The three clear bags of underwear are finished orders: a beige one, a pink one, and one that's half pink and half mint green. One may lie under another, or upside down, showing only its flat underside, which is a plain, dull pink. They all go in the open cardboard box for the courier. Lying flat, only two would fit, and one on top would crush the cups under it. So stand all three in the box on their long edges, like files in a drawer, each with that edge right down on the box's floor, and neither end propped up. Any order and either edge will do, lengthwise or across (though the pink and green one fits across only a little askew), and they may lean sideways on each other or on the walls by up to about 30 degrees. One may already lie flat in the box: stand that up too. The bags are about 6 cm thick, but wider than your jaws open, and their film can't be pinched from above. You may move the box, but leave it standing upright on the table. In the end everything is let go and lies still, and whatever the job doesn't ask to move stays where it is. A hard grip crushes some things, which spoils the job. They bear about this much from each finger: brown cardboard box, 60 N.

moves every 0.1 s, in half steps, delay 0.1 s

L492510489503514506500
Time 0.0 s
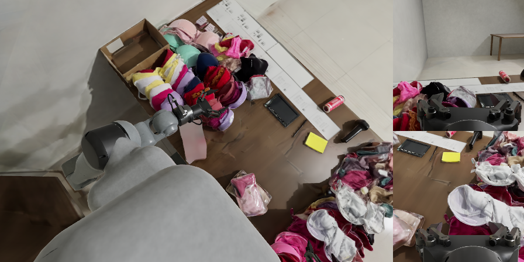C576 R618716195529581550588498452090e525629106 L535715344582526551554498416090e397696262

L483522477504530510500
L473530479506534514495
L472532480507534516495
L473530479506534514493
L472530480506532514500
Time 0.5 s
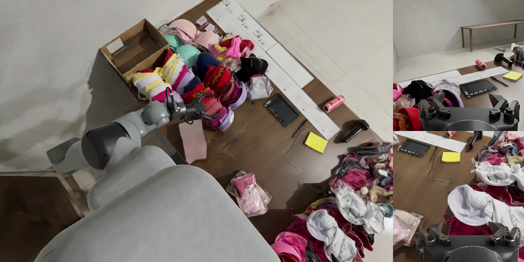C576 R618716195529581550588498452090e525629106 L531721336591534526525506403084e387688274

L472530480506532514495
L473530479506534514500
L475530480506534514495
L475530480506534514500
L473530479506534514495
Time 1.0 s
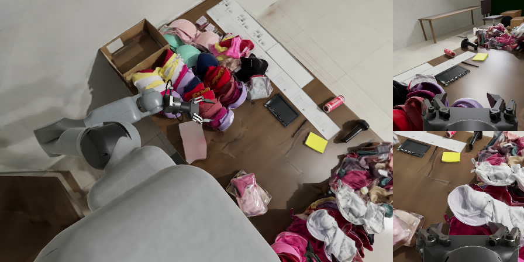C576 R618716195529581550588498452090e525629106 L524728329590544498492512401077e382679291

L475528480507532513500
L476526481506532511495
L476528479504534513500
L476530479506534514494
L476528479506534514500
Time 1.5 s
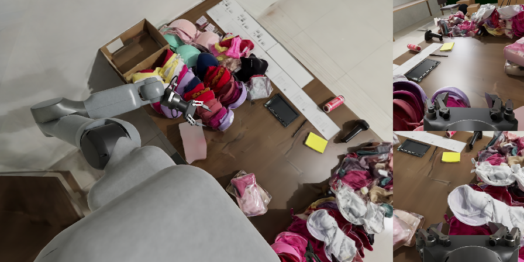C576 R618716195529581550588498452090e525629106 L518735322579555474460514409071e383672307

L476528476506534514495
L476528476507534513500
L476528476506536511495
L476528479504536513500
L478528480506534514495
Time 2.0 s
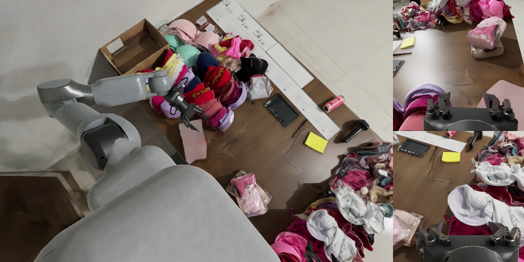C576 R618716195529581550588498452090e525629106 L513741316562564455434512426064e388668320

L478526477506534514500
L478526474504534513495
L479526479506534511500
L482522479504530510494
L486518480503526509500
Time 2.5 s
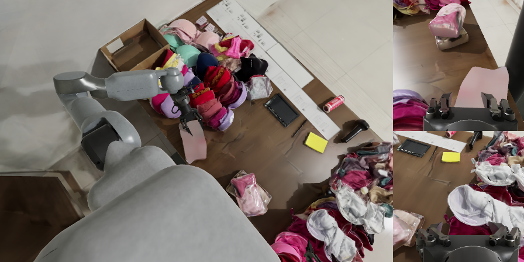C576 R618716195529581550588498452090e525629106 L506748309535573442412505453057e397671329

L489516486504520507500
L496508493501510504500e517490523
L496506493500510503500e515484527
L490510496503512506500
L490510490503512506500
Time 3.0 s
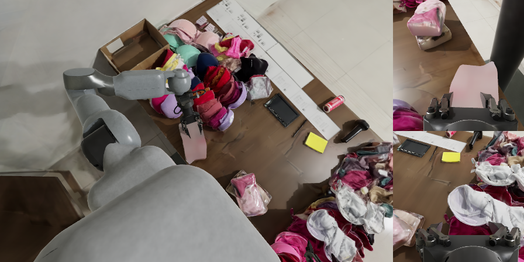C576 R618716195529581550588498452090e525629106 L503751306523576439406502466054e403672333

L493510490501512504500
L493510490501512504500e518492521
L494508494500510503500e517484526
L494504500501506501500
hold
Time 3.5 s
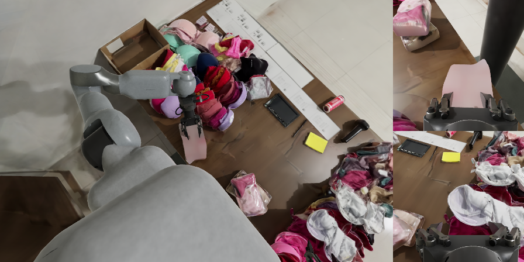C576 R618716195529581550588498452090e525629106 L502753304516577438403500475054e406672336

hold
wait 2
L500516500
L500528500
L501530499
L501518499e508494511
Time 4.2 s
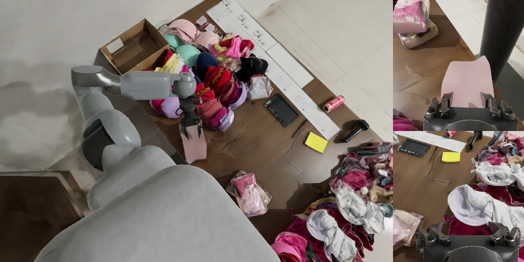C576 R618716195529581550588498452090e525629106 L502756305516578439403500475054e407673336

L499514499e508488514
L497516503
L500518500
L503516500
L501514501
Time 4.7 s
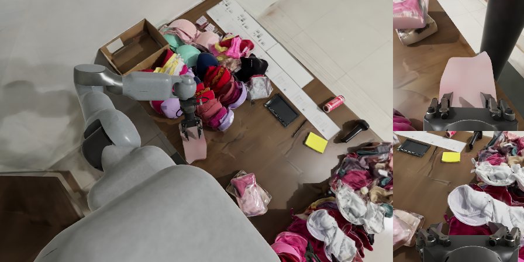C576 R618716195529581550588498452090e525629106 L502761304516578439403500475054e408673337

L500516500e508496509
L500510500e508492511
L496508501
L497506503
L496504501
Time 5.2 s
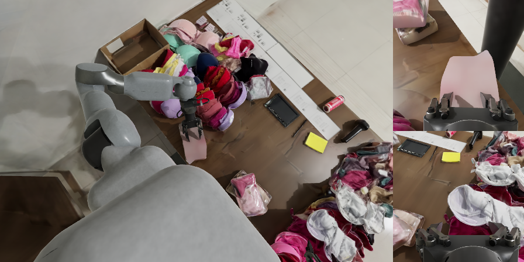C576 R618716195529581550588498452090e525629106 L502762304516577438403500475054e410673338

L496504501
L497504503
L497504503
L499504501
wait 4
L499506501
L499510501
L499508501
hold
hold
hold
L499506501
L499510501
L499508501
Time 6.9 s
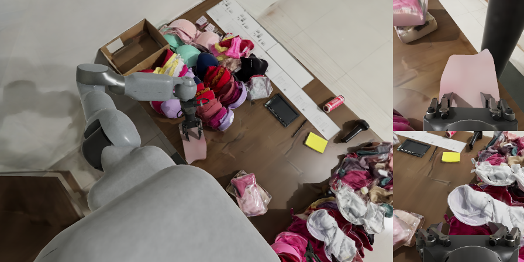C576 R618716195529581550588498452090e525629106 L502764304516577438403500475054e409672338

L499504501
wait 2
L483504489500484500500
L468506476500466500500
L458504466500466503500
L456504462499474504500
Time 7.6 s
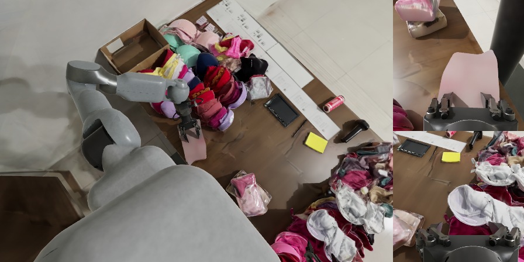C576 R618716195529581550588498452090e525629106 L500764303529577444410502456054e403666337

L459504464496480504500
L469506474496490504500
L475506480499492504500
L477504483499488504500
L473504481499488504500
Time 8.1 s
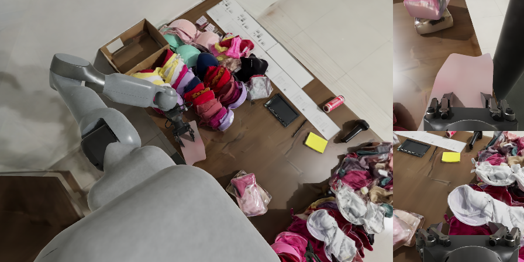C576 R618716195529581550588498452090e525629106 L495764298537577448417502444054e397656337

L473506481499490504500
L473506481499490504500
L475504483499490504500
L477504483497492506500
L483506486497496506500
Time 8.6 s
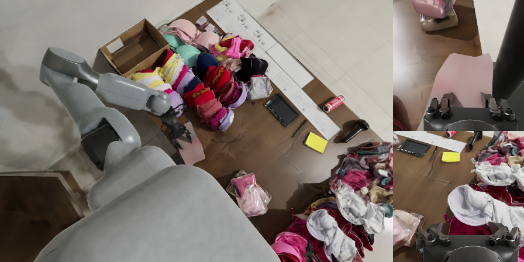C576 R618716195529581550588498452090e525629106 L493764297541577451423501437054e395651338

L486506489
L487504490
L487504490
L489504491
L489504491
L489504491
L489504491
L489504491
L489504491
L489504491
L489504491
L489504491
L480504483497494503500
L473504476497488503500
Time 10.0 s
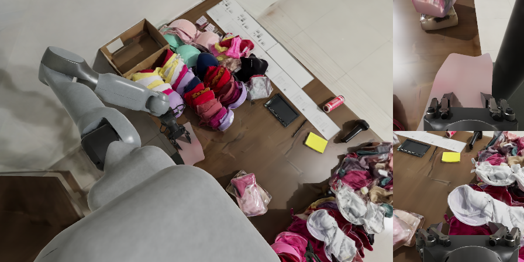C576 R618716195529581550588498452090e525629106 L492764296543577452424501435054e395649338

L469504472497488503500
L475504477499494504500
L476506479497496506500
L478506480497492506500
L476504479499492504500
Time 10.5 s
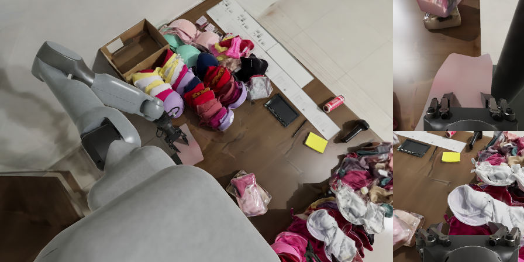C576 R618716195529581550588498452090e525629106 L489764293547577456430502428054e394645339

L475504477497494503500
L475506477496492504500
L479506481497494506500
L480504486
L485504490
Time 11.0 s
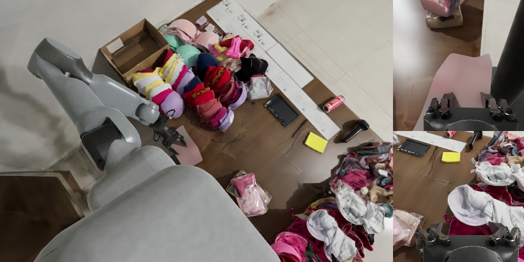C576 R618716195529581550588498452090e525629106 L487764291549577458434501425054e394642339

L486506491
L487506493
L490504493
L490504493
L490504493
L492504494
L492504494
L492504494
L490504496
L490504496
L492504494
L492504494
L492504494
L483504489
L476504484
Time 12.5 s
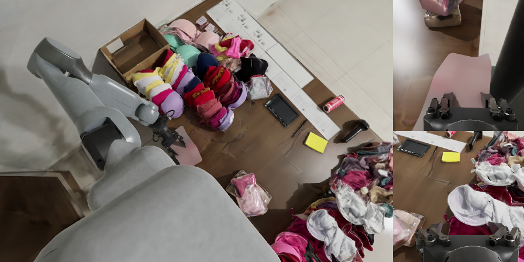C576 R618716195529581550588498452090e525629106 L486764290549577458434501425054e395639340

L485458487
L493414496
L507420499506504489500
L503450494513506479500
L486478486516506476500
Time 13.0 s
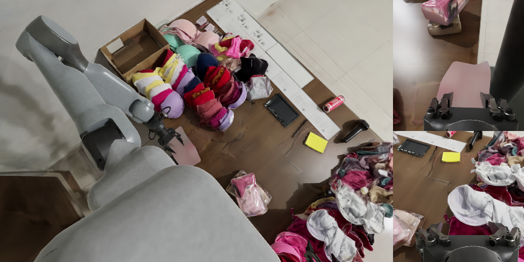C576 R618716195529581550588498452090e525629106 L484752291552577462433509426054e399625344

L487486487519506473500
L486492486519504473500
L487494490519506473500
L483498491520506475500
L484500496521504473500
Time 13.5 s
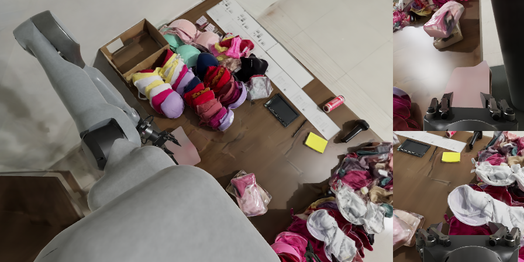C576 R618716195529581550588498452090e525629106 L481750290569567473435542437054e401623345

L483502494520504472500
L483504497520504472500
L482508498521504473500
L484508498521504473500
L484514498521504473500
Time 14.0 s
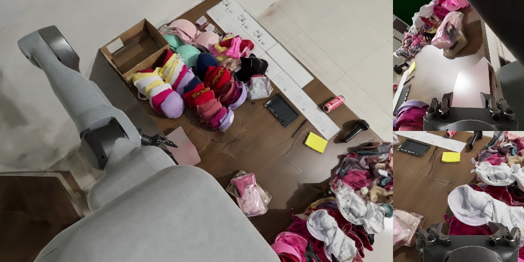C576 R618716195529581550588498452090e525629106 L477750289584550481448570452054e396634341

L483518500521504473500
L482540498521504476518
L483556497519504479518
L486552500514502483513
L491544506511500489521
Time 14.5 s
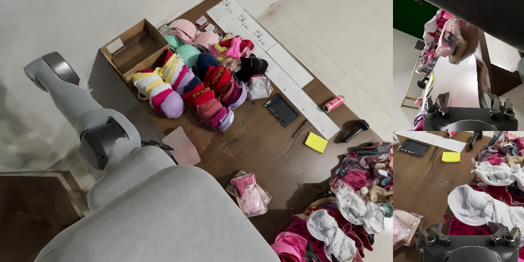C576 R618716195529581550588498452090e525629106 L473759287593533484463587468071e389649332

L496536504510500490519
L500528503507500490512e486538466
L501522504507500493500e487530470
L501516507506498494500
L501514504503498494500
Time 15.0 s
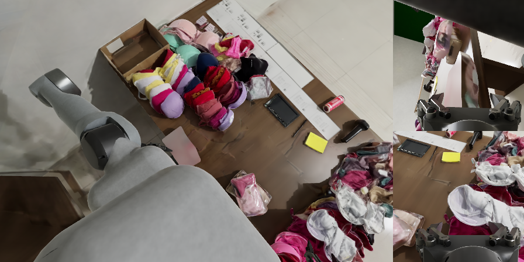C576 R618716195529581550588498452090e525629106 L472766286595528485469592475089e387659325

L501514504503500494500
L503512506503500494500
L504512504504498496500
L506508503
L506500506
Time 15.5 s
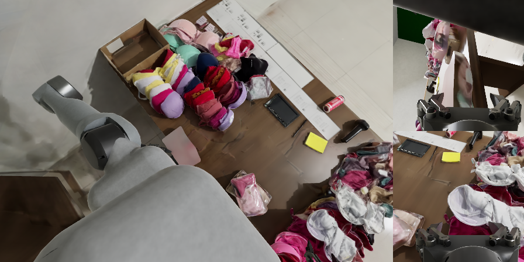C576 R618716195529581550588498452090e525629106 L471769286596525485472593477089e386663322

L506498506
L507498504
L507496504
L507496504
L506496503
L504498504
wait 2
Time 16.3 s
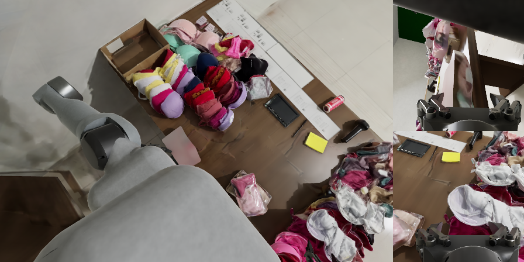C576 R618716195529581550588498452090e525629106 L471769287596525485472593477089e386664321

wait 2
L518500504500502497500
L535500510
L544500516503500497500
L541498513501500496500
L525500506
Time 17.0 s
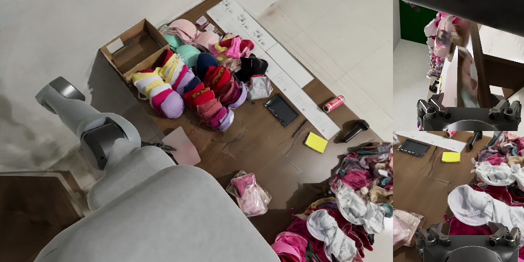C576 R618716195529581550588498452090e525629106 L479769289596522485475594478089e387666321

L520502506
L521502504501502499500
L523500506
L517502506
L508502503
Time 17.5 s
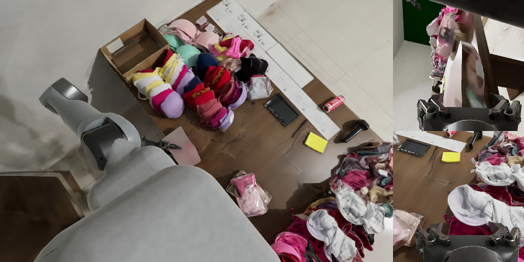C576 R618716195529581550588498452090e525629106 L484769291597521485476595479089e388667321

L504496501500500500471
L503492500500500500471
L504486501501500499460
L508482509503500497464
L506484506500500497460
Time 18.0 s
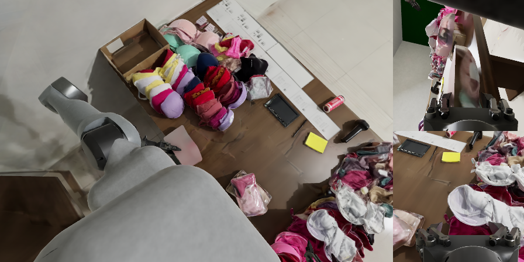C576 R618716195529581550588498452090e525629106 L485767290596521484476595479046e388667322

L500490500500500500460
L499494499500500500460
L499498499500500500460
L499500499500500500460
hold
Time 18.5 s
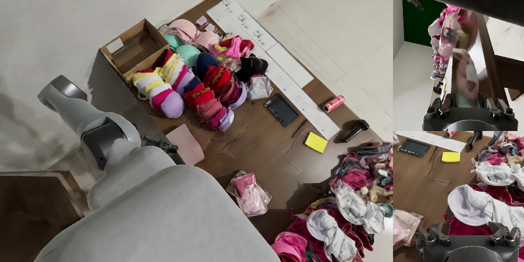C576 R618716195529581550588498452090e525629106 L485766291597521484476595479044e389661326

L503470506487502513490
L508438511476504524490
L515414513473506524490
L520414506472506522490
L515424510473496521490
L515430516474484520490
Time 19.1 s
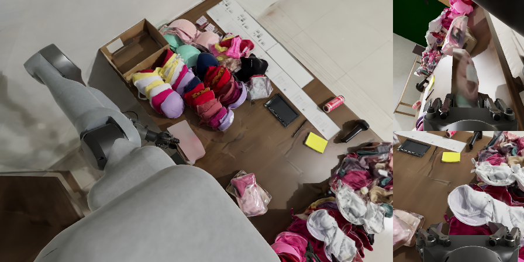C576 R618716195529581550588498452090e525629106 L487750297590538478456580458044e394639339

L511436511474480520490
L510436513474480520490
L508438514474482520490
L508438514474482520490
L510438516474480520490
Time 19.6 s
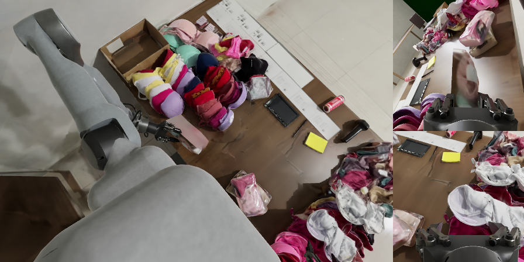C576 R618716195529581550588498452090e525629106 L490734303585551485454558433044e405616347

L510438516476480521490
L506462506486490511490
L504486496
hold
Le508498503
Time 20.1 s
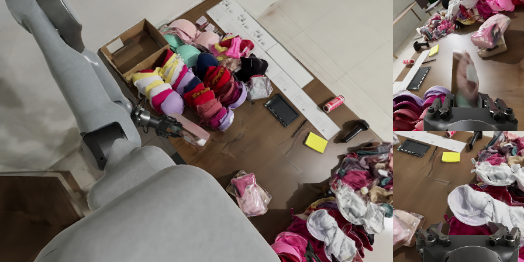C576 R618716195529581550588498452090e525629106 L491726306581556487455546423044e414602348

Le508498503
hold
hold
hold
L490488527497490503490
L480478554493478504490
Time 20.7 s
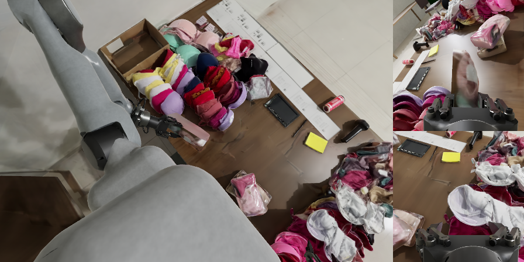C576 R618716195529581550588498452090e525629106 L491725308582557488458545421044e416599348

L477478554493478504490
L477478551491480503490
L476476558491476503490
L477480556494478503490
L476482555494478503490
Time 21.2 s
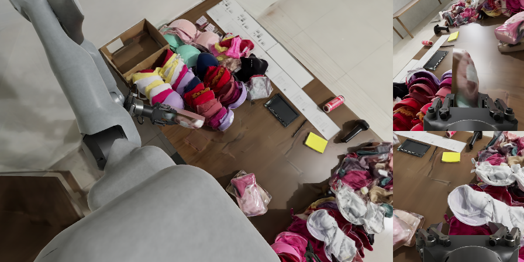C576 R618716195529581550588498452090e525629106 L485719322581558501474537411044e423589346

L473482561493476504490
L474484556494480506490
L473486555494480503490e499470479
L470486561493478501490e486474477
L470486563494480500490
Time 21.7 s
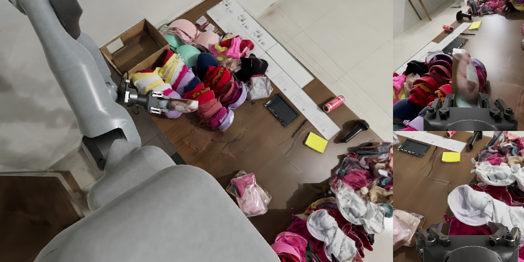C576 R618716195529581550588498452090e525629106 L478715338578561514494530405044e425581342

L470490563496482501490
L466494565494480500490e428484453
L468490571496478499490e418490449
L483494545499488499490
L483494542499488499490
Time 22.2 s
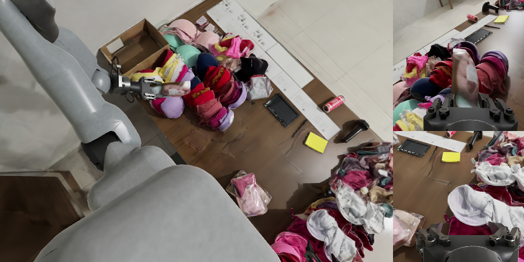C576 R618716195529581550588498452090e525629106 L471713353575561523509526404044e415577334

L471498554494482500490e472500480
L464498566494480500490e466500477
L478496544499488499490
L479496541497488500490
L471498554493482499490e473504481
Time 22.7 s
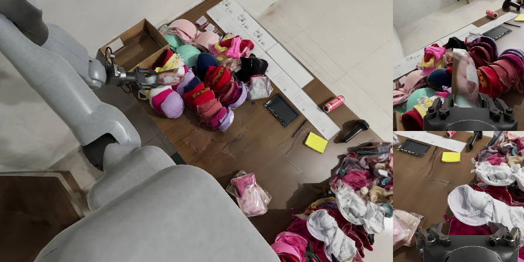C576 R618716195529581550588498452090e525629106 L465712364572562531523520405044e409577330

L466496568494482500490e461508474
L480496545499488499490
L478498544497488500490
L470500552494482500490e468512481
L464498569496480501490e456516473
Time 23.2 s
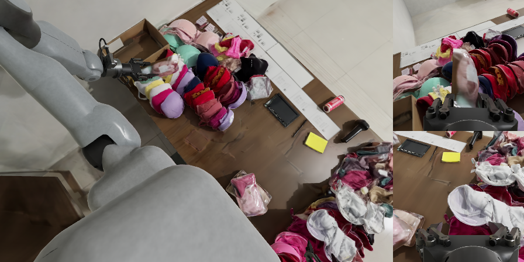C576 R618716195529581550588498452090e525629106 L459712376568564537535515408044e404578327

L480496542499488499490
L479498541496490499490
L467504552490486499490e470522490
L461500569493484499490e466526488
L476496544499490499490
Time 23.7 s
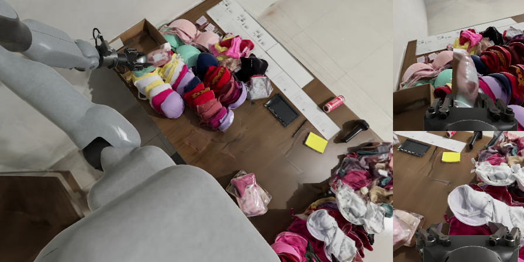C576 R618716195529581550588498452090e525629106 L451712391563565542549508413044e397583323

L473502541496492501490
L466508551489490500490
L459502569490488499490
L474498545496492499490
L473500544497492500490
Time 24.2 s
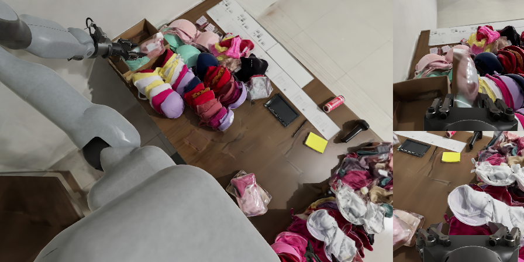C576 R618716195529581550588498452090e525629106 L443713402560568542556503417044e394588325

L466506551490490499490
L460504562492488500490
L473500546497492500490
L480500537497494500490
L480502531494494500490
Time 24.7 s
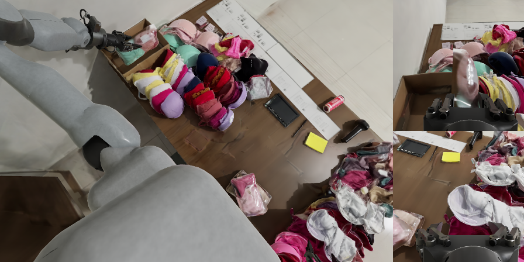C576 R618716195529581550588498452090e525629106 L436715412557571542562496422044e393592328

L480500534496494499490
L483500528
L487500521497496500490
L490498518
L491498517499496499490
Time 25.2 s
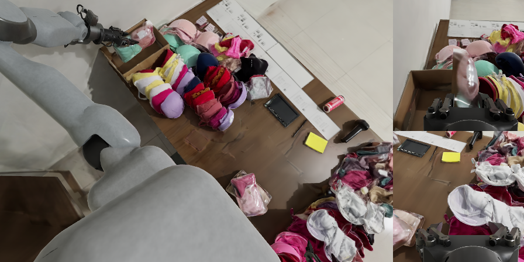C576 R618716195529581550588498452090e525629106 L432715418556572541565493424044e393596330

L493502516
L491502514497498500490
L491500514
L494496511
L499498504
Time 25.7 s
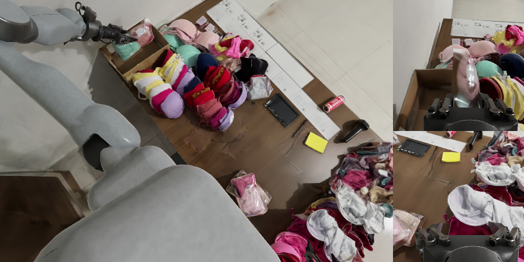C576 R618716195529581550588498452090e525629106 L430715421556572541566492426044e393599331

hold
hold
L500530503497498497490
L499560504496498496490
L496576501493500496490
L490544504
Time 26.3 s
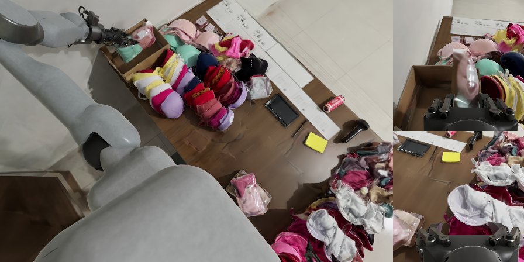C576 R618716195529581550588498452090e525629106 L431725421558571539566487426044e393605334

L489542506
L493558504
L497572497
L497566497
L494558500
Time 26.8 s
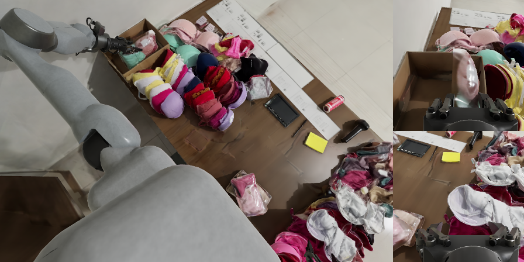C576 R618716195529581550588498452090e525629106 L431739422558571539566487426044e394616339

L496540496
L497534494
L497532497
L500528492
L499522493
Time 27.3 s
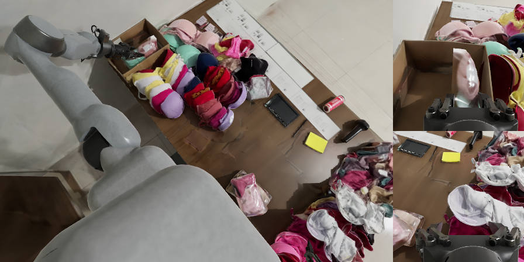C576 R618716195529581550588498452090e525629106 L432748420558571539566486426044e395623341

L497522497
L499524496
L497518497
L494516500
L494512500
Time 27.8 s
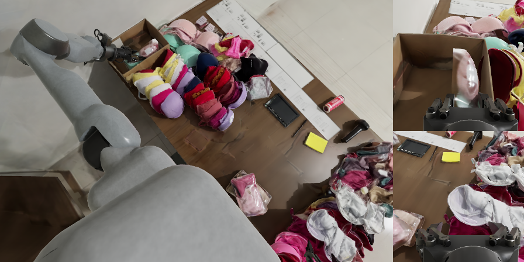C576 R618716195529581550588498452090e525629106 L432752420558571539566487426044e396627341

L496514499
L496516499
L494516497
L493512496
L492510494
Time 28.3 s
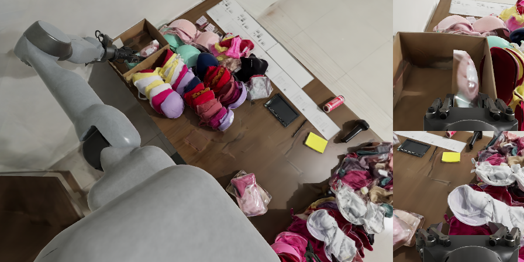C576 R618716195529581550588498452090e525629106 L433754421558571540566487426044e396629342

L492508494
L492508494
L492508494
L492508494
L493508496
L493508496
L493506496
L493506496
L493506496
L493506496
L493506496
L493506496
L493506496
L493506496
L494506497499500501514
L494504497499500501506
L494504500499498501510
L503496506
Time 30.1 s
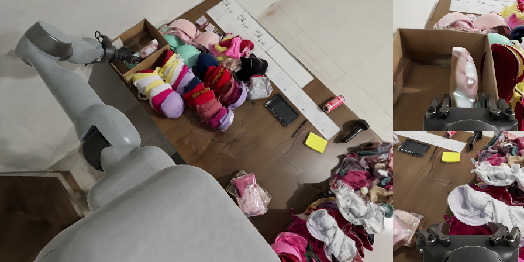C576 R618716195529581550588498452090e525629106 L431755420557572539567487427052e396629342

L504492507501500499509
L507490507501502499507
L503462503
L497434500
L497420497
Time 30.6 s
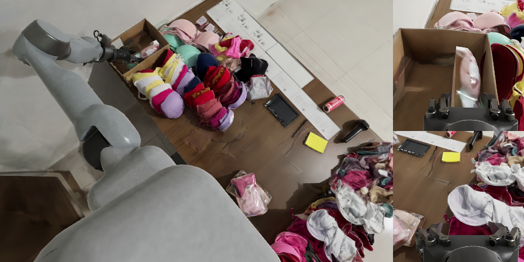C576 R618716195529581550588498452090e525629106 L429749420557573539567488426060e395624341

L504426490
L520436478513504501500
L530442468528508506500
L547460445525514506500
L557474435520518506500
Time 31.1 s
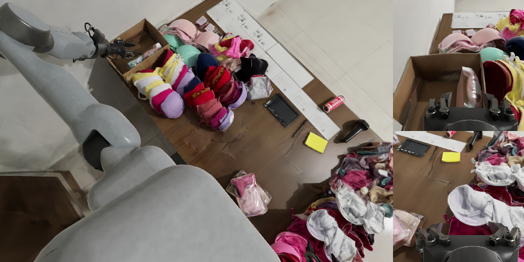C576 R618716195529581550588498452090e525629106 L430735416555569547564501423060e394608336

L546482455513514501500
L547488456506516500491
L553492454506520503491
L563490449506522503494
L544492468503514500500
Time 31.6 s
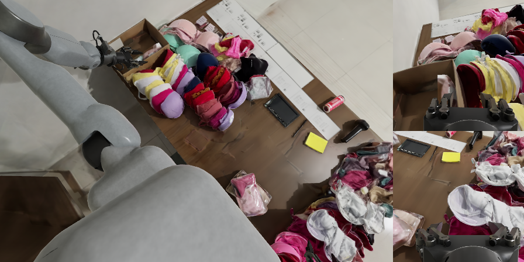C576 R618716195529581550588498452090e525629106 L443733402559568544549513414052e395601334

L543492469504514499492
L551492458506520503492e492496489
L564492448504522501495e489496486
L547490468504514499500
L543494466503516500493
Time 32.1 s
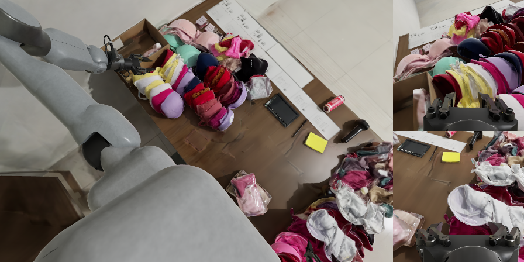C576 R618716195529581550588498452090e525629106 L453732392564568537535517408045e394600333

L551494458504520501493
L561492451504522501495
L544492465503516500500
L544492465504516501492
L551494455506520503492
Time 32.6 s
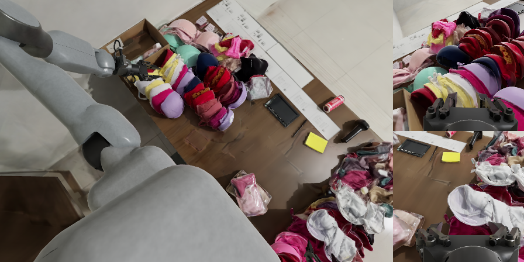C576 R618716195529581550588498452090e525629106 L462733382567569529521520404037e394599333

L563492447504522501495
L544494465503514500500
L545494466501516499493
L551498455503522500493
L563496447503524500500
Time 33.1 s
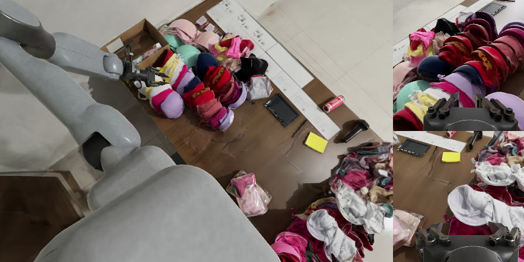C576 R618716195529581550588498452090e525629106 L474733370569570519502524403026e394600333

L545496464501514499500
L545494464501514499494
L550498454503520500494
L561496445501524499500
L544496462501516499500
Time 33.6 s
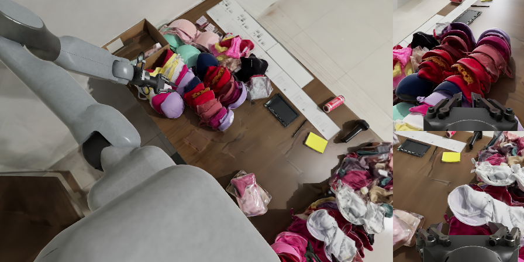C576 R618716195529581550588498452090e525629106 L485734359570571508485526405020e394603335

L544494465501516499493
L551498455503522500493
L561496445503524500500
L544494462501516499500
L545492464503516497500
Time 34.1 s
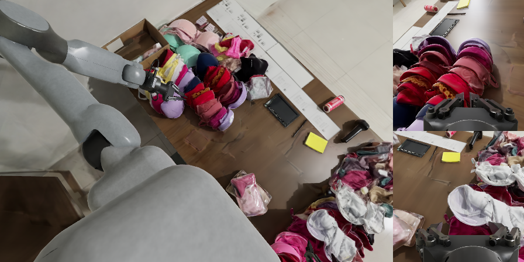C576 R618716195529581550588498452090e525629106 L495735348570572498470527409013e394609337

L550496456503520500500
L560494447501522499500
L544492465503516497500
L537492472501514499488
L534494475503514500488
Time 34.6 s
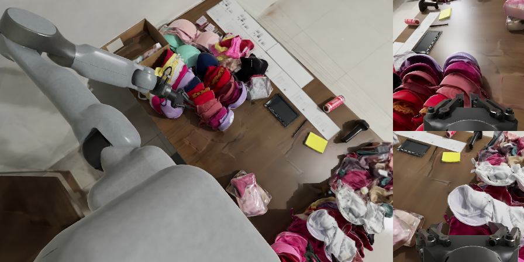C576 R618716195529581550588498452090e525629106 L504736338567573489456528415006e395617339

L537490475503512497495
L527492479501510499500
L523492483501508499500
L523492489501506499500
L520492489
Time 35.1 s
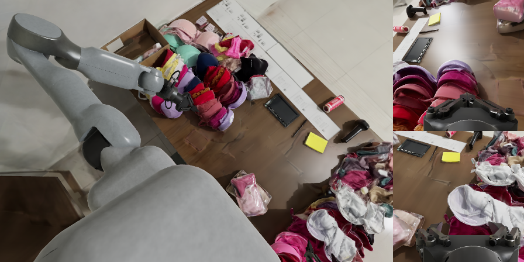C576 R618716195529581550588498452090e525629106 L509736333566574485449529419000e395622341

L518492490501506499500
L516492490501508499500
L517492492500506497500
L513494496
L510494501
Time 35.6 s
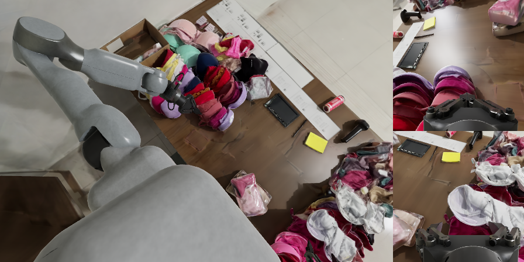C576 R618716195529581550588498452090e525629106 L512736330566573482446529421000e395625341

L507494504
L506492503
L506492503
L506494503
L504496501
hold
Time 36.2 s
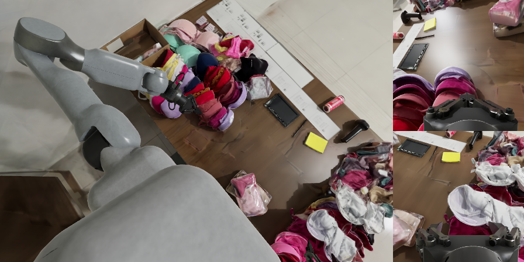C576 R618716195529581550588498452090e525629106 L512736330566573482446530421000e395626341

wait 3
R491508503500494500495
R483516506501490501495
R477524506501488501500
R477524506501488501500e517464503
R476526504501488501500e520462503
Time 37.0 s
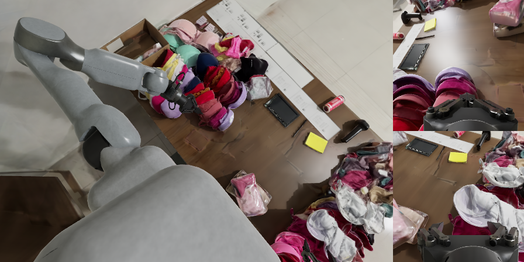C576 R615719198525580554591498459086e526628106 L513736330566573482446530421000e395626341

R480524500499490501500
R480522503499490501495
R477522506500488503495
R477524506500488503500
R479524504501488501500
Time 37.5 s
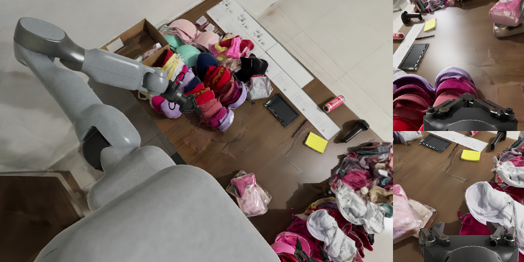C576 R610724198520580556595499469082e529623106 L513736330566573482446530421000e395626341

R476524507501486501500
R480520503500490503500
R482518504501490501495
R480522506501488501495
R476526504500488503500
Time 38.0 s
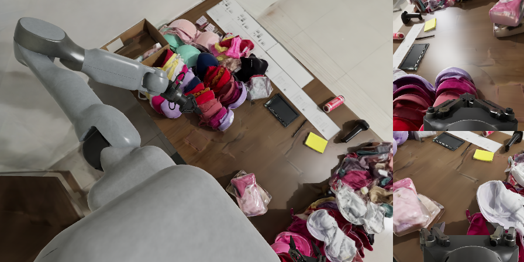C576 R605728200513579560598500479078e532623107 L513736330566573482446530421000e395626341

R476524507501488501500
R476524507501486501500
R480520503500490500500
R482518504500490500495
R477520506501488501495
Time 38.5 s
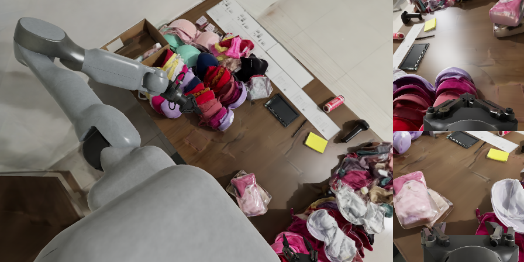C576 R601733202507578562599499489076e536623107 L513736330566573482446530421000e395626341

R476524507500488503500
R477526506500488503500
R476522507501486501500
R482520504501490501500
R482520504501490501495
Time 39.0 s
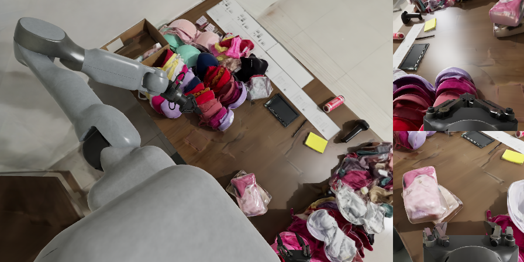C576 R596738203500578563600500500074e541623108 L513736330566573482446530421000e395626341

R479522504501488501495
R476524507500486503500
R476524507499486501500
R476522507500486500500
R480518506501490501500
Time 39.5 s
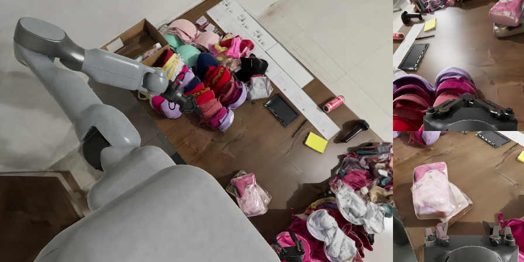C576 R591743205492577563599500512069e546624110 L513736330566573482446530421000e395626341

R482520504501490501495
R479522504501488501495
R479522504501488501500
R479520504500488500500
R482520504500490500500
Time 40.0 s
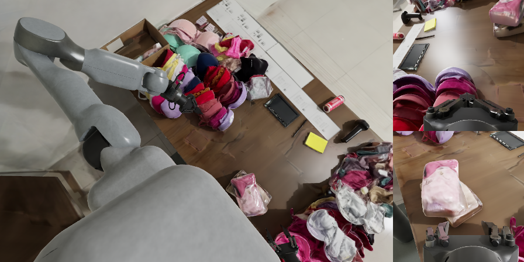C576 R586747206486576563598500521065e551625111 L513736330566573482446530421000e395626341

R483518506501492501500
R486514503500492503500
R487512501499492501495
R487512501500492500495
R486512503500494500500
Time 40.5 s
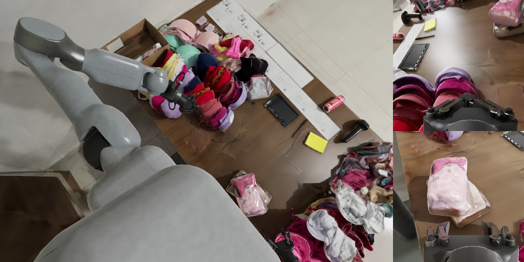C576 R583750208481575563596501528061e555626113 L513736330566573482446530421000e395626341

R487512501500494500500
R489510503
R492512500500496503500
R492510500500494503500
R492510500
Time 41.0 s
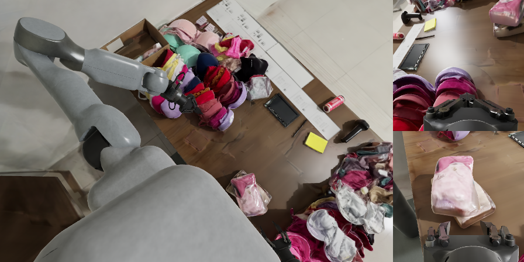C576 R581752208478575562595501532061e558627114 L513736330566573482446530421000e395626341

R490508501500496500500
R489508500500494500500
R490508501
R490510501500496500500
R490510501500494500500
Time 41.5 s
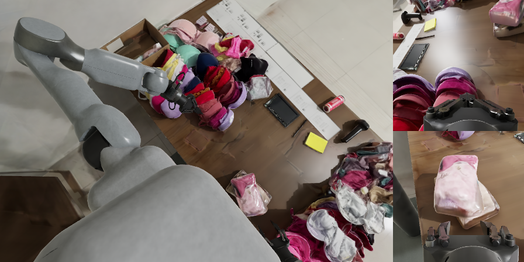C576 R579754209476575562594501535061e560627115 L513736330566573482446530421000e395626341

R490510501
R493508501501496501500
R493506499
R497504497
R496502499
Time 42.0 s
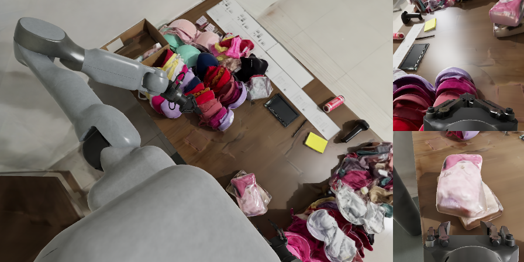C576 R578755209474574562592500538061e562628116 L513736330566573482446530421000e395626341

hold
hold
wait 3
R496506510
R493514518
R489518523
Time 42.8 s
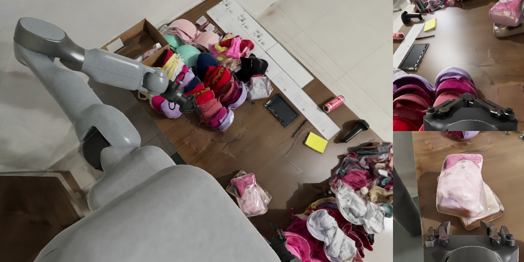C576 R578757210474574562593500538061e564628117 L513736330566573482446530421000e395626341

R486518523
R486510525
R484504527
R487500530
R487498527500498500500
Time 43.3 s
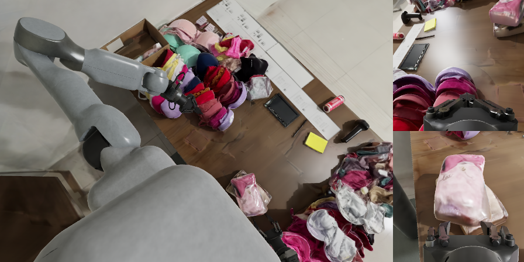C576 R575759216474574562593501538061e569629121 L513736330566573482446530421000e395626341

R486496528
R486496531
R486494531500496500500
R486494528
R494494520
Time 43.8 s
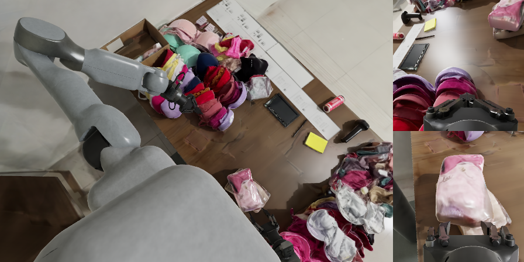C576 R571759222473575560592501539061e572630122 L513736330566573482446530421000e395626341

R496492521
R494492525
R490488532
R490488532501498499500
R496490521
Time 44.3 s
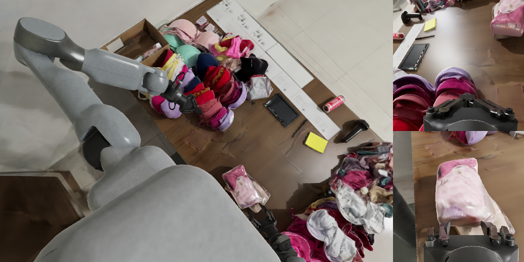C576 R568757228473575560592501540061e574631124 L513736330566573482446530421000e395626341

R497492520
R498494521
R494492525501498501500
R494492523
R497492520
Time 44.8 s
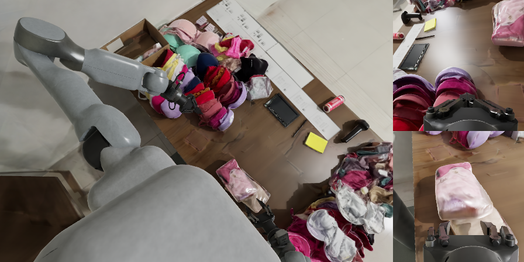C576 R566756232471575560591502541061e576631126 L513736330566573482446530421000e395626341

R497492517
R498494516
R498496516501498499500
R498498516
R500498514
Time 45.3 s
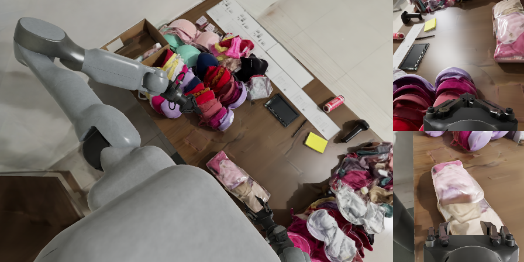C576 R565756235471575560591502542061e578632127 L513736330566573482446530421000e395626341

R499498513
R497498511
R497498511
R497500511
R496500510
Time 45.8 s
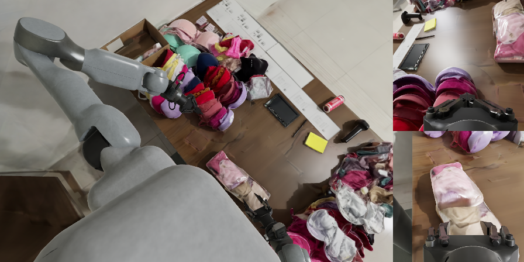C576 R565756237471574560591501542061e580632129 L513736330566573482446530421000e395626341

R494500511
R494500511
R496500510
R496500507
R497500506
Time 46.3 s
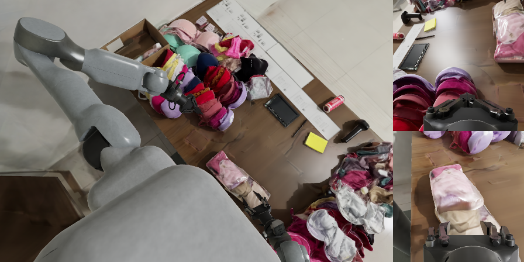C576 R564756239471574560591501542061e581633131 L513736330566573482446530421000e395626341

hold
hold
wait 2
R496506510500498500500
R490512518500496500500
R487516521
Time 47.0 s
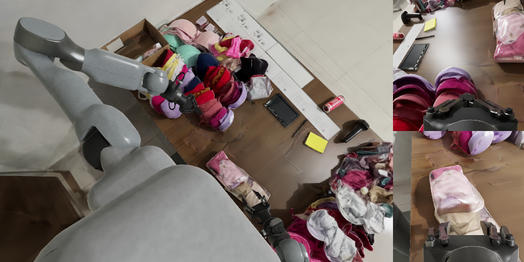C576 R562757242471574560590501543061e583634133 L513736330566573482446530421000e395626341

R487518521499496499500
R490512513
R490508515
R490510518500498500500
R486512523
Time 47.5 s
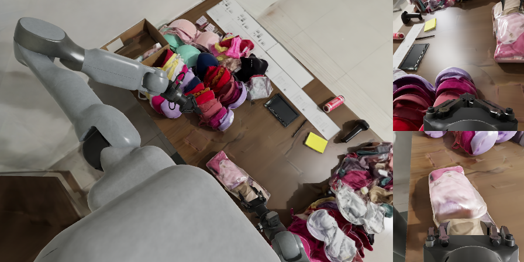C576 R560760247470575559589500545061e588636139 L513736330566573482446530421000e395626341

R487514524500496500500
R491508514
R493506516
R490508521
R486508525
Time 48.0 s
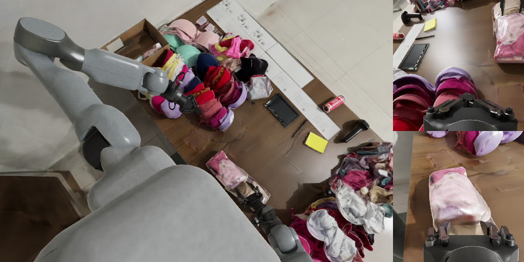C576 R557762251469575559589501546061e592638145 L513736330566573482446530421000e395626341

R484508527500496500500
R490504518
R493506518
R491510520
R486512523
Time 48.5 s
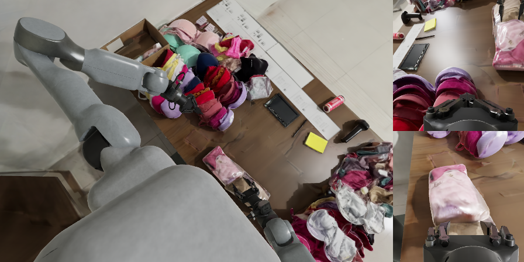C576 R554764256468575558588501547061e596641150 L513736330566573482446530421000e395626341

R484512524
R490508515
R490508513
R493512513
R491514514
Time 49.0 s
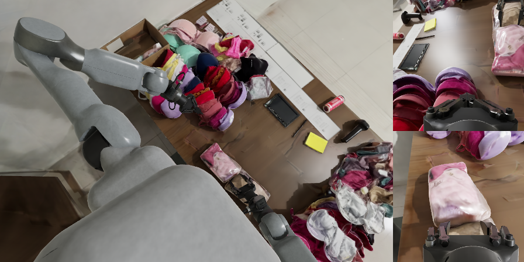C576 R550766260468574559588500547061e598644156 L513736330566573482446530421000e395626341

R491514511
R491514508
R493514507
R496512504
R497510503
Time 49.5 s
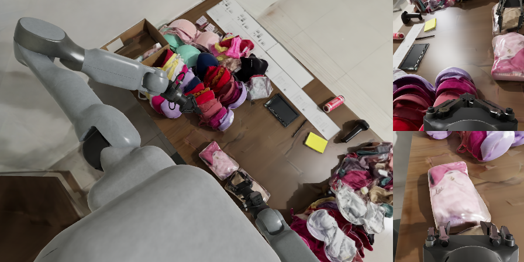C576 R548768263468574559588501548061e599647160 L513736330566573482446530421000e395626341

R499508504
R497508506
R497508506
R497506506
R499506507
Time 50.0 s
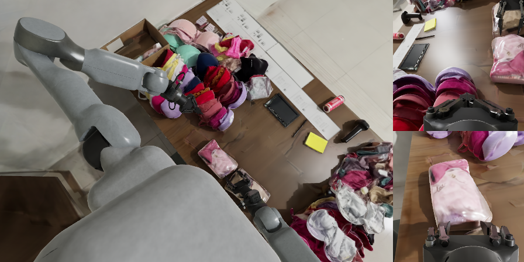C576 R546770264468574558588501548061e600648162 L513736330566573482446530421000e395626341

R499506507
R499506507
R497506508
R497504508
R497504508
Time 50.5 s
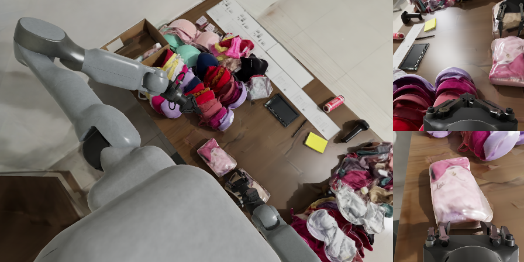C576 R545771266468575558588501548061e600650164 L513736330566573482446530421000e395626341

R499504510
R500502508
R501500504
R503500503
R503500503
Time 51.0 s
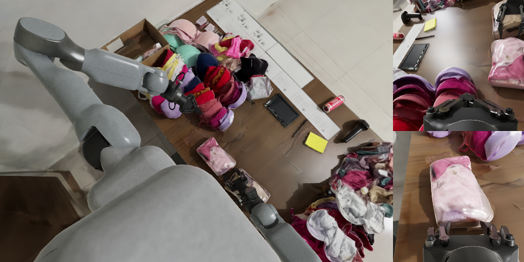C576 R545771267468575558588501547061e600649163 L513736330566573482446530421000e395626341

R503498503
R503498503
R503498503
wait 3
R503496497e499496493
R510484487499492496500e496488479
R521470473497482491500e489474458
R541454465496478484500e482464439
R561450451493478479500e474456425
R575446440489478474500e465454419
R594446427485482470500e458454415
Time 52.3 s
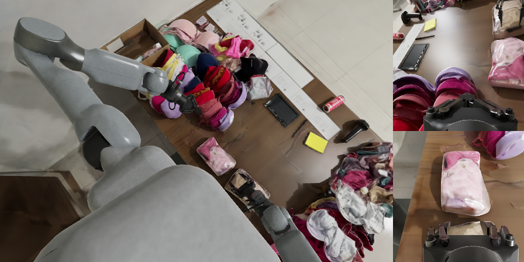C576 R552763256467582546576494564061e596643153 L513736330566573482446530421000e395626341

R602444424483488469500e451458416
R601446423483494469500e448464425
R590450428485498473500e451472436
R570458442487502479500e459480450
R545472466493504487500e473490470
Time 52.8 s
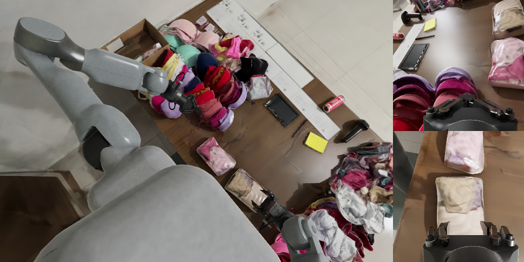C576 R576751235488595528567487573061e586635135 L513736330566573482446530421000e395626341

R517486486e489496489
R504496496
hold
hold
hold
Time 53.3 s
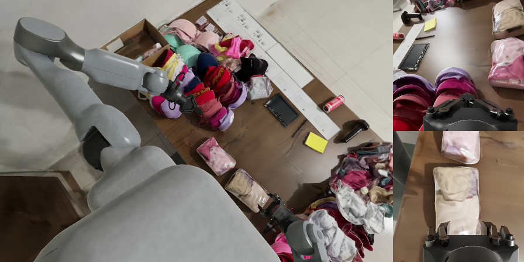C576 R579749234490596528568486572061e583634132 L513736330566573482446530421000e395626341

hold
R514520489e501502501
R548562464e499508499
R571598430e497512497
R556588425e496510496
R523546452494502500500e497506497
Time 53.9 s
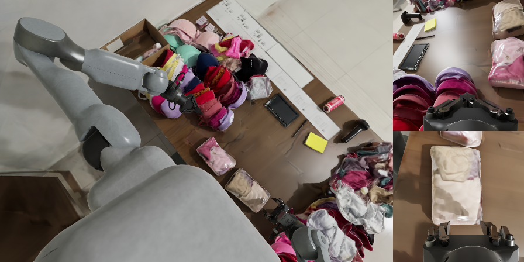C576 R588761227490595529567485573061e583634132 L513736330566573482446530421000e395626341

R503514486
hold
hold
hold
hold
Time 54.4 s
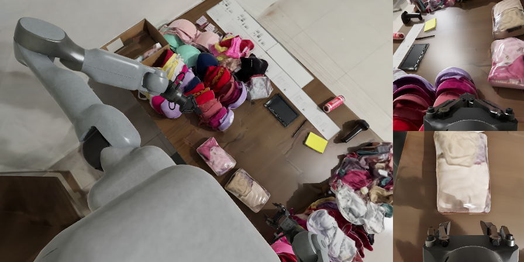C576 R589765223490596527567486573061e582635132 L513736330566573482446530421000e396628342

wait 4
L521508482500504500500
L543518464501506499500
L555518457500508497500
L554518455500508497500
L557518458500508497500
L554520458499508499500
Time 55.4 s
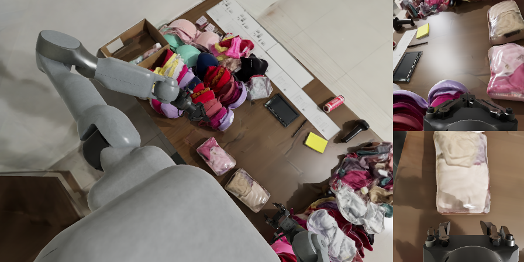C576 R589765223490596527567486573061e582635132 L525741319565573478441531425000e400643344

L554520461500506497500
L553522459500506497500
L550524456499508499500
L551524458500508500500
L551524458500508500500e540574489
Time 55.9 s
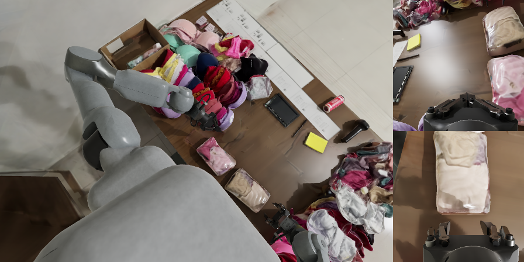C576 R589765223490596527567486573061e582635132 L538747309565572474437532430000e410662344

L551522458499508499500e541570485
L551522461500506497500
L551524461501506499500
L546522461500506500500
L528514478
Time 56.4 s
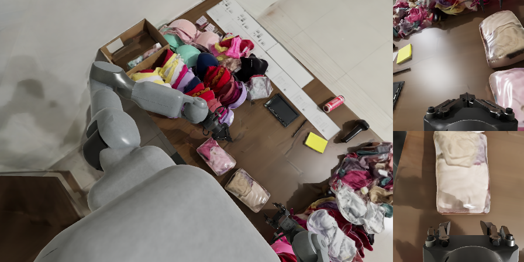C576 R589765223490596527567486573061e582635132 L552752297564570470432533434000e421677341

L523514483500504500500
L524514482
L524512479499504499500
L517510483
L514510489
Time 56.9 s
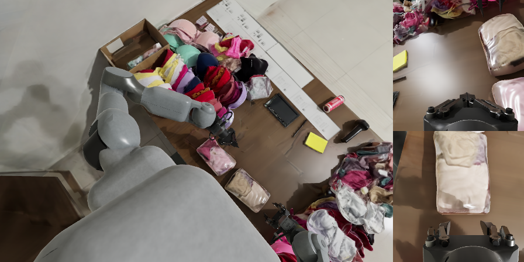C576 R589765223490596527567486573061e582635132 L557754293564570468431533436000e427683340

L511508489500502500500
L510508493
L510506493
L510506490500502500500
L510506490
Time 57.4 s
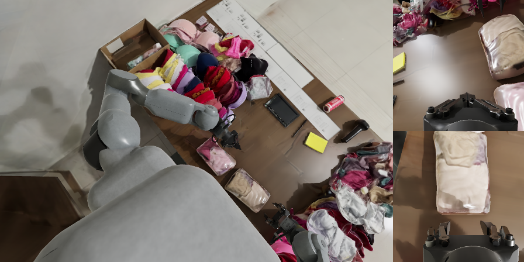C576 R589765223490596527567486573061e582635132 L560756291564570467430533437000e430685339

L504504496
hold
hold
hold
L496532499
L493562499
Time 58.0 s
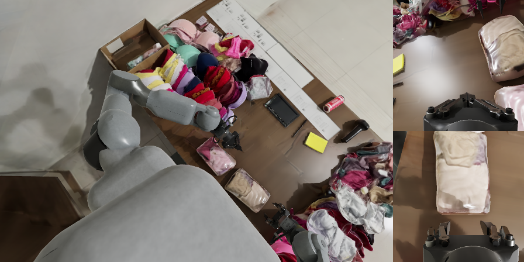C576 R589765223490596527567486573061e582635132 L561757290564569467430534437000e432687338

L490570496
L489564494
L489562491
L466540477
L449516466
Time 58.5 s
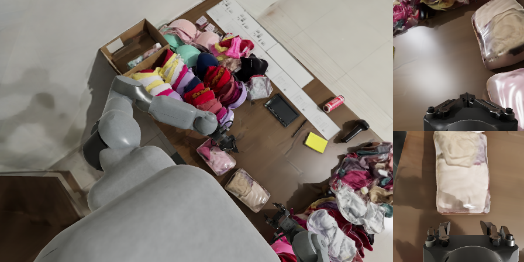C576 R589765223490596527567486573061e582635132 L558772288564570467430534437000e431690335

L445502459
L447498457
L466500471
L470500476
L470498479
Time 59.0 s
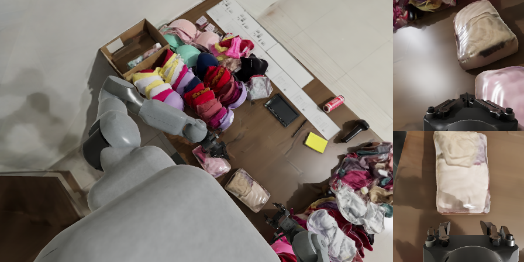C576 R589765223490596527567486573061e582635132 L548772281564570467430534437000e424688334

L465500473
L479500481e482500490
L483500486e485502490
L483498489
L483498489
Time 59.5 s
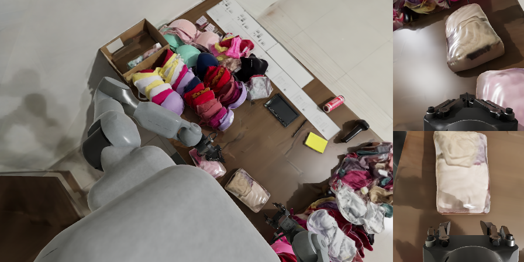C576 R589765223490596527567486573061e582635132 L542773276563570466430533437000e420687332

L485500490
L486500489
L485500487
L485500490
L487502493
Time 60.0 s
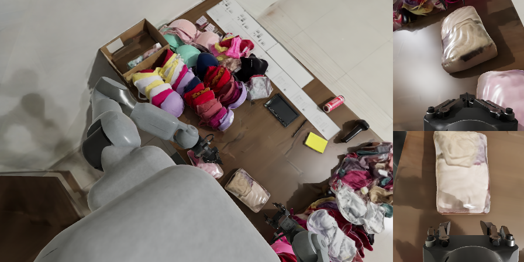C576 R589765223490596527567486573061e582635132 L539772274564570467430534437000e417686332

L493502496
L496500496
hold
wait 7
L490500493
L482500487
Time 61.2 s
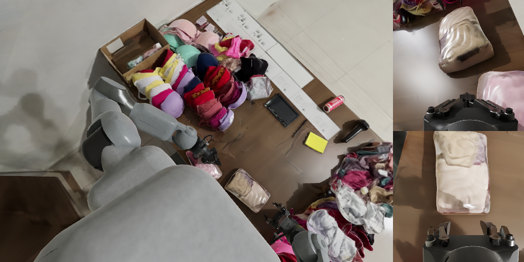C576 R589765223490596527567486573061e582635132 L537772274564570467430534437000e416686332

L473500481
L475500483
L475500480
L476500481
L489456489
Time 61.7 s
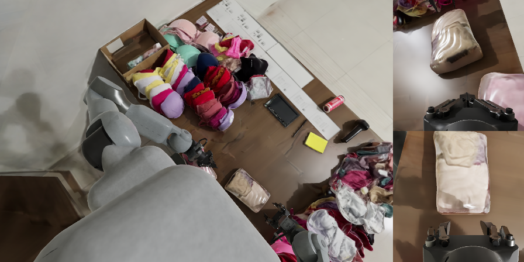C576 R589765223490596527567486573061e582635132 L531772269564570467430534437000e413683332

L503414500
L517388503
L517388506
L487420507507506487514
L462452510514508477508
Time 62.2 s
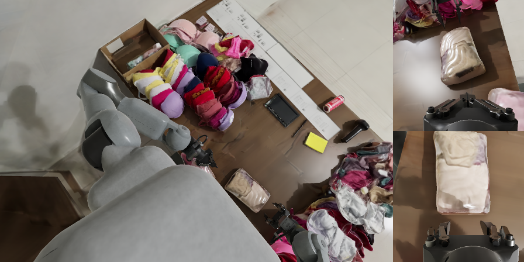C576 R589765223490596527567486573061e582635132 L531750271566568468430538439002e408674336

L433486507516506479510e442428501
L428496504516508479500e449428500
L448502504511506486500
L446504505511504486508
L438500508514506477507
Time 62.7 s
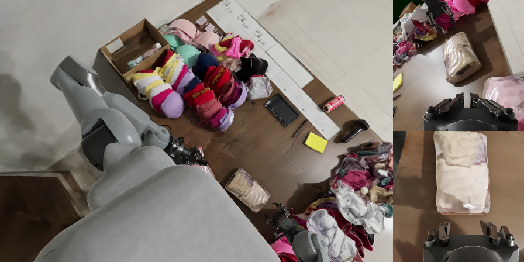C576 R589765223490596527567486573061e582635132 L517747273577558473437559449014e398658337

L441510505510506487505
L442510507511504489508
L438502511516506479508
L442512507511506489505
L448524507513504487511
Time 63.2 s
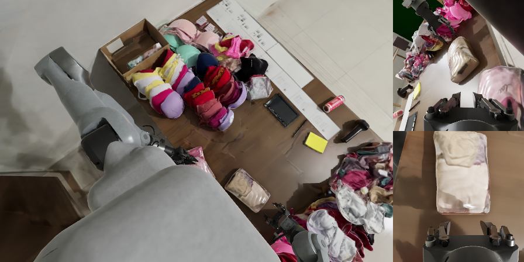C576 R589765223490596527567486573061e582635132 L501748275583549475445573460026e395651338

L449524508519506476510
L448558501516506482534
L467572498513504487529
L482568498510504490518
L487542501504502496500
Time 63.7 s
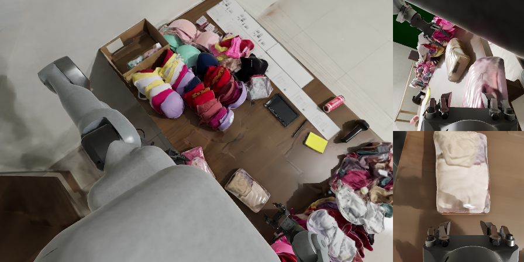C576 R589765223490596527567486573061e582635132 L493759275590536476458587473062e394657334

L493534501504500496528
L497534500506502494528
L496538499504502496518
L496530501504500496500
L497524500504500496500
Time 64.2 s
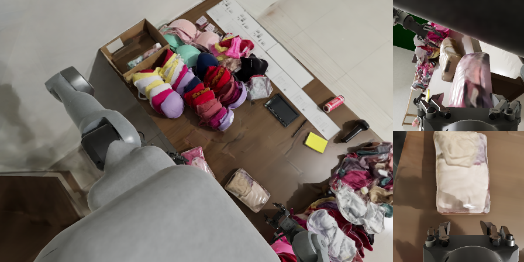C576 R589765223490596527567486573061e582635132 L491766274591533477461589476089e394665330

L497520500
L499518501503502497500
L500516500
L500518503503500497500
L500514500e496514484
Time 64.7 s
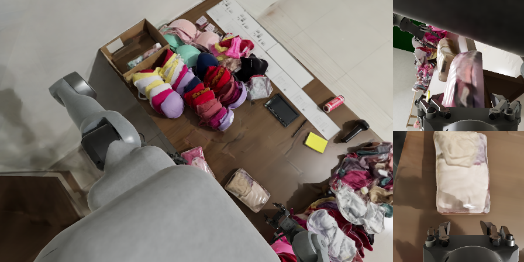C576 R589765223490596527567486573061e582635132 L491770274592531477464591479089e395669328

L500510500
L501504504
L501502504
L503502503
L503502503
L503502503
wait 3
L518500490501502496500
L535498482503504492500
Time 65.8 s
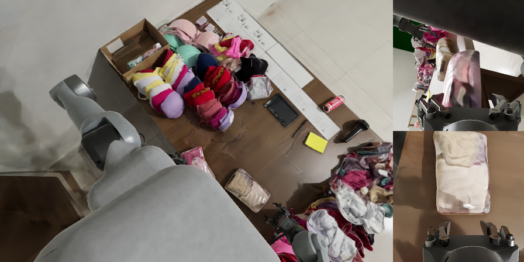C576 R589765223490596527567486573061e582635132 L492772273592531476464591479089e395671326

L547496479503504489500
L544498482504504490500
L543500480503504492500
L543498480503504492500
L526500489503502494500
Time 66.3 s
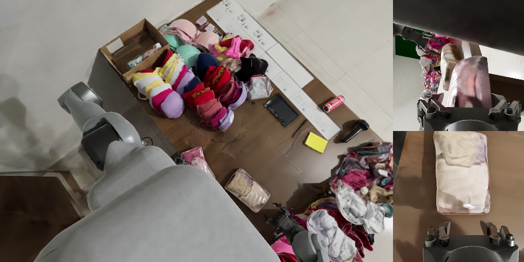C576 R589765223490596527567486573061e582635132 L503771267594523473472594483089e397677323

L509486497501500499493
L503470503500500500493
L503458503501500499487
L504456501500498497490
L504470504500498497460
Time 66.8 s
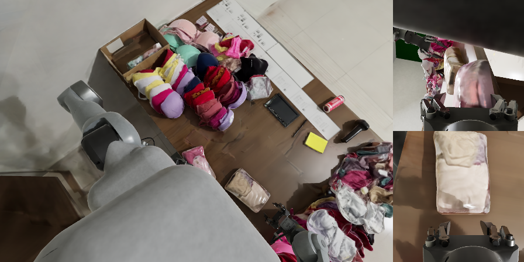C576 R589765223490596527567486573061e582635132 L504765267594523473472595484077e397676324

L497488506499500499461
L494496508500500500460
L494498508500500500460
L497498506500500500460
L499496501499500499460
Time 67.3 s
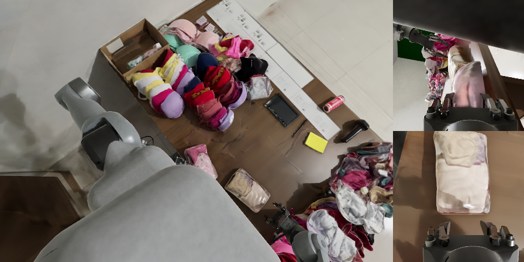C576 R589765223490596527567486573061e582635132 L503764268594523473472595484046e396673326

L499496501499500499460
hold
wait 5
L506474506493504510490
L510450510483508520490
L518428516479510521490
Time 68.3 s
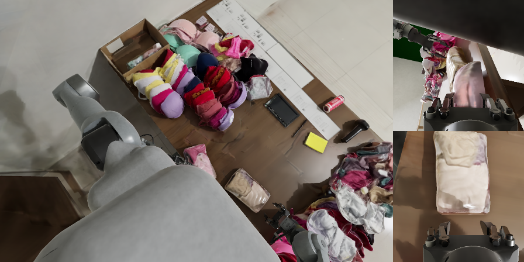C576 R589765223490596527567486573061e582635132 L502760270591529469464591479046e396667330

L520426514479510521490
L517430520480502520490
L514436523480496520490
L508444523480490520490
L507448530481484518490
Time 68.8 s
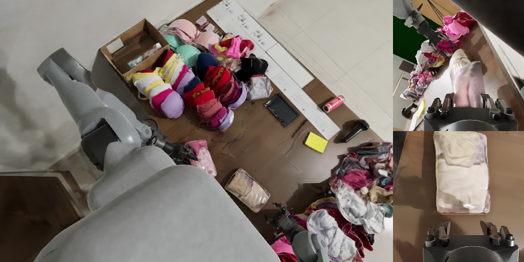C576 R589765223490596527567486573061e582635132 L505745276584540463447575461046e396647339

L504452530483482520490
L503454531483484520490
L504452530483484520490
L504452533484482521490
L505452531483482520490
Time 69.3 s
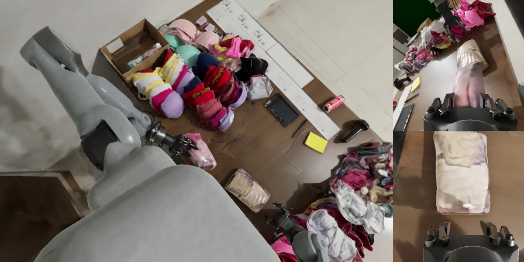C576 R589765223490596527567486573061e582635132 L505735286580552471442555440046e397631342

L504452530483484520490
L504470516493492510490
L504486501
L501498496
hold
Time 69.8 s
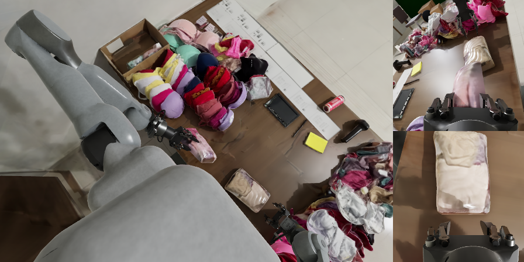C576 R589765223490596527567486573061e582635132 L505729290578557473443546432046e398618343

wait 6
L487490527496490501490
L474478551494480503490
L466478565496478504490
L479486535497488503490
L477488539499486501490
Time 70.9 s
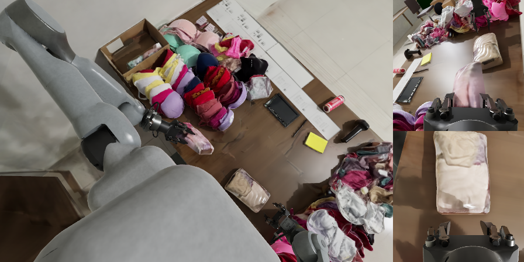C576 R589765223490596527567486573061e582635132 L500725299579558480451542424046e400607341

L473478552496480501490
L464478563496478504490
L479486541497486503490
L479488541497486503490
L473480555497480503490
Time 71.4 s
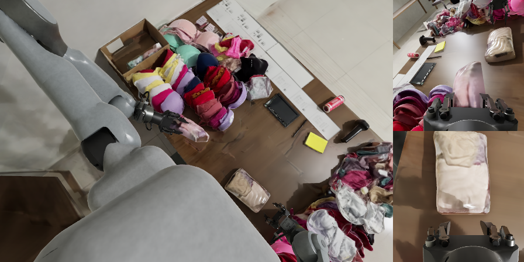C576 R589765223490596527567486573061e582635132 L495720311581558490463538415046e404595338

L464478566499476504490
L476488541497486503490
L477490542497486503490
L470484558497480503490
L464484569497476503490
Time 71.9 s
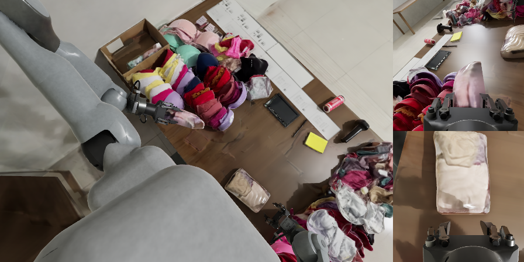C576 R589765223490596527567486573061e582635132 L488715324580560503478534409046e407585335

L477490542499486501490
L477492542499488501490
L470490558496482501490
L460490570497480503490
L474496542499488501490e487490482
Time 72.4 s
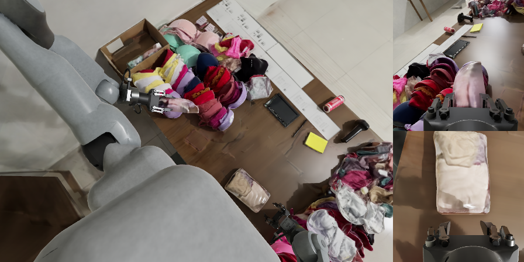C576 R589765223490596527567486573061e582635132 L481712338579560513493530405046e409579331

L473498544499488501490e479498481
L471494559496482499490
L463494573497480500490
L474498545500488500490e478500480
L474498545499488501490e469502474
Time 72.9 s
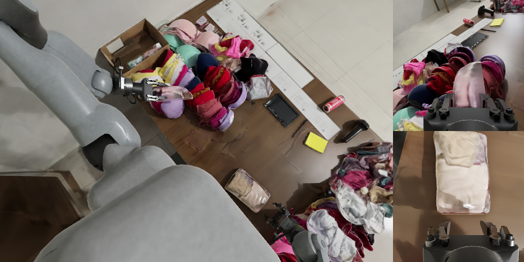C576 R589765223490596527567486573061e582635132 L475711349576561521505527404046e408577328

L470494561496482499490
L463492573499480499490
L473498546499488501490e473504479
L473498544499488501490e463508471
L471492562499482499490
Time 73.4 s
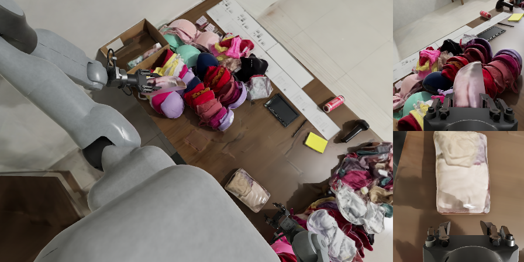C576 R589765223490596527567486573061e582635132 L468711362573562529519523405046e401578323

L461494572497480500490
L476496547499488501490e472510477
L477496548500488500490e463514471
L471492559497482497490
L460494570497480500490
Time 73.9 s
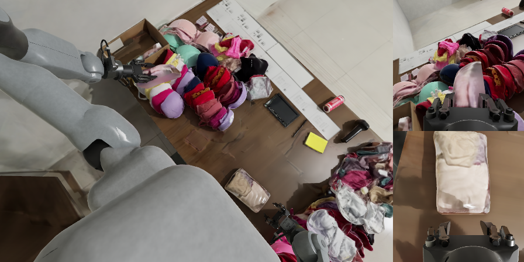C576 R589765223490596527567486573061e582635132 L461710374569563537531520407046e396580319

L474496548499488501490e479512484
L477496548500490500490e475516483
L468496559497486500490
L456496569497484503490
L474494548500490500490
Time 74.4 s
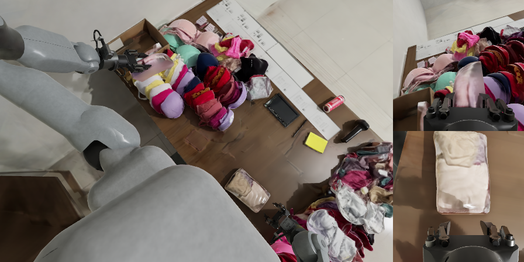C576 R589765223490596527567486573061e582635132 L452710389562565544545516412046e392583318

L474496545500492500490
L466500556497492503490e490518504
L456498572497490503490e490520507
L473494552500494500490
L471496548500494503490
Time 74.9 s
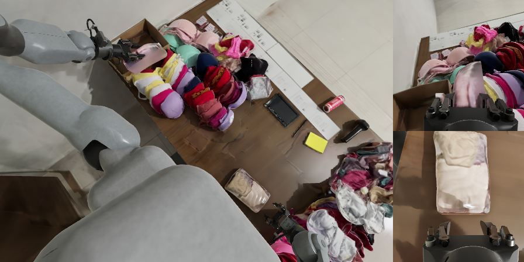C576 R589765223490596527567486573061e582635132 L444711400558567546550514415046e391587320

L464500555497490503490
L454498568497488503490
L470498546499494501490
L470496549500494503490
L461500558497490503490
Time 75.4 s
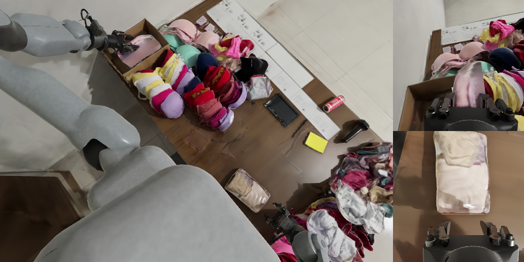C576 R589765223490596527567486573061e582635132 L436712411554570547556512418046e390591323

L453498569497490503490
L467496546500494503490
L469496548500492503490
L463500556496490501490
L457498565497490503490
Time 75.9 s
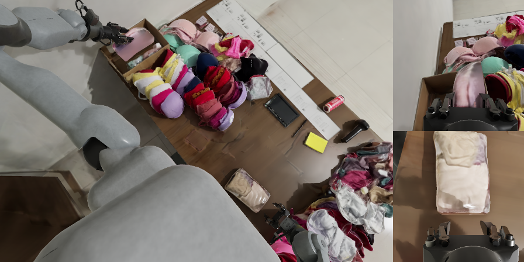C576 R589765223490596527567486573061e582635132 L428713423549573547562509422046e390596326

L466494548500492503490
L473494541500494503490
L477498537499494501490
L477496537
L479494530500496500490
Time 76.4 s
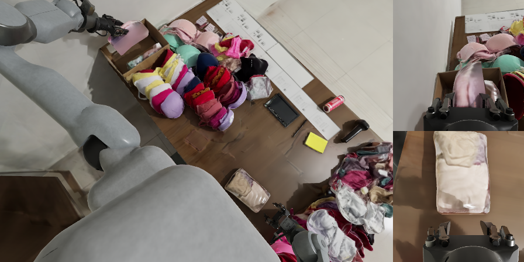C576 R589765223490596527567486573061e582635132 L421714433546575548565509425045e391601330

L483494525
L487494521500496503490
L487496518
L490496518
L489496517500498500490
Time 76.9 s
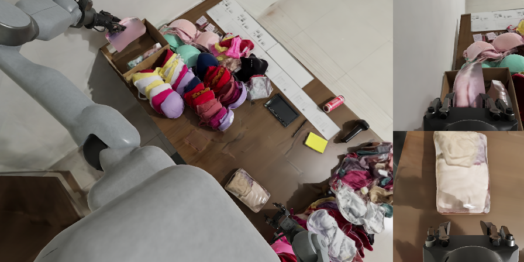C576 R589765223490596527567486573061e582635132 L418714437544576549567508426045e391604332

L489496517
L491494514
L494496508
L497496506
L499496504
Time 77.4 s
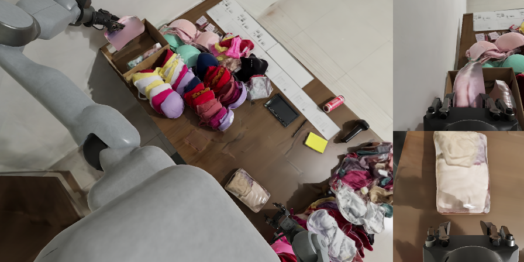C576 R589765223490596527567486573061e582635132 L417714439544576549568508427045e391605333

L499496504
L499496504
L499496501
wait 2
L494528503
L489558503
L484578498
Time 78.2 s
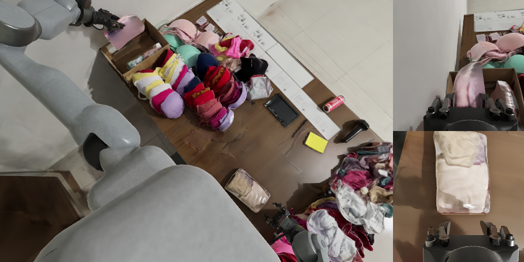C576 R589765223490596527567486573061e582635132 L417719440544575549567508427045e392609334

L486574500
L487572504
L491564503
L491562503
L489556506
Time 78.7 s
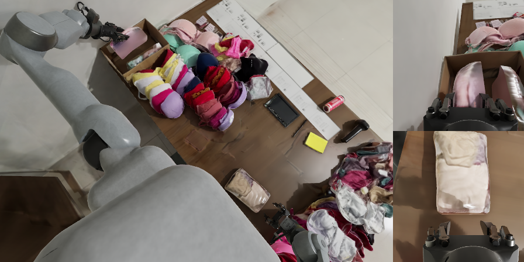C576 R589765223490596527567486573061e582635132 L415736440544575549567508427045e394621339

L490536504
L491530503
L490530507
L493530501
L494524500
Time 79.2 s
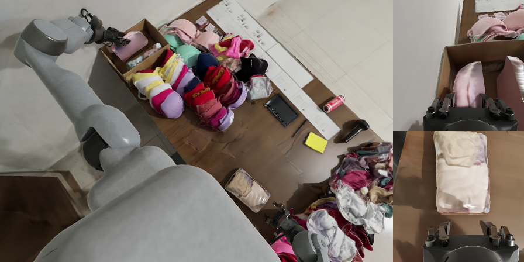C576 R589765223490596527567486573061e582635132 L415746441544576549567508427045e396629342

L491520503
L493518501
L497516500
L497516500
L497512500
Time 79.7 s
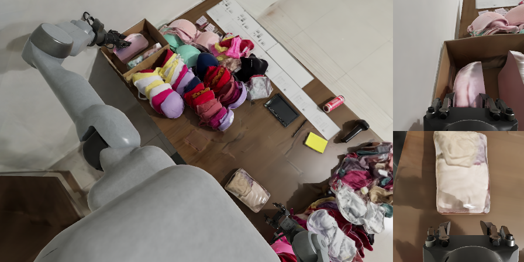C576 R589765223490596527567486573061e582635132 L414749442544575549568508427045e397633343

L497514497
L496514499
L497516497
L496512496
L496510493
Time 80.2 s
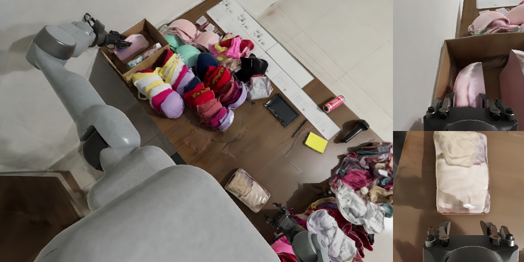C576 R589765223490596527567486573061e582635132 L414751442544575550568508427045e398635343

L496510493
L496510493
L496510493
L496510493
L497510494
L497508494
L497508494
L497508494
L497508494
L497508494
L497508494
L499506493499498501514
L500506494499498501508
L501504493497500500513
L506496497499502499507
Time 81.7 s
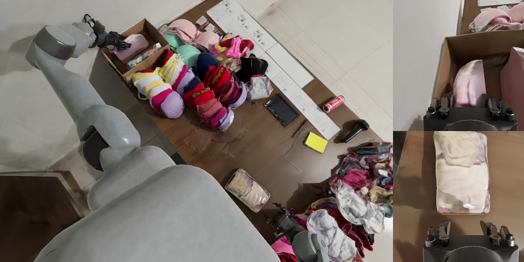C576 R589765223490596527567486573061e582635132 L413752441543576550568509428054e398635343

L506494500500500500513
L506492503500500500509
L508492503501500499506
L506492506
L504492504
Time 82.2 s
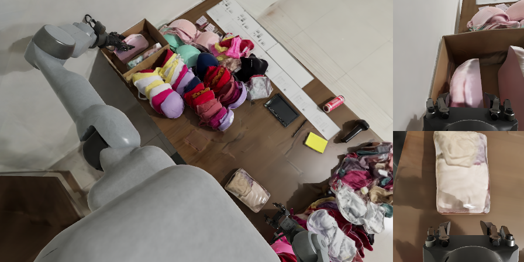C576 R589765223490596527567486573061e582635132 L414752441543576549568508427067e397634343

L504494504
L504494504
L504494504
L503496503
hold
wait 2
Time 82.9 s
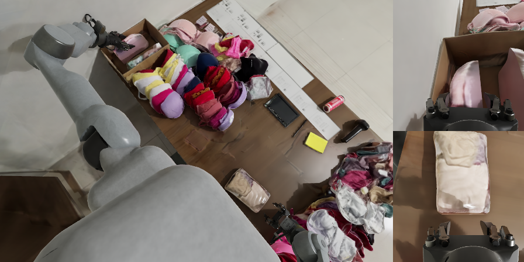C576 R589765223490596527567486573061e583636132 L414751441543576549568509427067e397633343

R499510501500502500500 L499490499
R497522500 L497480497
R493532499499504501500 L496476496
R492534497 L499478496
R492526500 L499484496
R486516506500502503500 L497482497
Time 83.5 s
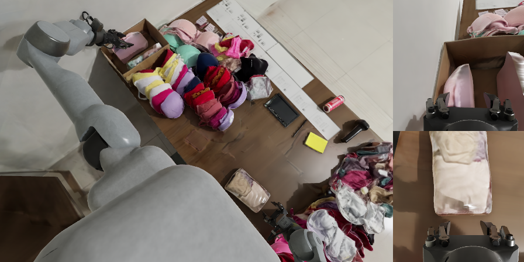C576 R589770224491596527569486571061e585637134 L413746440543576549568508427067e396629342

R480508514501502504500 L496480496
R474508517 L496476496
R474508517503500503500 L497476494
R479504513 L500486497
R480502511501500504500 L501490496
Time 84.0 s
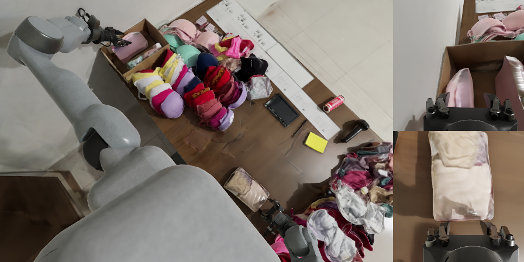C576 R585772227490595529570486570061e587639137 L412740439543576549568509427067e395624340

R477502517 L504488493501502499500
R473502521503500503500 L503482492504502499500
R472500522503500506500 L501486490
R476500515 L501492487501500499500
R477500517503500503500 L506492486503502497500
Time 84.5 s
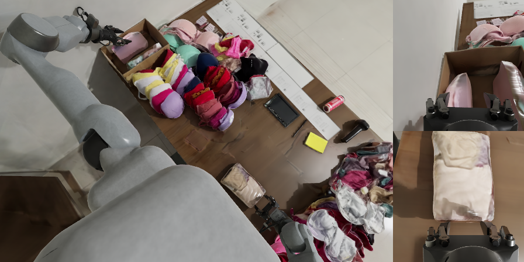C576 R580772232487594531571487569061e588641139 L415736438545573551567509427067e394619339

R474500520504502504500 L506492483504502499500
R474502520503502506500 L506492483506502497500
R476502521 L509494480506502497500
R479500518503500503500 L506498483
R476498521504500504500 L509498483501502499500
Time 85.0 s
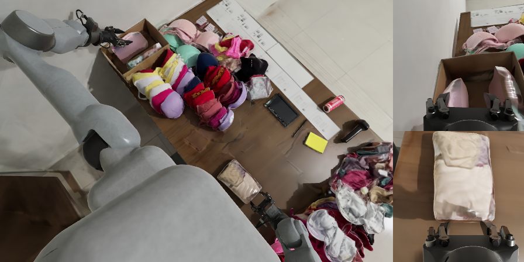C576 R575772237485593533572487568061e589643141 L417733434548569554567511426067e393616338

R476500521504500504500 L509496483503502497500
R476500524504500504500 L509498480503502497500
R474500522503500506500 L509498480504502499500
R480498520 L509500483
R481498521503500503500 L509502480
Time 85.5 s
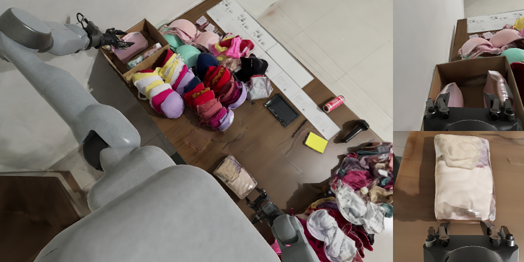C576 R570772241482592535573488567061e590645143 L420732431551566555565512425067e393613337

R477498522504502504500 L511500480500502500500
R474500522504502504500 L513500482
R476500521504500504500 L511500480500504500500
R480500520 L509500483
R480500520503500503500 L507502484
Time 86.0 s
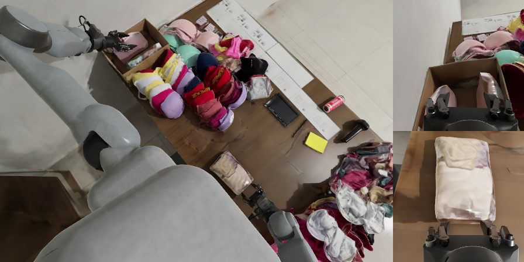C576 R565772246479590538574489566061e592647146 L424731427552565555564512424067e393610336

R477498522504502504500 L510504482
R474498522504502504500 L513502479499502501500
R476500524504500504500 L513502479
R479500521 L510500485500502500500
R480500520503500503500 L513502485500504500500
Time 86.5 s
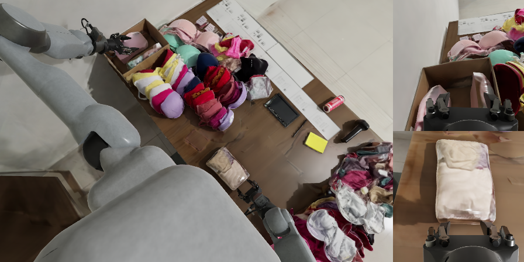C576 R560772252477588541575489565061e593650149 L427731423553566554563512423067e392608335

R479500521504502504500 L511502483
R477500522 L513500482
R477500522504500504500 L516500482499502501500
R481498521 L514500483
R481500518501500504500 L511500486499502501500
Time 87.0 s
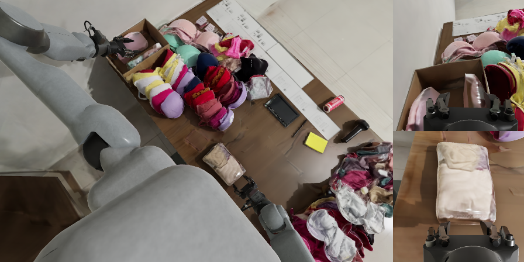C576 R555772257475586544576489564061e594653152 L431731419554566553561513422067e392606334

R483500520503502503500 L510502485
R483500520503502503500 L510502485500502500500
R482500515 L510502485
R484500515503500503500 L507502487499502501500
R486500514 L506502489
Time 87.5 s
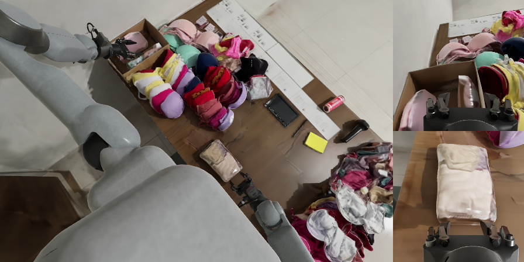C576 R551772260474585546577490564061e594655154 L434730416554566551560512421067e392604333

R490500510 L506500492
R491500511503500503500 L504502490e492502491
R491500511 L503502492501502501500e492502491
R493500510 L504500493
R493498510501502501500 L503500494
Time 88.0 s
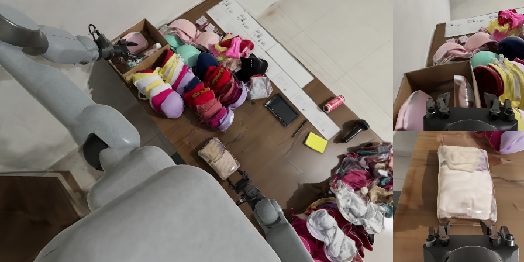C576 R549772263472584547577490563061e595657156 L436730413555566551559513420067e392604332

R493498510 L501500493
R490500507 L503500494
R491500508 L503502494
R490498510503500503500 L504502493499502501500
R491498508 L503502492
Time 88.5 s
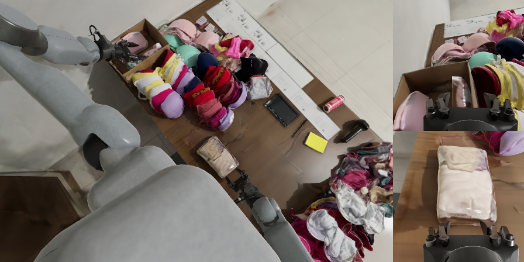C576 R547772265471583548577490563061e595658157 L437730412555567550558513420067e391603332

R493500507 L503500494
R494500508 L503500494
R493500510501502501500 L503500494
R493500510 L503502494
R494502506 L501502496e492504494
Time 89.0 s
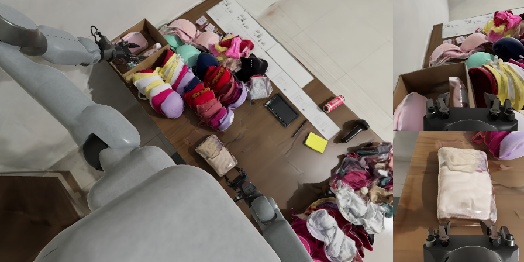C576 R545772267471582549578490562061e595659158 L438730411555567550558513420067e391603332

Le492504494
hold
L496502499
L496502499
L497502497
hold
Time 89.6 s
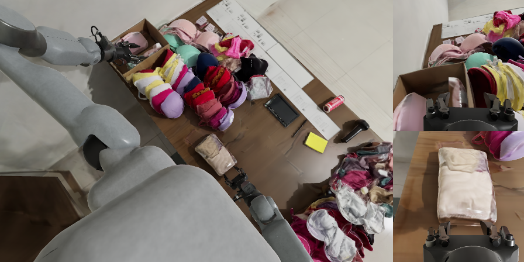C576 R545772267471582549578490562061e595659158 L438730410555567550558513420067e391603331

hold
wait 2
R509492492e499490487
R531472472e490470459
R560446447500502500500e478442423
R585426424499506496500e462418397
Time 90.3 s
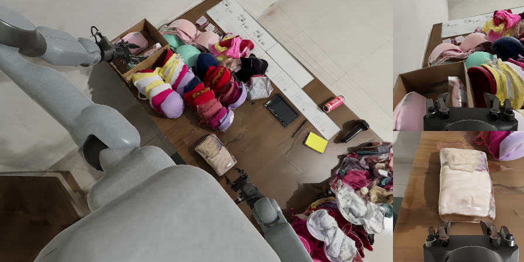C576 R549767262470582549578491562061e592653150 L438730410555567550558513419067e390603331

R593412406497506491500e447402387
R587408397497502489500e434396391
R576414400496500487500e427402406
R557430416494502489500e433418429
R534456444496502493500e454448456
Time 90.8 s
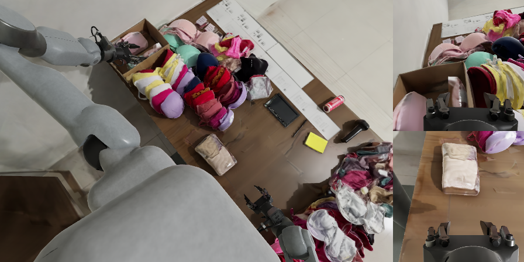C576 R567746240476585547577488562061e580635130 L438730410555567550558513419067e390603331

R514482475e479476481
R506494494
hold
hold
hold
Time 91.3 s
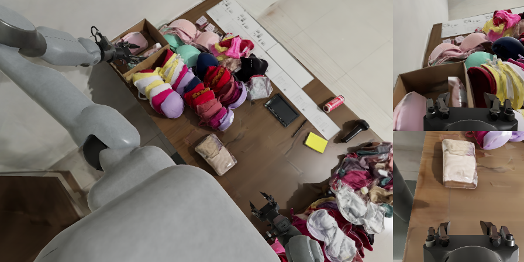C576 R569744237477586546577487562061e576629126 L438730410555567550558513419067e391603331

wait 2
L521502479501510501491
L541504456503520503491
L554504447501522501494
L538502465501514501500
L538500465503514500490
L547500454504520501490
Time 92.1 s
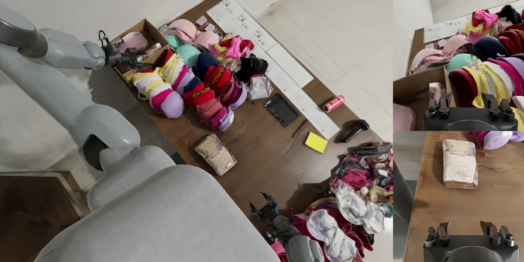C576 R569744237477586546577487562061e576629125 L448731400560567543544517412056e391602331

L556502445503522503494
L540500463501514501500
L538502462501514501490
L544504454503520503490
L556502445501522501494
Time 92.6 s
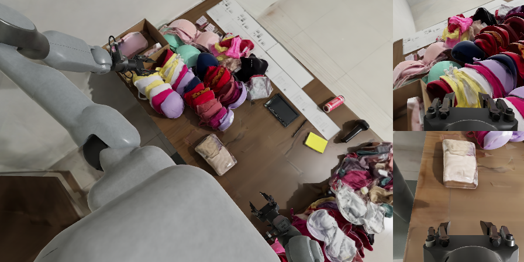C576 R569744237477586546577487562061e576629125 L459732388565568534528520406042e391601331

L538502465501514501500
L540502463501516501491
L547504454503520503491
L558504445503522500494
L540502461501514499500
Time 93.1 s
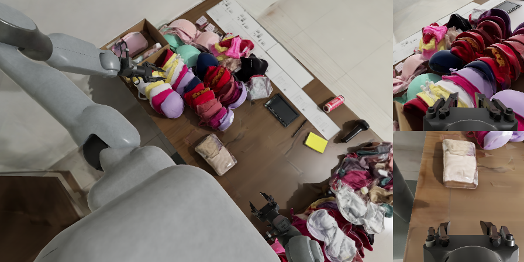C576 R569744237477586546577487562061e576629125 L470733377568569524511523403033e392602331

L538502462500514500494
L547504454501518501494
L558504445501520499500
L540502461501512499500
L538502462501512499495
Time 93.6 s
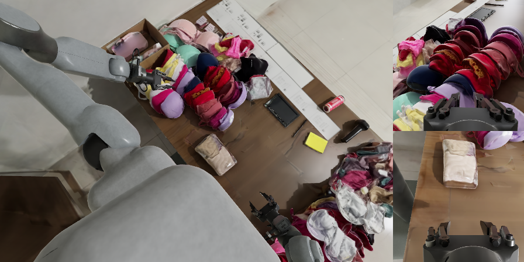C576 R569744237477586546577487562061e576629125 L480734366571569516498525403028e392605333

L547506454501518499495
L558506445501520499500
L538502462500512500500
L540500461501514499494
L547504454503518500494
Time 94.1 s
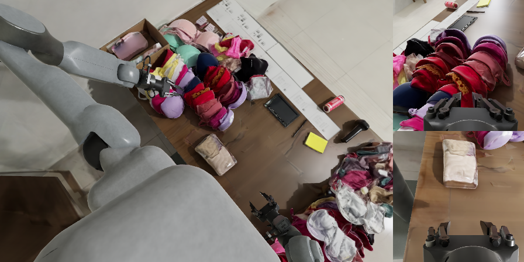C576 R569744237477586546577487562061e576629125 L490735356572569508484527405021e392609335

L558502445500520497500
L541500462500514497500
L540500466501512499495
L548504455503516500495
L560502444501520499500
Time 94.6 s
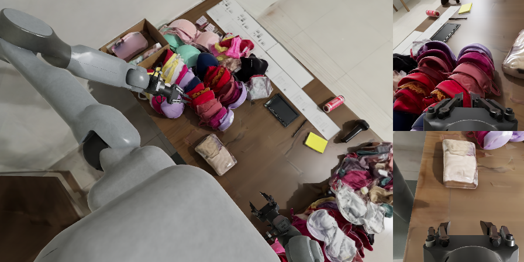C576 R569744237477586546577487562061e576629125 L500737346572569499472528408015e393615337

L541498462500514497500
L540498463500514497500
L546504455503518500500
L558500445501520499500
L540498463500512497500
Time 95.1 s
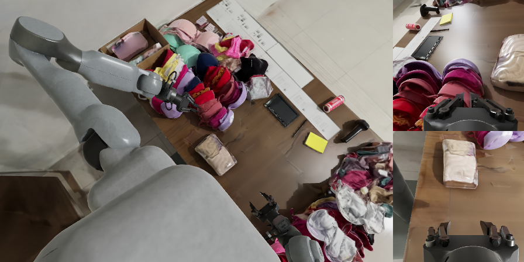C576 R569744237477586546577487562061e576629125 L512738333571570488456530415013e395626341

L540500466501512499494
L546508458503518500494
L560504447500520497500
L538502468501512499500
L540506472501510499496
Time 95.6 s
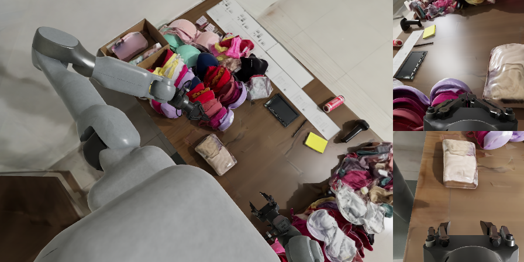C576 R569744237477586546577487562061e576629125 L523740323569569480446531422004e399639344

L547514462503512500500
L557514452501512499500
L538508471500508500500e517558497
L537514472499508499500e518562493
L544524468501506499500
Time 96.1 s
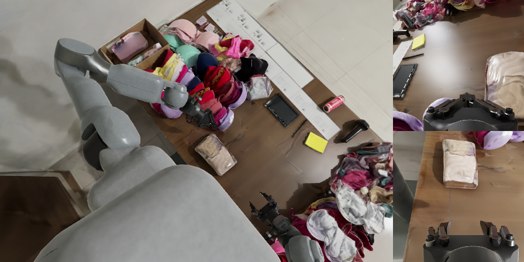C576 R569744237477586546577487562061e576629125 L533743314567570474439533428000e406653345

L551528455500508500500
L534518469
L536518473500504500500
L544526468501506501500
L551526455500510500500
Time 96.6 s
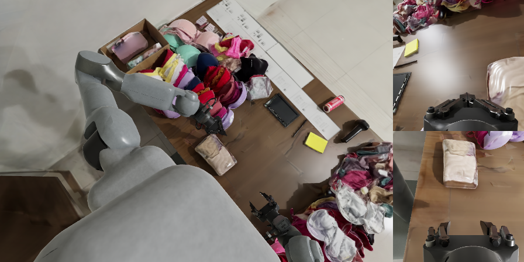C576 R569744237477586546577487562061e576629125 L545749304565570471435533432000e414667344

L536522473500506500500
L527520479500504500500
L526520480
L526516478499504501500
L520512483
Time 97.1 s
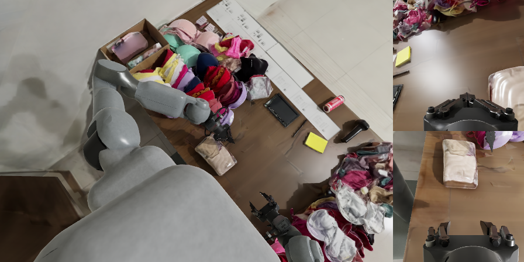C576 R569744237477586546577487562061e576629125 L553753297564570468431533435000e423676343

L517510489500504500500
L513510487
L510508490
L510508490
L511508492500502500500
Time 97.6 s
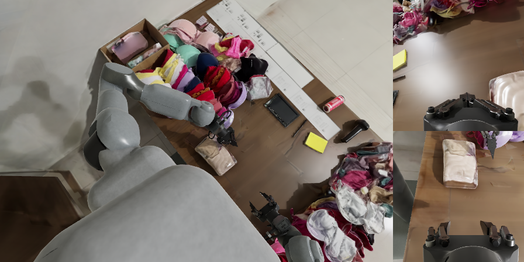C576 R569744237477586546577487562061e576629125 L556755295564570467430533436000e427680342

L511508492
L506506494
L501504496
hold
hold
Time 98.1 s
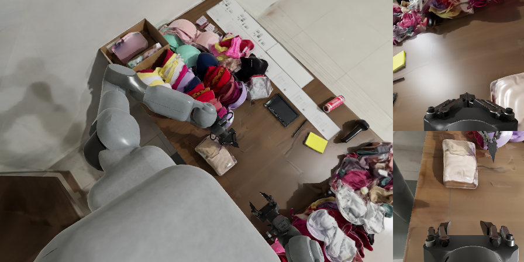C576 R569744237477586546577487562061e576629125 L558756294563570467430534437000e429682341

hold
L496530496
L493560493
L489568491
L487564490
L486562489
L465540476
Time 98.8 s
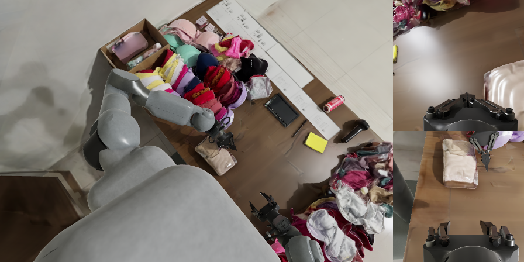C576 R569744237477586546577487562061e576629125 L556771291564569467430534437000e429685339

L448516467
L444500460
L444500454
L466498471
L469500474
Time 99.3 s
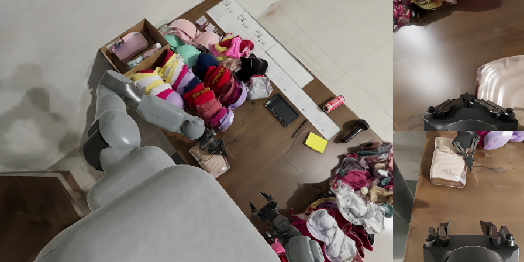C576 R569744237477586546577487562061e576629125 L544773283563570466430533437000e423684337

L469498477e473498490
L462500473e472498489
L479498484
L486498491
L485498490
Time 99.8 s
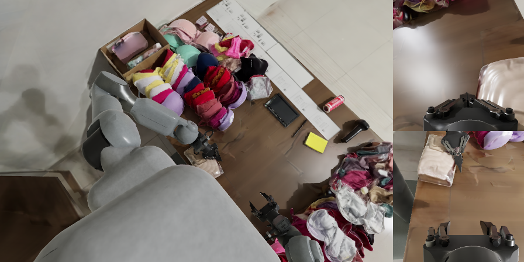C576 R569744237477586546577487562061e576629125 L538773279563570466430534437000e418683335

L482500487
L485500487
L486500489
L485500490
L483500489
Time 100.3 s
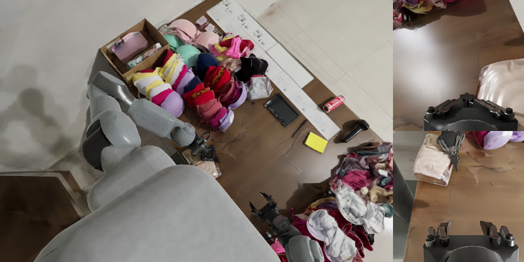C576 R569744237477586546577487562061e576629125 L535772277564570467430534437000e416682335

L486500491
L492500494
L497500497
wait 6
L490500493
L482500487
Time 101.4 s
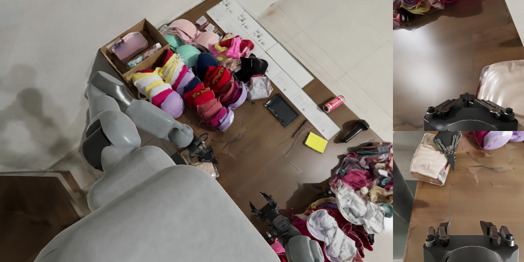C576 R568744237477586546577487562061e576629125 L533772275564570467430534437000e415681335

L476502484
L477500486
L477500486
L479500484
L492456491
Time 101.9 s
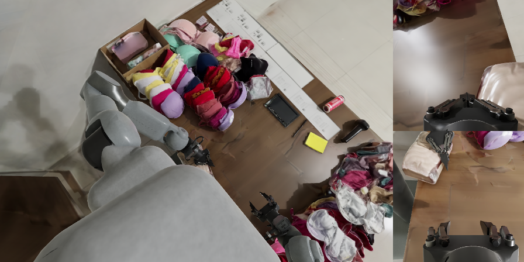C576 R568744237477586546577487562061e576629125 L527772272564570467430534437000e412678335

L503410500
L517384503
L517384503
L491420503506506486514
L469452505510510476507
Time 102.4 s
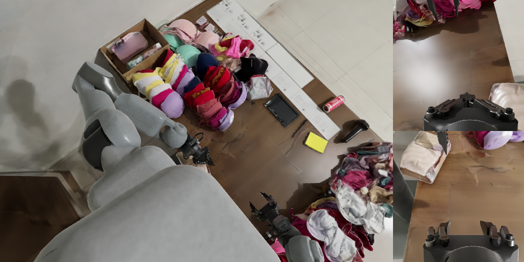C576 R568744237477586546577487562061e576629125 L527749273566568467431538439002e407668339

L438486502513512476508
L431496501514512472500
L422504501513512473508
L421510505514512475506
L422510507516512473510
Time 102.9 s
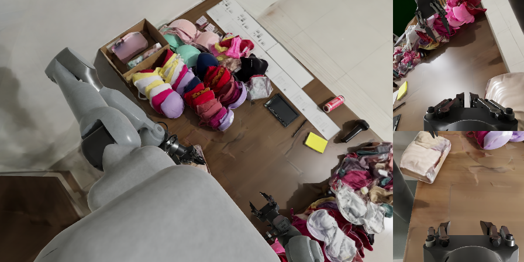C576 R568744237477586546577487562061e576629125 L511746273579552467439564453015e399652340

L424512505514512475507
L422512507514512475510
L424512508516512473506
L429522508516512473511
L436530507516512473509
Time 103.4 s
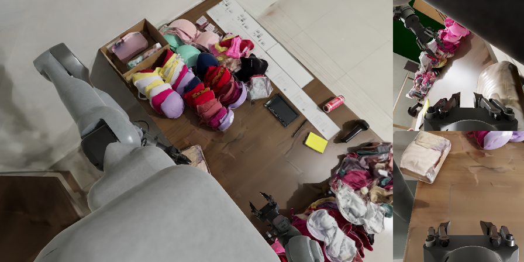C576 R568744237477586546577487562061e576629125 L495746274587535464454583468027e396648340

L456554501513510476534
L470574498510508482529
L480572500510508485519e495570463
L486544506507504493500e493534476
L494536511506500494529
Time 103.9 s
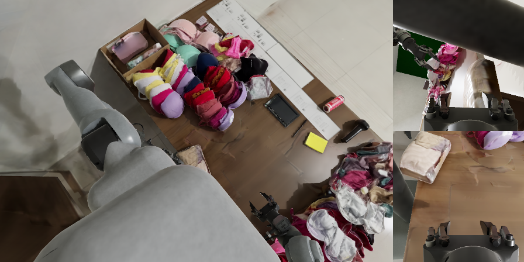C576 R568744237477586546577487562061e576629125 L486758273589521459469593480062e396661334

L499534504506502492528
L499538501506504492519
L499532504506502494500
L500526506504502496500
L500518503
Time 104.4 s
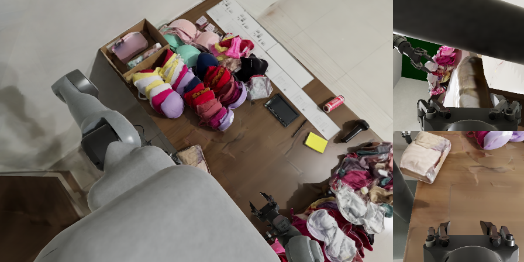C576 R568744237477586546577487562061e576629125 L484766272589517457474595484089e397669330

L500518506503500497500
L500516503503502494500
L500518503503502494500
L500518503
L500512503
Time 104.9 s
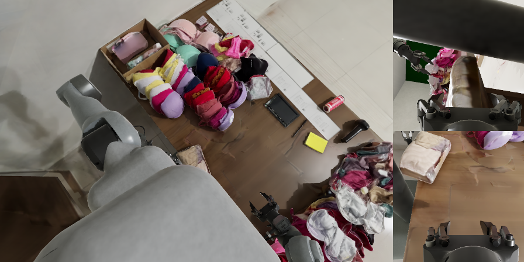C576 R568744237477586546577487562061e576629125 L484770272589514457478596486089e398673328

L503504503
hold
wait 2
L524500496
L545500489
L558496485501500499500
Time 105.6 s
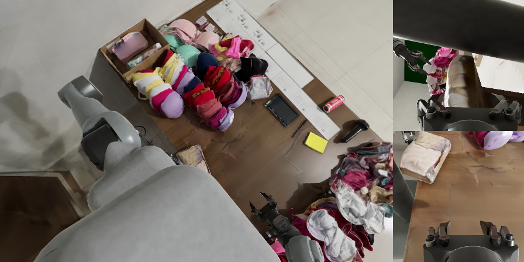C576 R568744237477586546577487562061e576629125 L486771272589515456477596486089e399675328

L558496488
L557496489
L550496490
L537496495
L517476500501500499485
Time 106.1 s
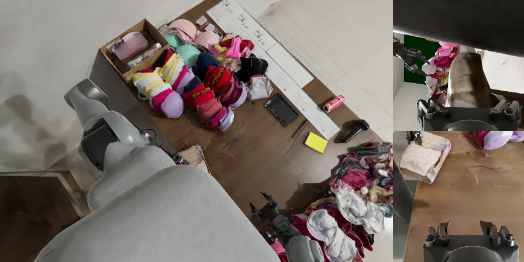C576 R568744237477586546577487562061e576629125 L499771268589515456477597487089e401678327

L507456501501500499485
L501466507500500500460
L499486507499500499461
L496498510500500500460
L494500511500498500460
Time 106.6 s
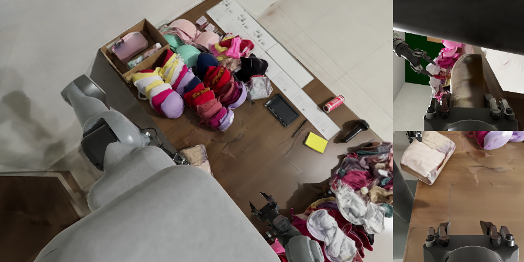C576 R568744237477586546577487562061e576629125 L499765268588515456477597487055e400675329

L497500508500498500460
L499500504500500500460
L501498504
L501498504
L503500503
L503498503
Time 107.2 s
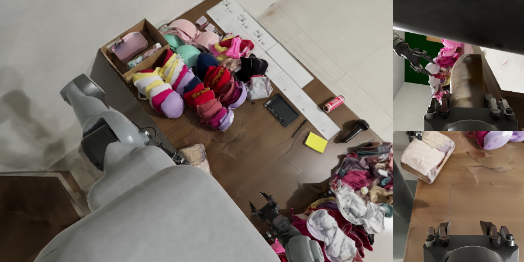C576 R568744237477586546577487562061e576629125 L499765269589515456477597487055e400671331

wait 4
L506476506494500514490
L508452511487500530490
L514430514483502531490
L517426509481502530490
L515432516484496527490
L513436518483490525490
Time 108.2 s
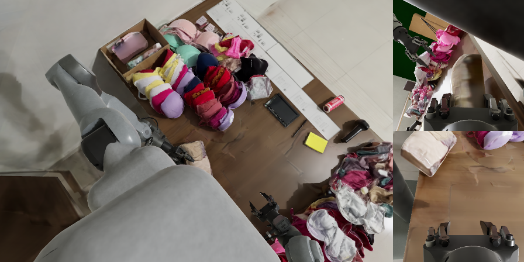C576 R568744237477586546577487562061e576629125 L501753275582535454450583474055e397654338

L508442523481484524490
L505446528484478521490
L503450531484476521490
L501452530483478523490
L501454533483478523490
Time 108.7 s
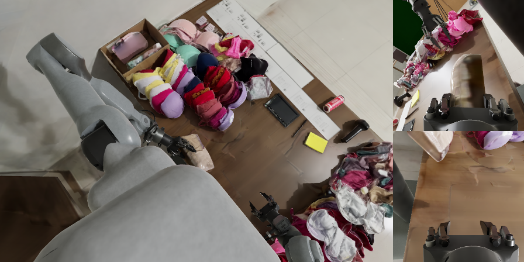C576 R568744237477586546577487562061e576629125 L501740283581547464441564451055e397635342

L503452534484476521490
L503454534484476521490
L503454531484478521490
L503470517491488511490
L504486501
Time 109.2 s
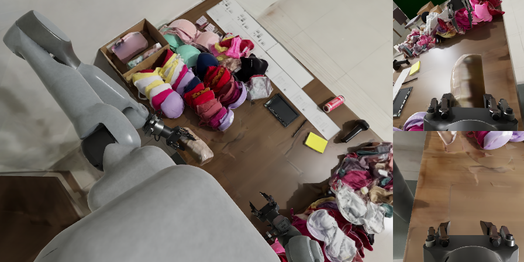C576 R568744237477586546577487562061e576629125 L502730292577557472442546433055e397619342

hold
hold
hold
L489490525497490500490
L477478551494480503490
L467478561494476506490
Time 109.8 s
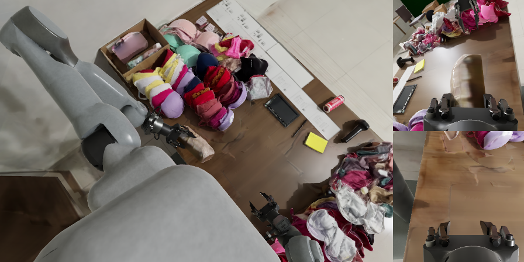C576 R568744237477586546577487562061e576629125 L500728297579557477447544427055e398613341

L480484534497486503490
L480486534497486503490
L474476548494478503490
L467476561496476504490
L480486534497486503490
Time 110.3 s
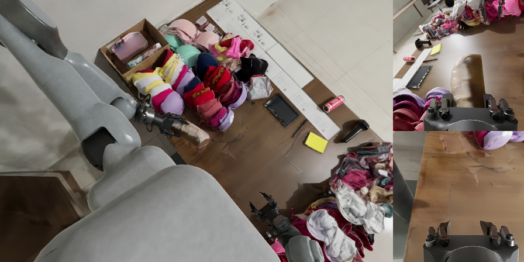C576 R568744237477586546577487562061e576629125 L494722310581558489461539417055e401598338

L480486537497486503490
L474478551494480503490
L467476563496476504490
L479486538499486501490
L477490539499486501490
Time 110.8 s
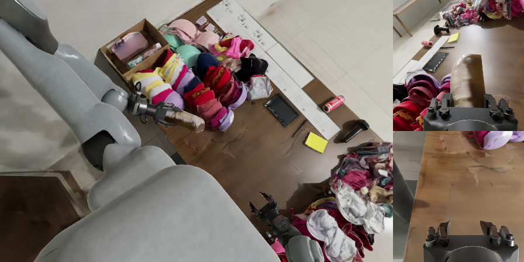C576 R568744237477586546577487562061e576629125 L489717321581559499473536411055e404587334

L470486555494478503490
L463484568496476504490
L477492537499486504490
L476496538499488501490
L470492552494482500490
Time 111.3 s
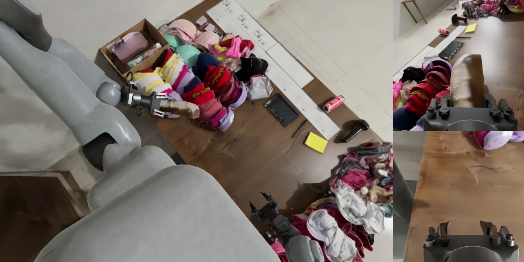C576 R568744237477586546577487562061e576629125 L484713332580560510488532406055e406580330

L460492570496480501490
L473496544499488501490e487490482
L471500542499488501490e479496479
L469496556497482500490
L461498569496480501490
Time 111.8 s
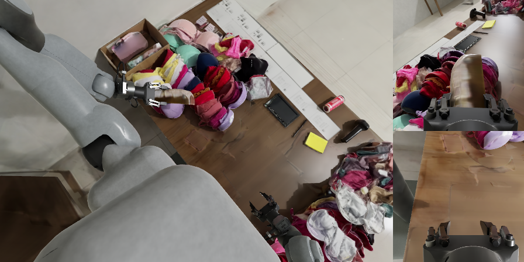C576 R568744237477586546577487562061e576629125 L476711346577560520502528404055e404578327

L471500545499488501490
L471500545499488501490e469504474
L467498558494482500490e461506469
L461494572497480500490
L473498546500488500490
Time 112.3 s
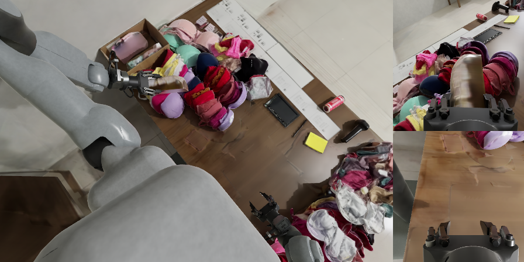C576 R568744237477586546577487562060e576629125 L469711360574561528517524404055e400578323

L473498546499488501490e473508479
L467498558494482500490e463512471
L463494570497478500490
L471498545500486500490
L473498544497488500490e476514484
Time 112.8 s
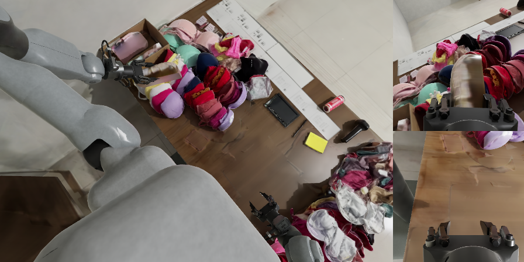C576 R568744237477586546577487562061e576629125 L462710373569562536529522407055e396580319

L466500556494482500490e470518481
L460496570497480500490
L473500544500488500490
L471502545497490500490
L464504555493488499490e484520498
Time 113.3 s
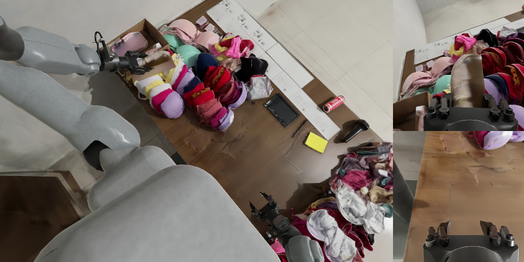C576 R568744237477586546577487562060e576629125 L455710384565564542542516411055e392583318

L457502570496486501490e482522498
L471500548499490501490
L470502544497492500490
L463506553493490499490
L454508568492488500490
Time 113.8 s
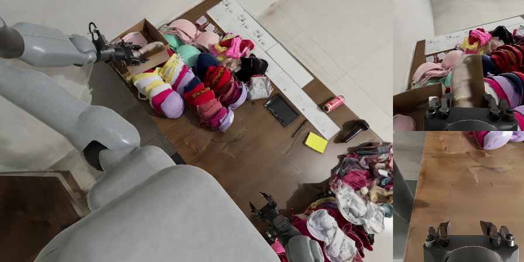C576 R568744237477586546577487562061e576629125 L446711397561566544550511414055e390587319

L469502548496492501490
L469502548497492500490
L461506555493490499490
L453508566494488500490
L467502549497492500490
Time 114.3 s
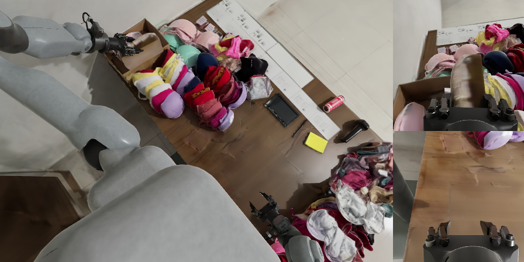C576 R568744237477586546577487562061e576629125 L438713410557569545558505418055e389593323

L467504546496492501490
L461506555494490500490
L456506563494490500490
L466504548496492501490
L473500541497492500490
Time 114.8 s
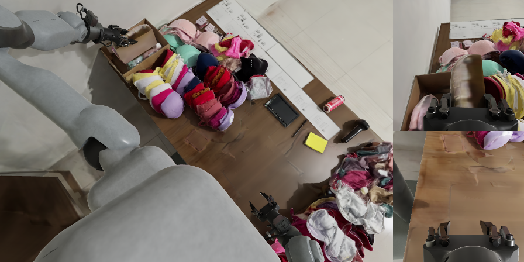C576 R568744237477586546577487562061e576629125 L430715422554571545563501423055e389599327

L476502535496494499490
L474502534497494500490
L479500530
L484500524499496501490
L486502520
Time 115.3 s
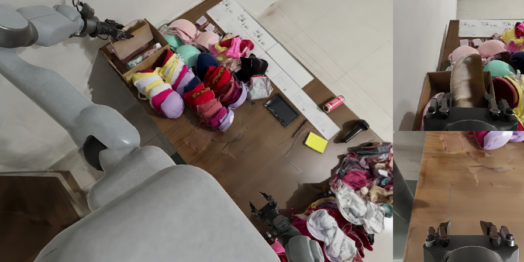C576 R568744237477586546577487562061e576629125 L425716429552572545567498425055e390603330

L489500517499496499490
L487502515
L487502513
L487500515499498501490
L491500511
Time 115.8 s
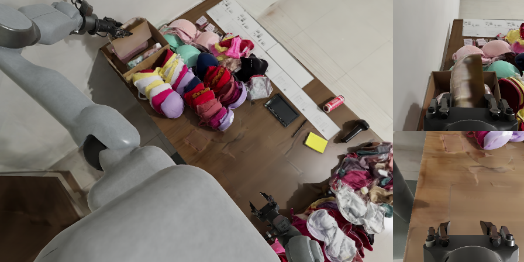C576 R568744237477586546577487562060e576629125 L423717432552573545568496427055e390606331

L496498507
L496500501
L496502501
L496502501
hold
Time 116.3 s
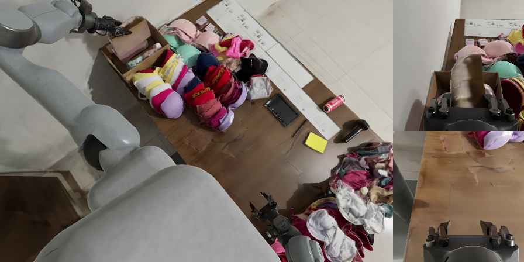C576 R568744237477586546577487562060e576629125 L423716433552573545568497427055e390608333

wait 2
L499530499499498499490
L500560497497498497490
L500574494494498497490
L496570499
L491570503
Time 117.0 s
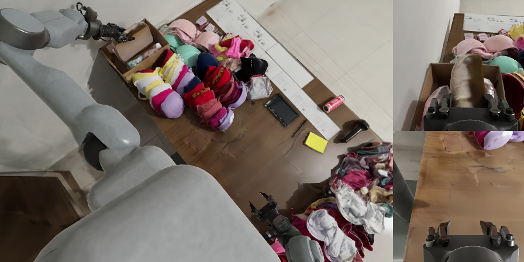C576 R568744237477586546577487562060e576629125 L423729432553573544569493428055e392615336

L493562501
L494558500
L493552504
L493536501
L493530501
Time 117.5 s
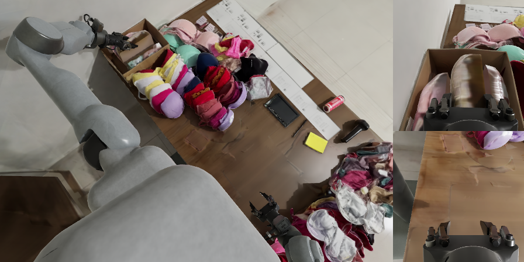C576 R568744237477586546577487562060e576629125 L424744432553573543569493428055e394625340

L491530506
L496526499
L497520500
L494518503
L497520500
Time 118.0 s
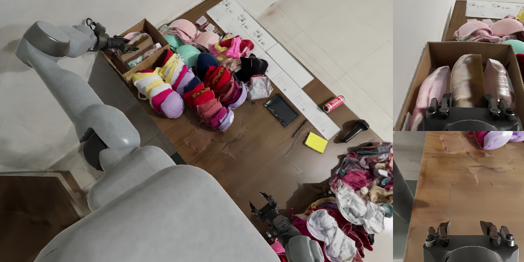C576 R568744237477586546577487562060e576629125 L422749433553573544569494428055e396630342

L497518497
L497516500
L497512500
L497512500
L497512500
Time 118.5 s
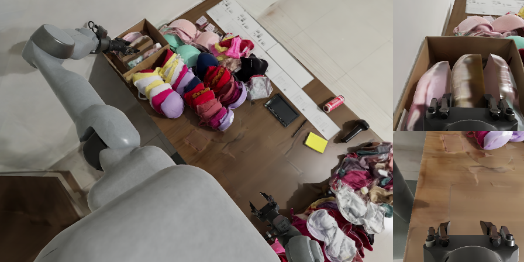C576 R568744237477586546577487562060e576629125 L423752433553573544569493428055e397633343

L496512499
L496510496
L496508496
L496506496
L496506496
L496506496
L496506496
L496506496
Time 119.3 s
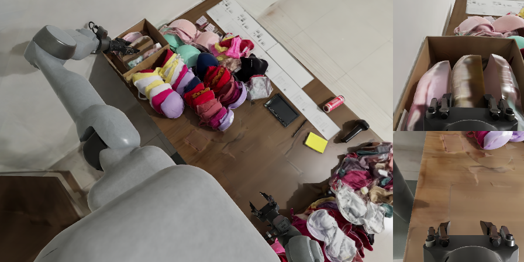C576 R568744237477586546577487562060e576629125 L422753433553572544569494428055e397635343

L499504496
L500504497
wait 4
L500502497499500501514
L500502497499500501505
L503500497500500500507
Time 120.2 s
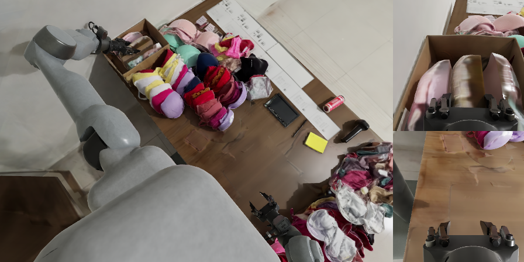C576 R568744237477586546577487562060e576629125 L421755432551574544569494428063e397635343

L510492504
L507492504501500499507
L504492504501500499506
L499462501
L493434499
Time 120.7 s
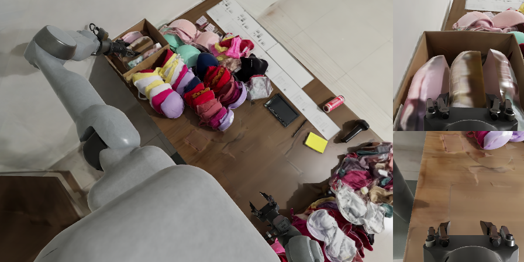C576 R568744237477586546577487562060e576629125 L422754431552574543569493428068e397631342

L487422499
L496426496
L485436479501500504500
L469440463501502510500
L464450455501502510500
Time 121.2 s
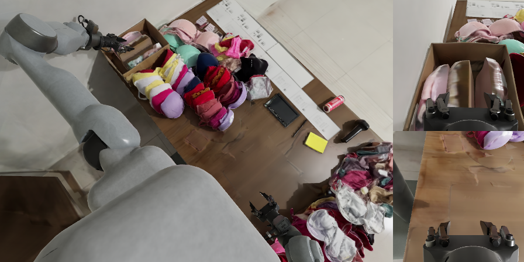C576 R568744237477586546577487562060e576629125 L415737426549576544569497428069e393616337

L466464457501502510500
L475472463501500507500
L490480482
L490482484501500504500
L487480484
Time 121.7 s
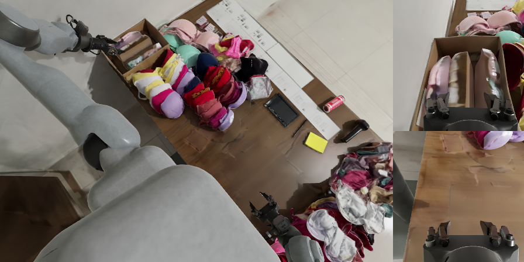C576 R568744237477586546577487562060e576629125 L408732418543579544569502428069e392604333

L485478487501502504500
L490484490e509478497
L494486494501500501500e508480500
L496486496
L497484497504500501500
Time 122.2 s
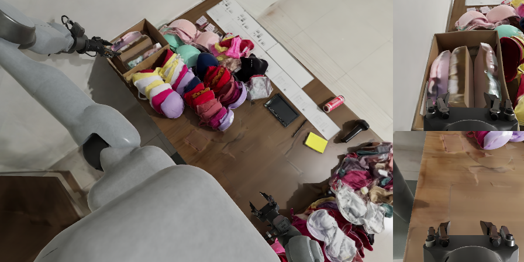C576 R568744237477586546577487562060e576629125 L405729414541580543568504427069e393600332

L494484497
L496486496501502501500
L499490499
L503490503
L504492504
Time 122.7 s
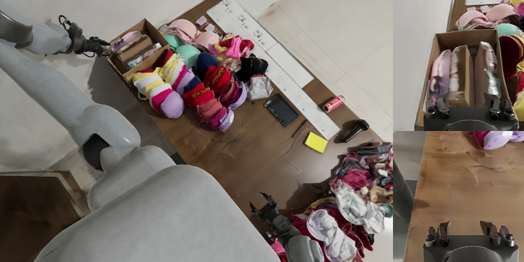C576 R568744237477586546577487562060e576629125 L403728412540580544568506427069e393598331

L503492506
L503492506
L503492506
L503494506
L504496504
L503496503
hold
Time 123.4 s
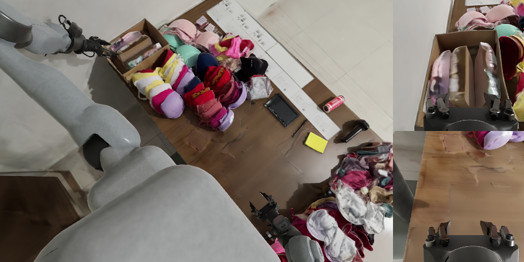C576 R568744237477586546577487562060e576629125 L403727413540580544568506427069e393597330

hold
hold
hold
hold
hold
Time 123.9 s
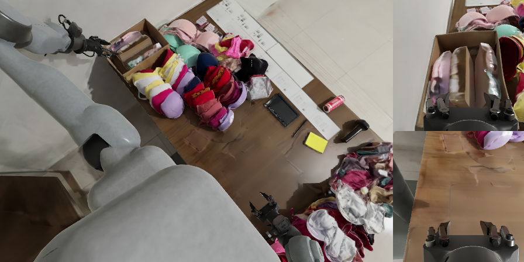C576 R568744237477586546577487562060e576629125 L403727413540580544568506427069e393597330

hold
hold
hold
hold
hold
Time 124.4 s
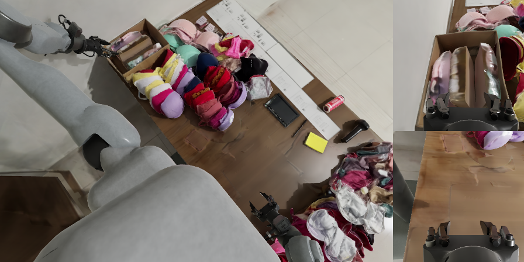C576 R568744237477586546577487562060e576629125 L403727413540580544568506427069e393597330

hold
hold
hold
hold
hold
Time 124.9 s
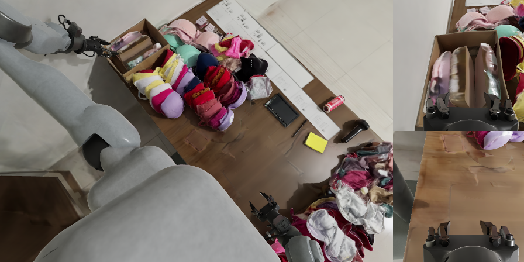C576 R568744237477586546577487562060e576629125 L403727413540580544568506427069e393597330

done
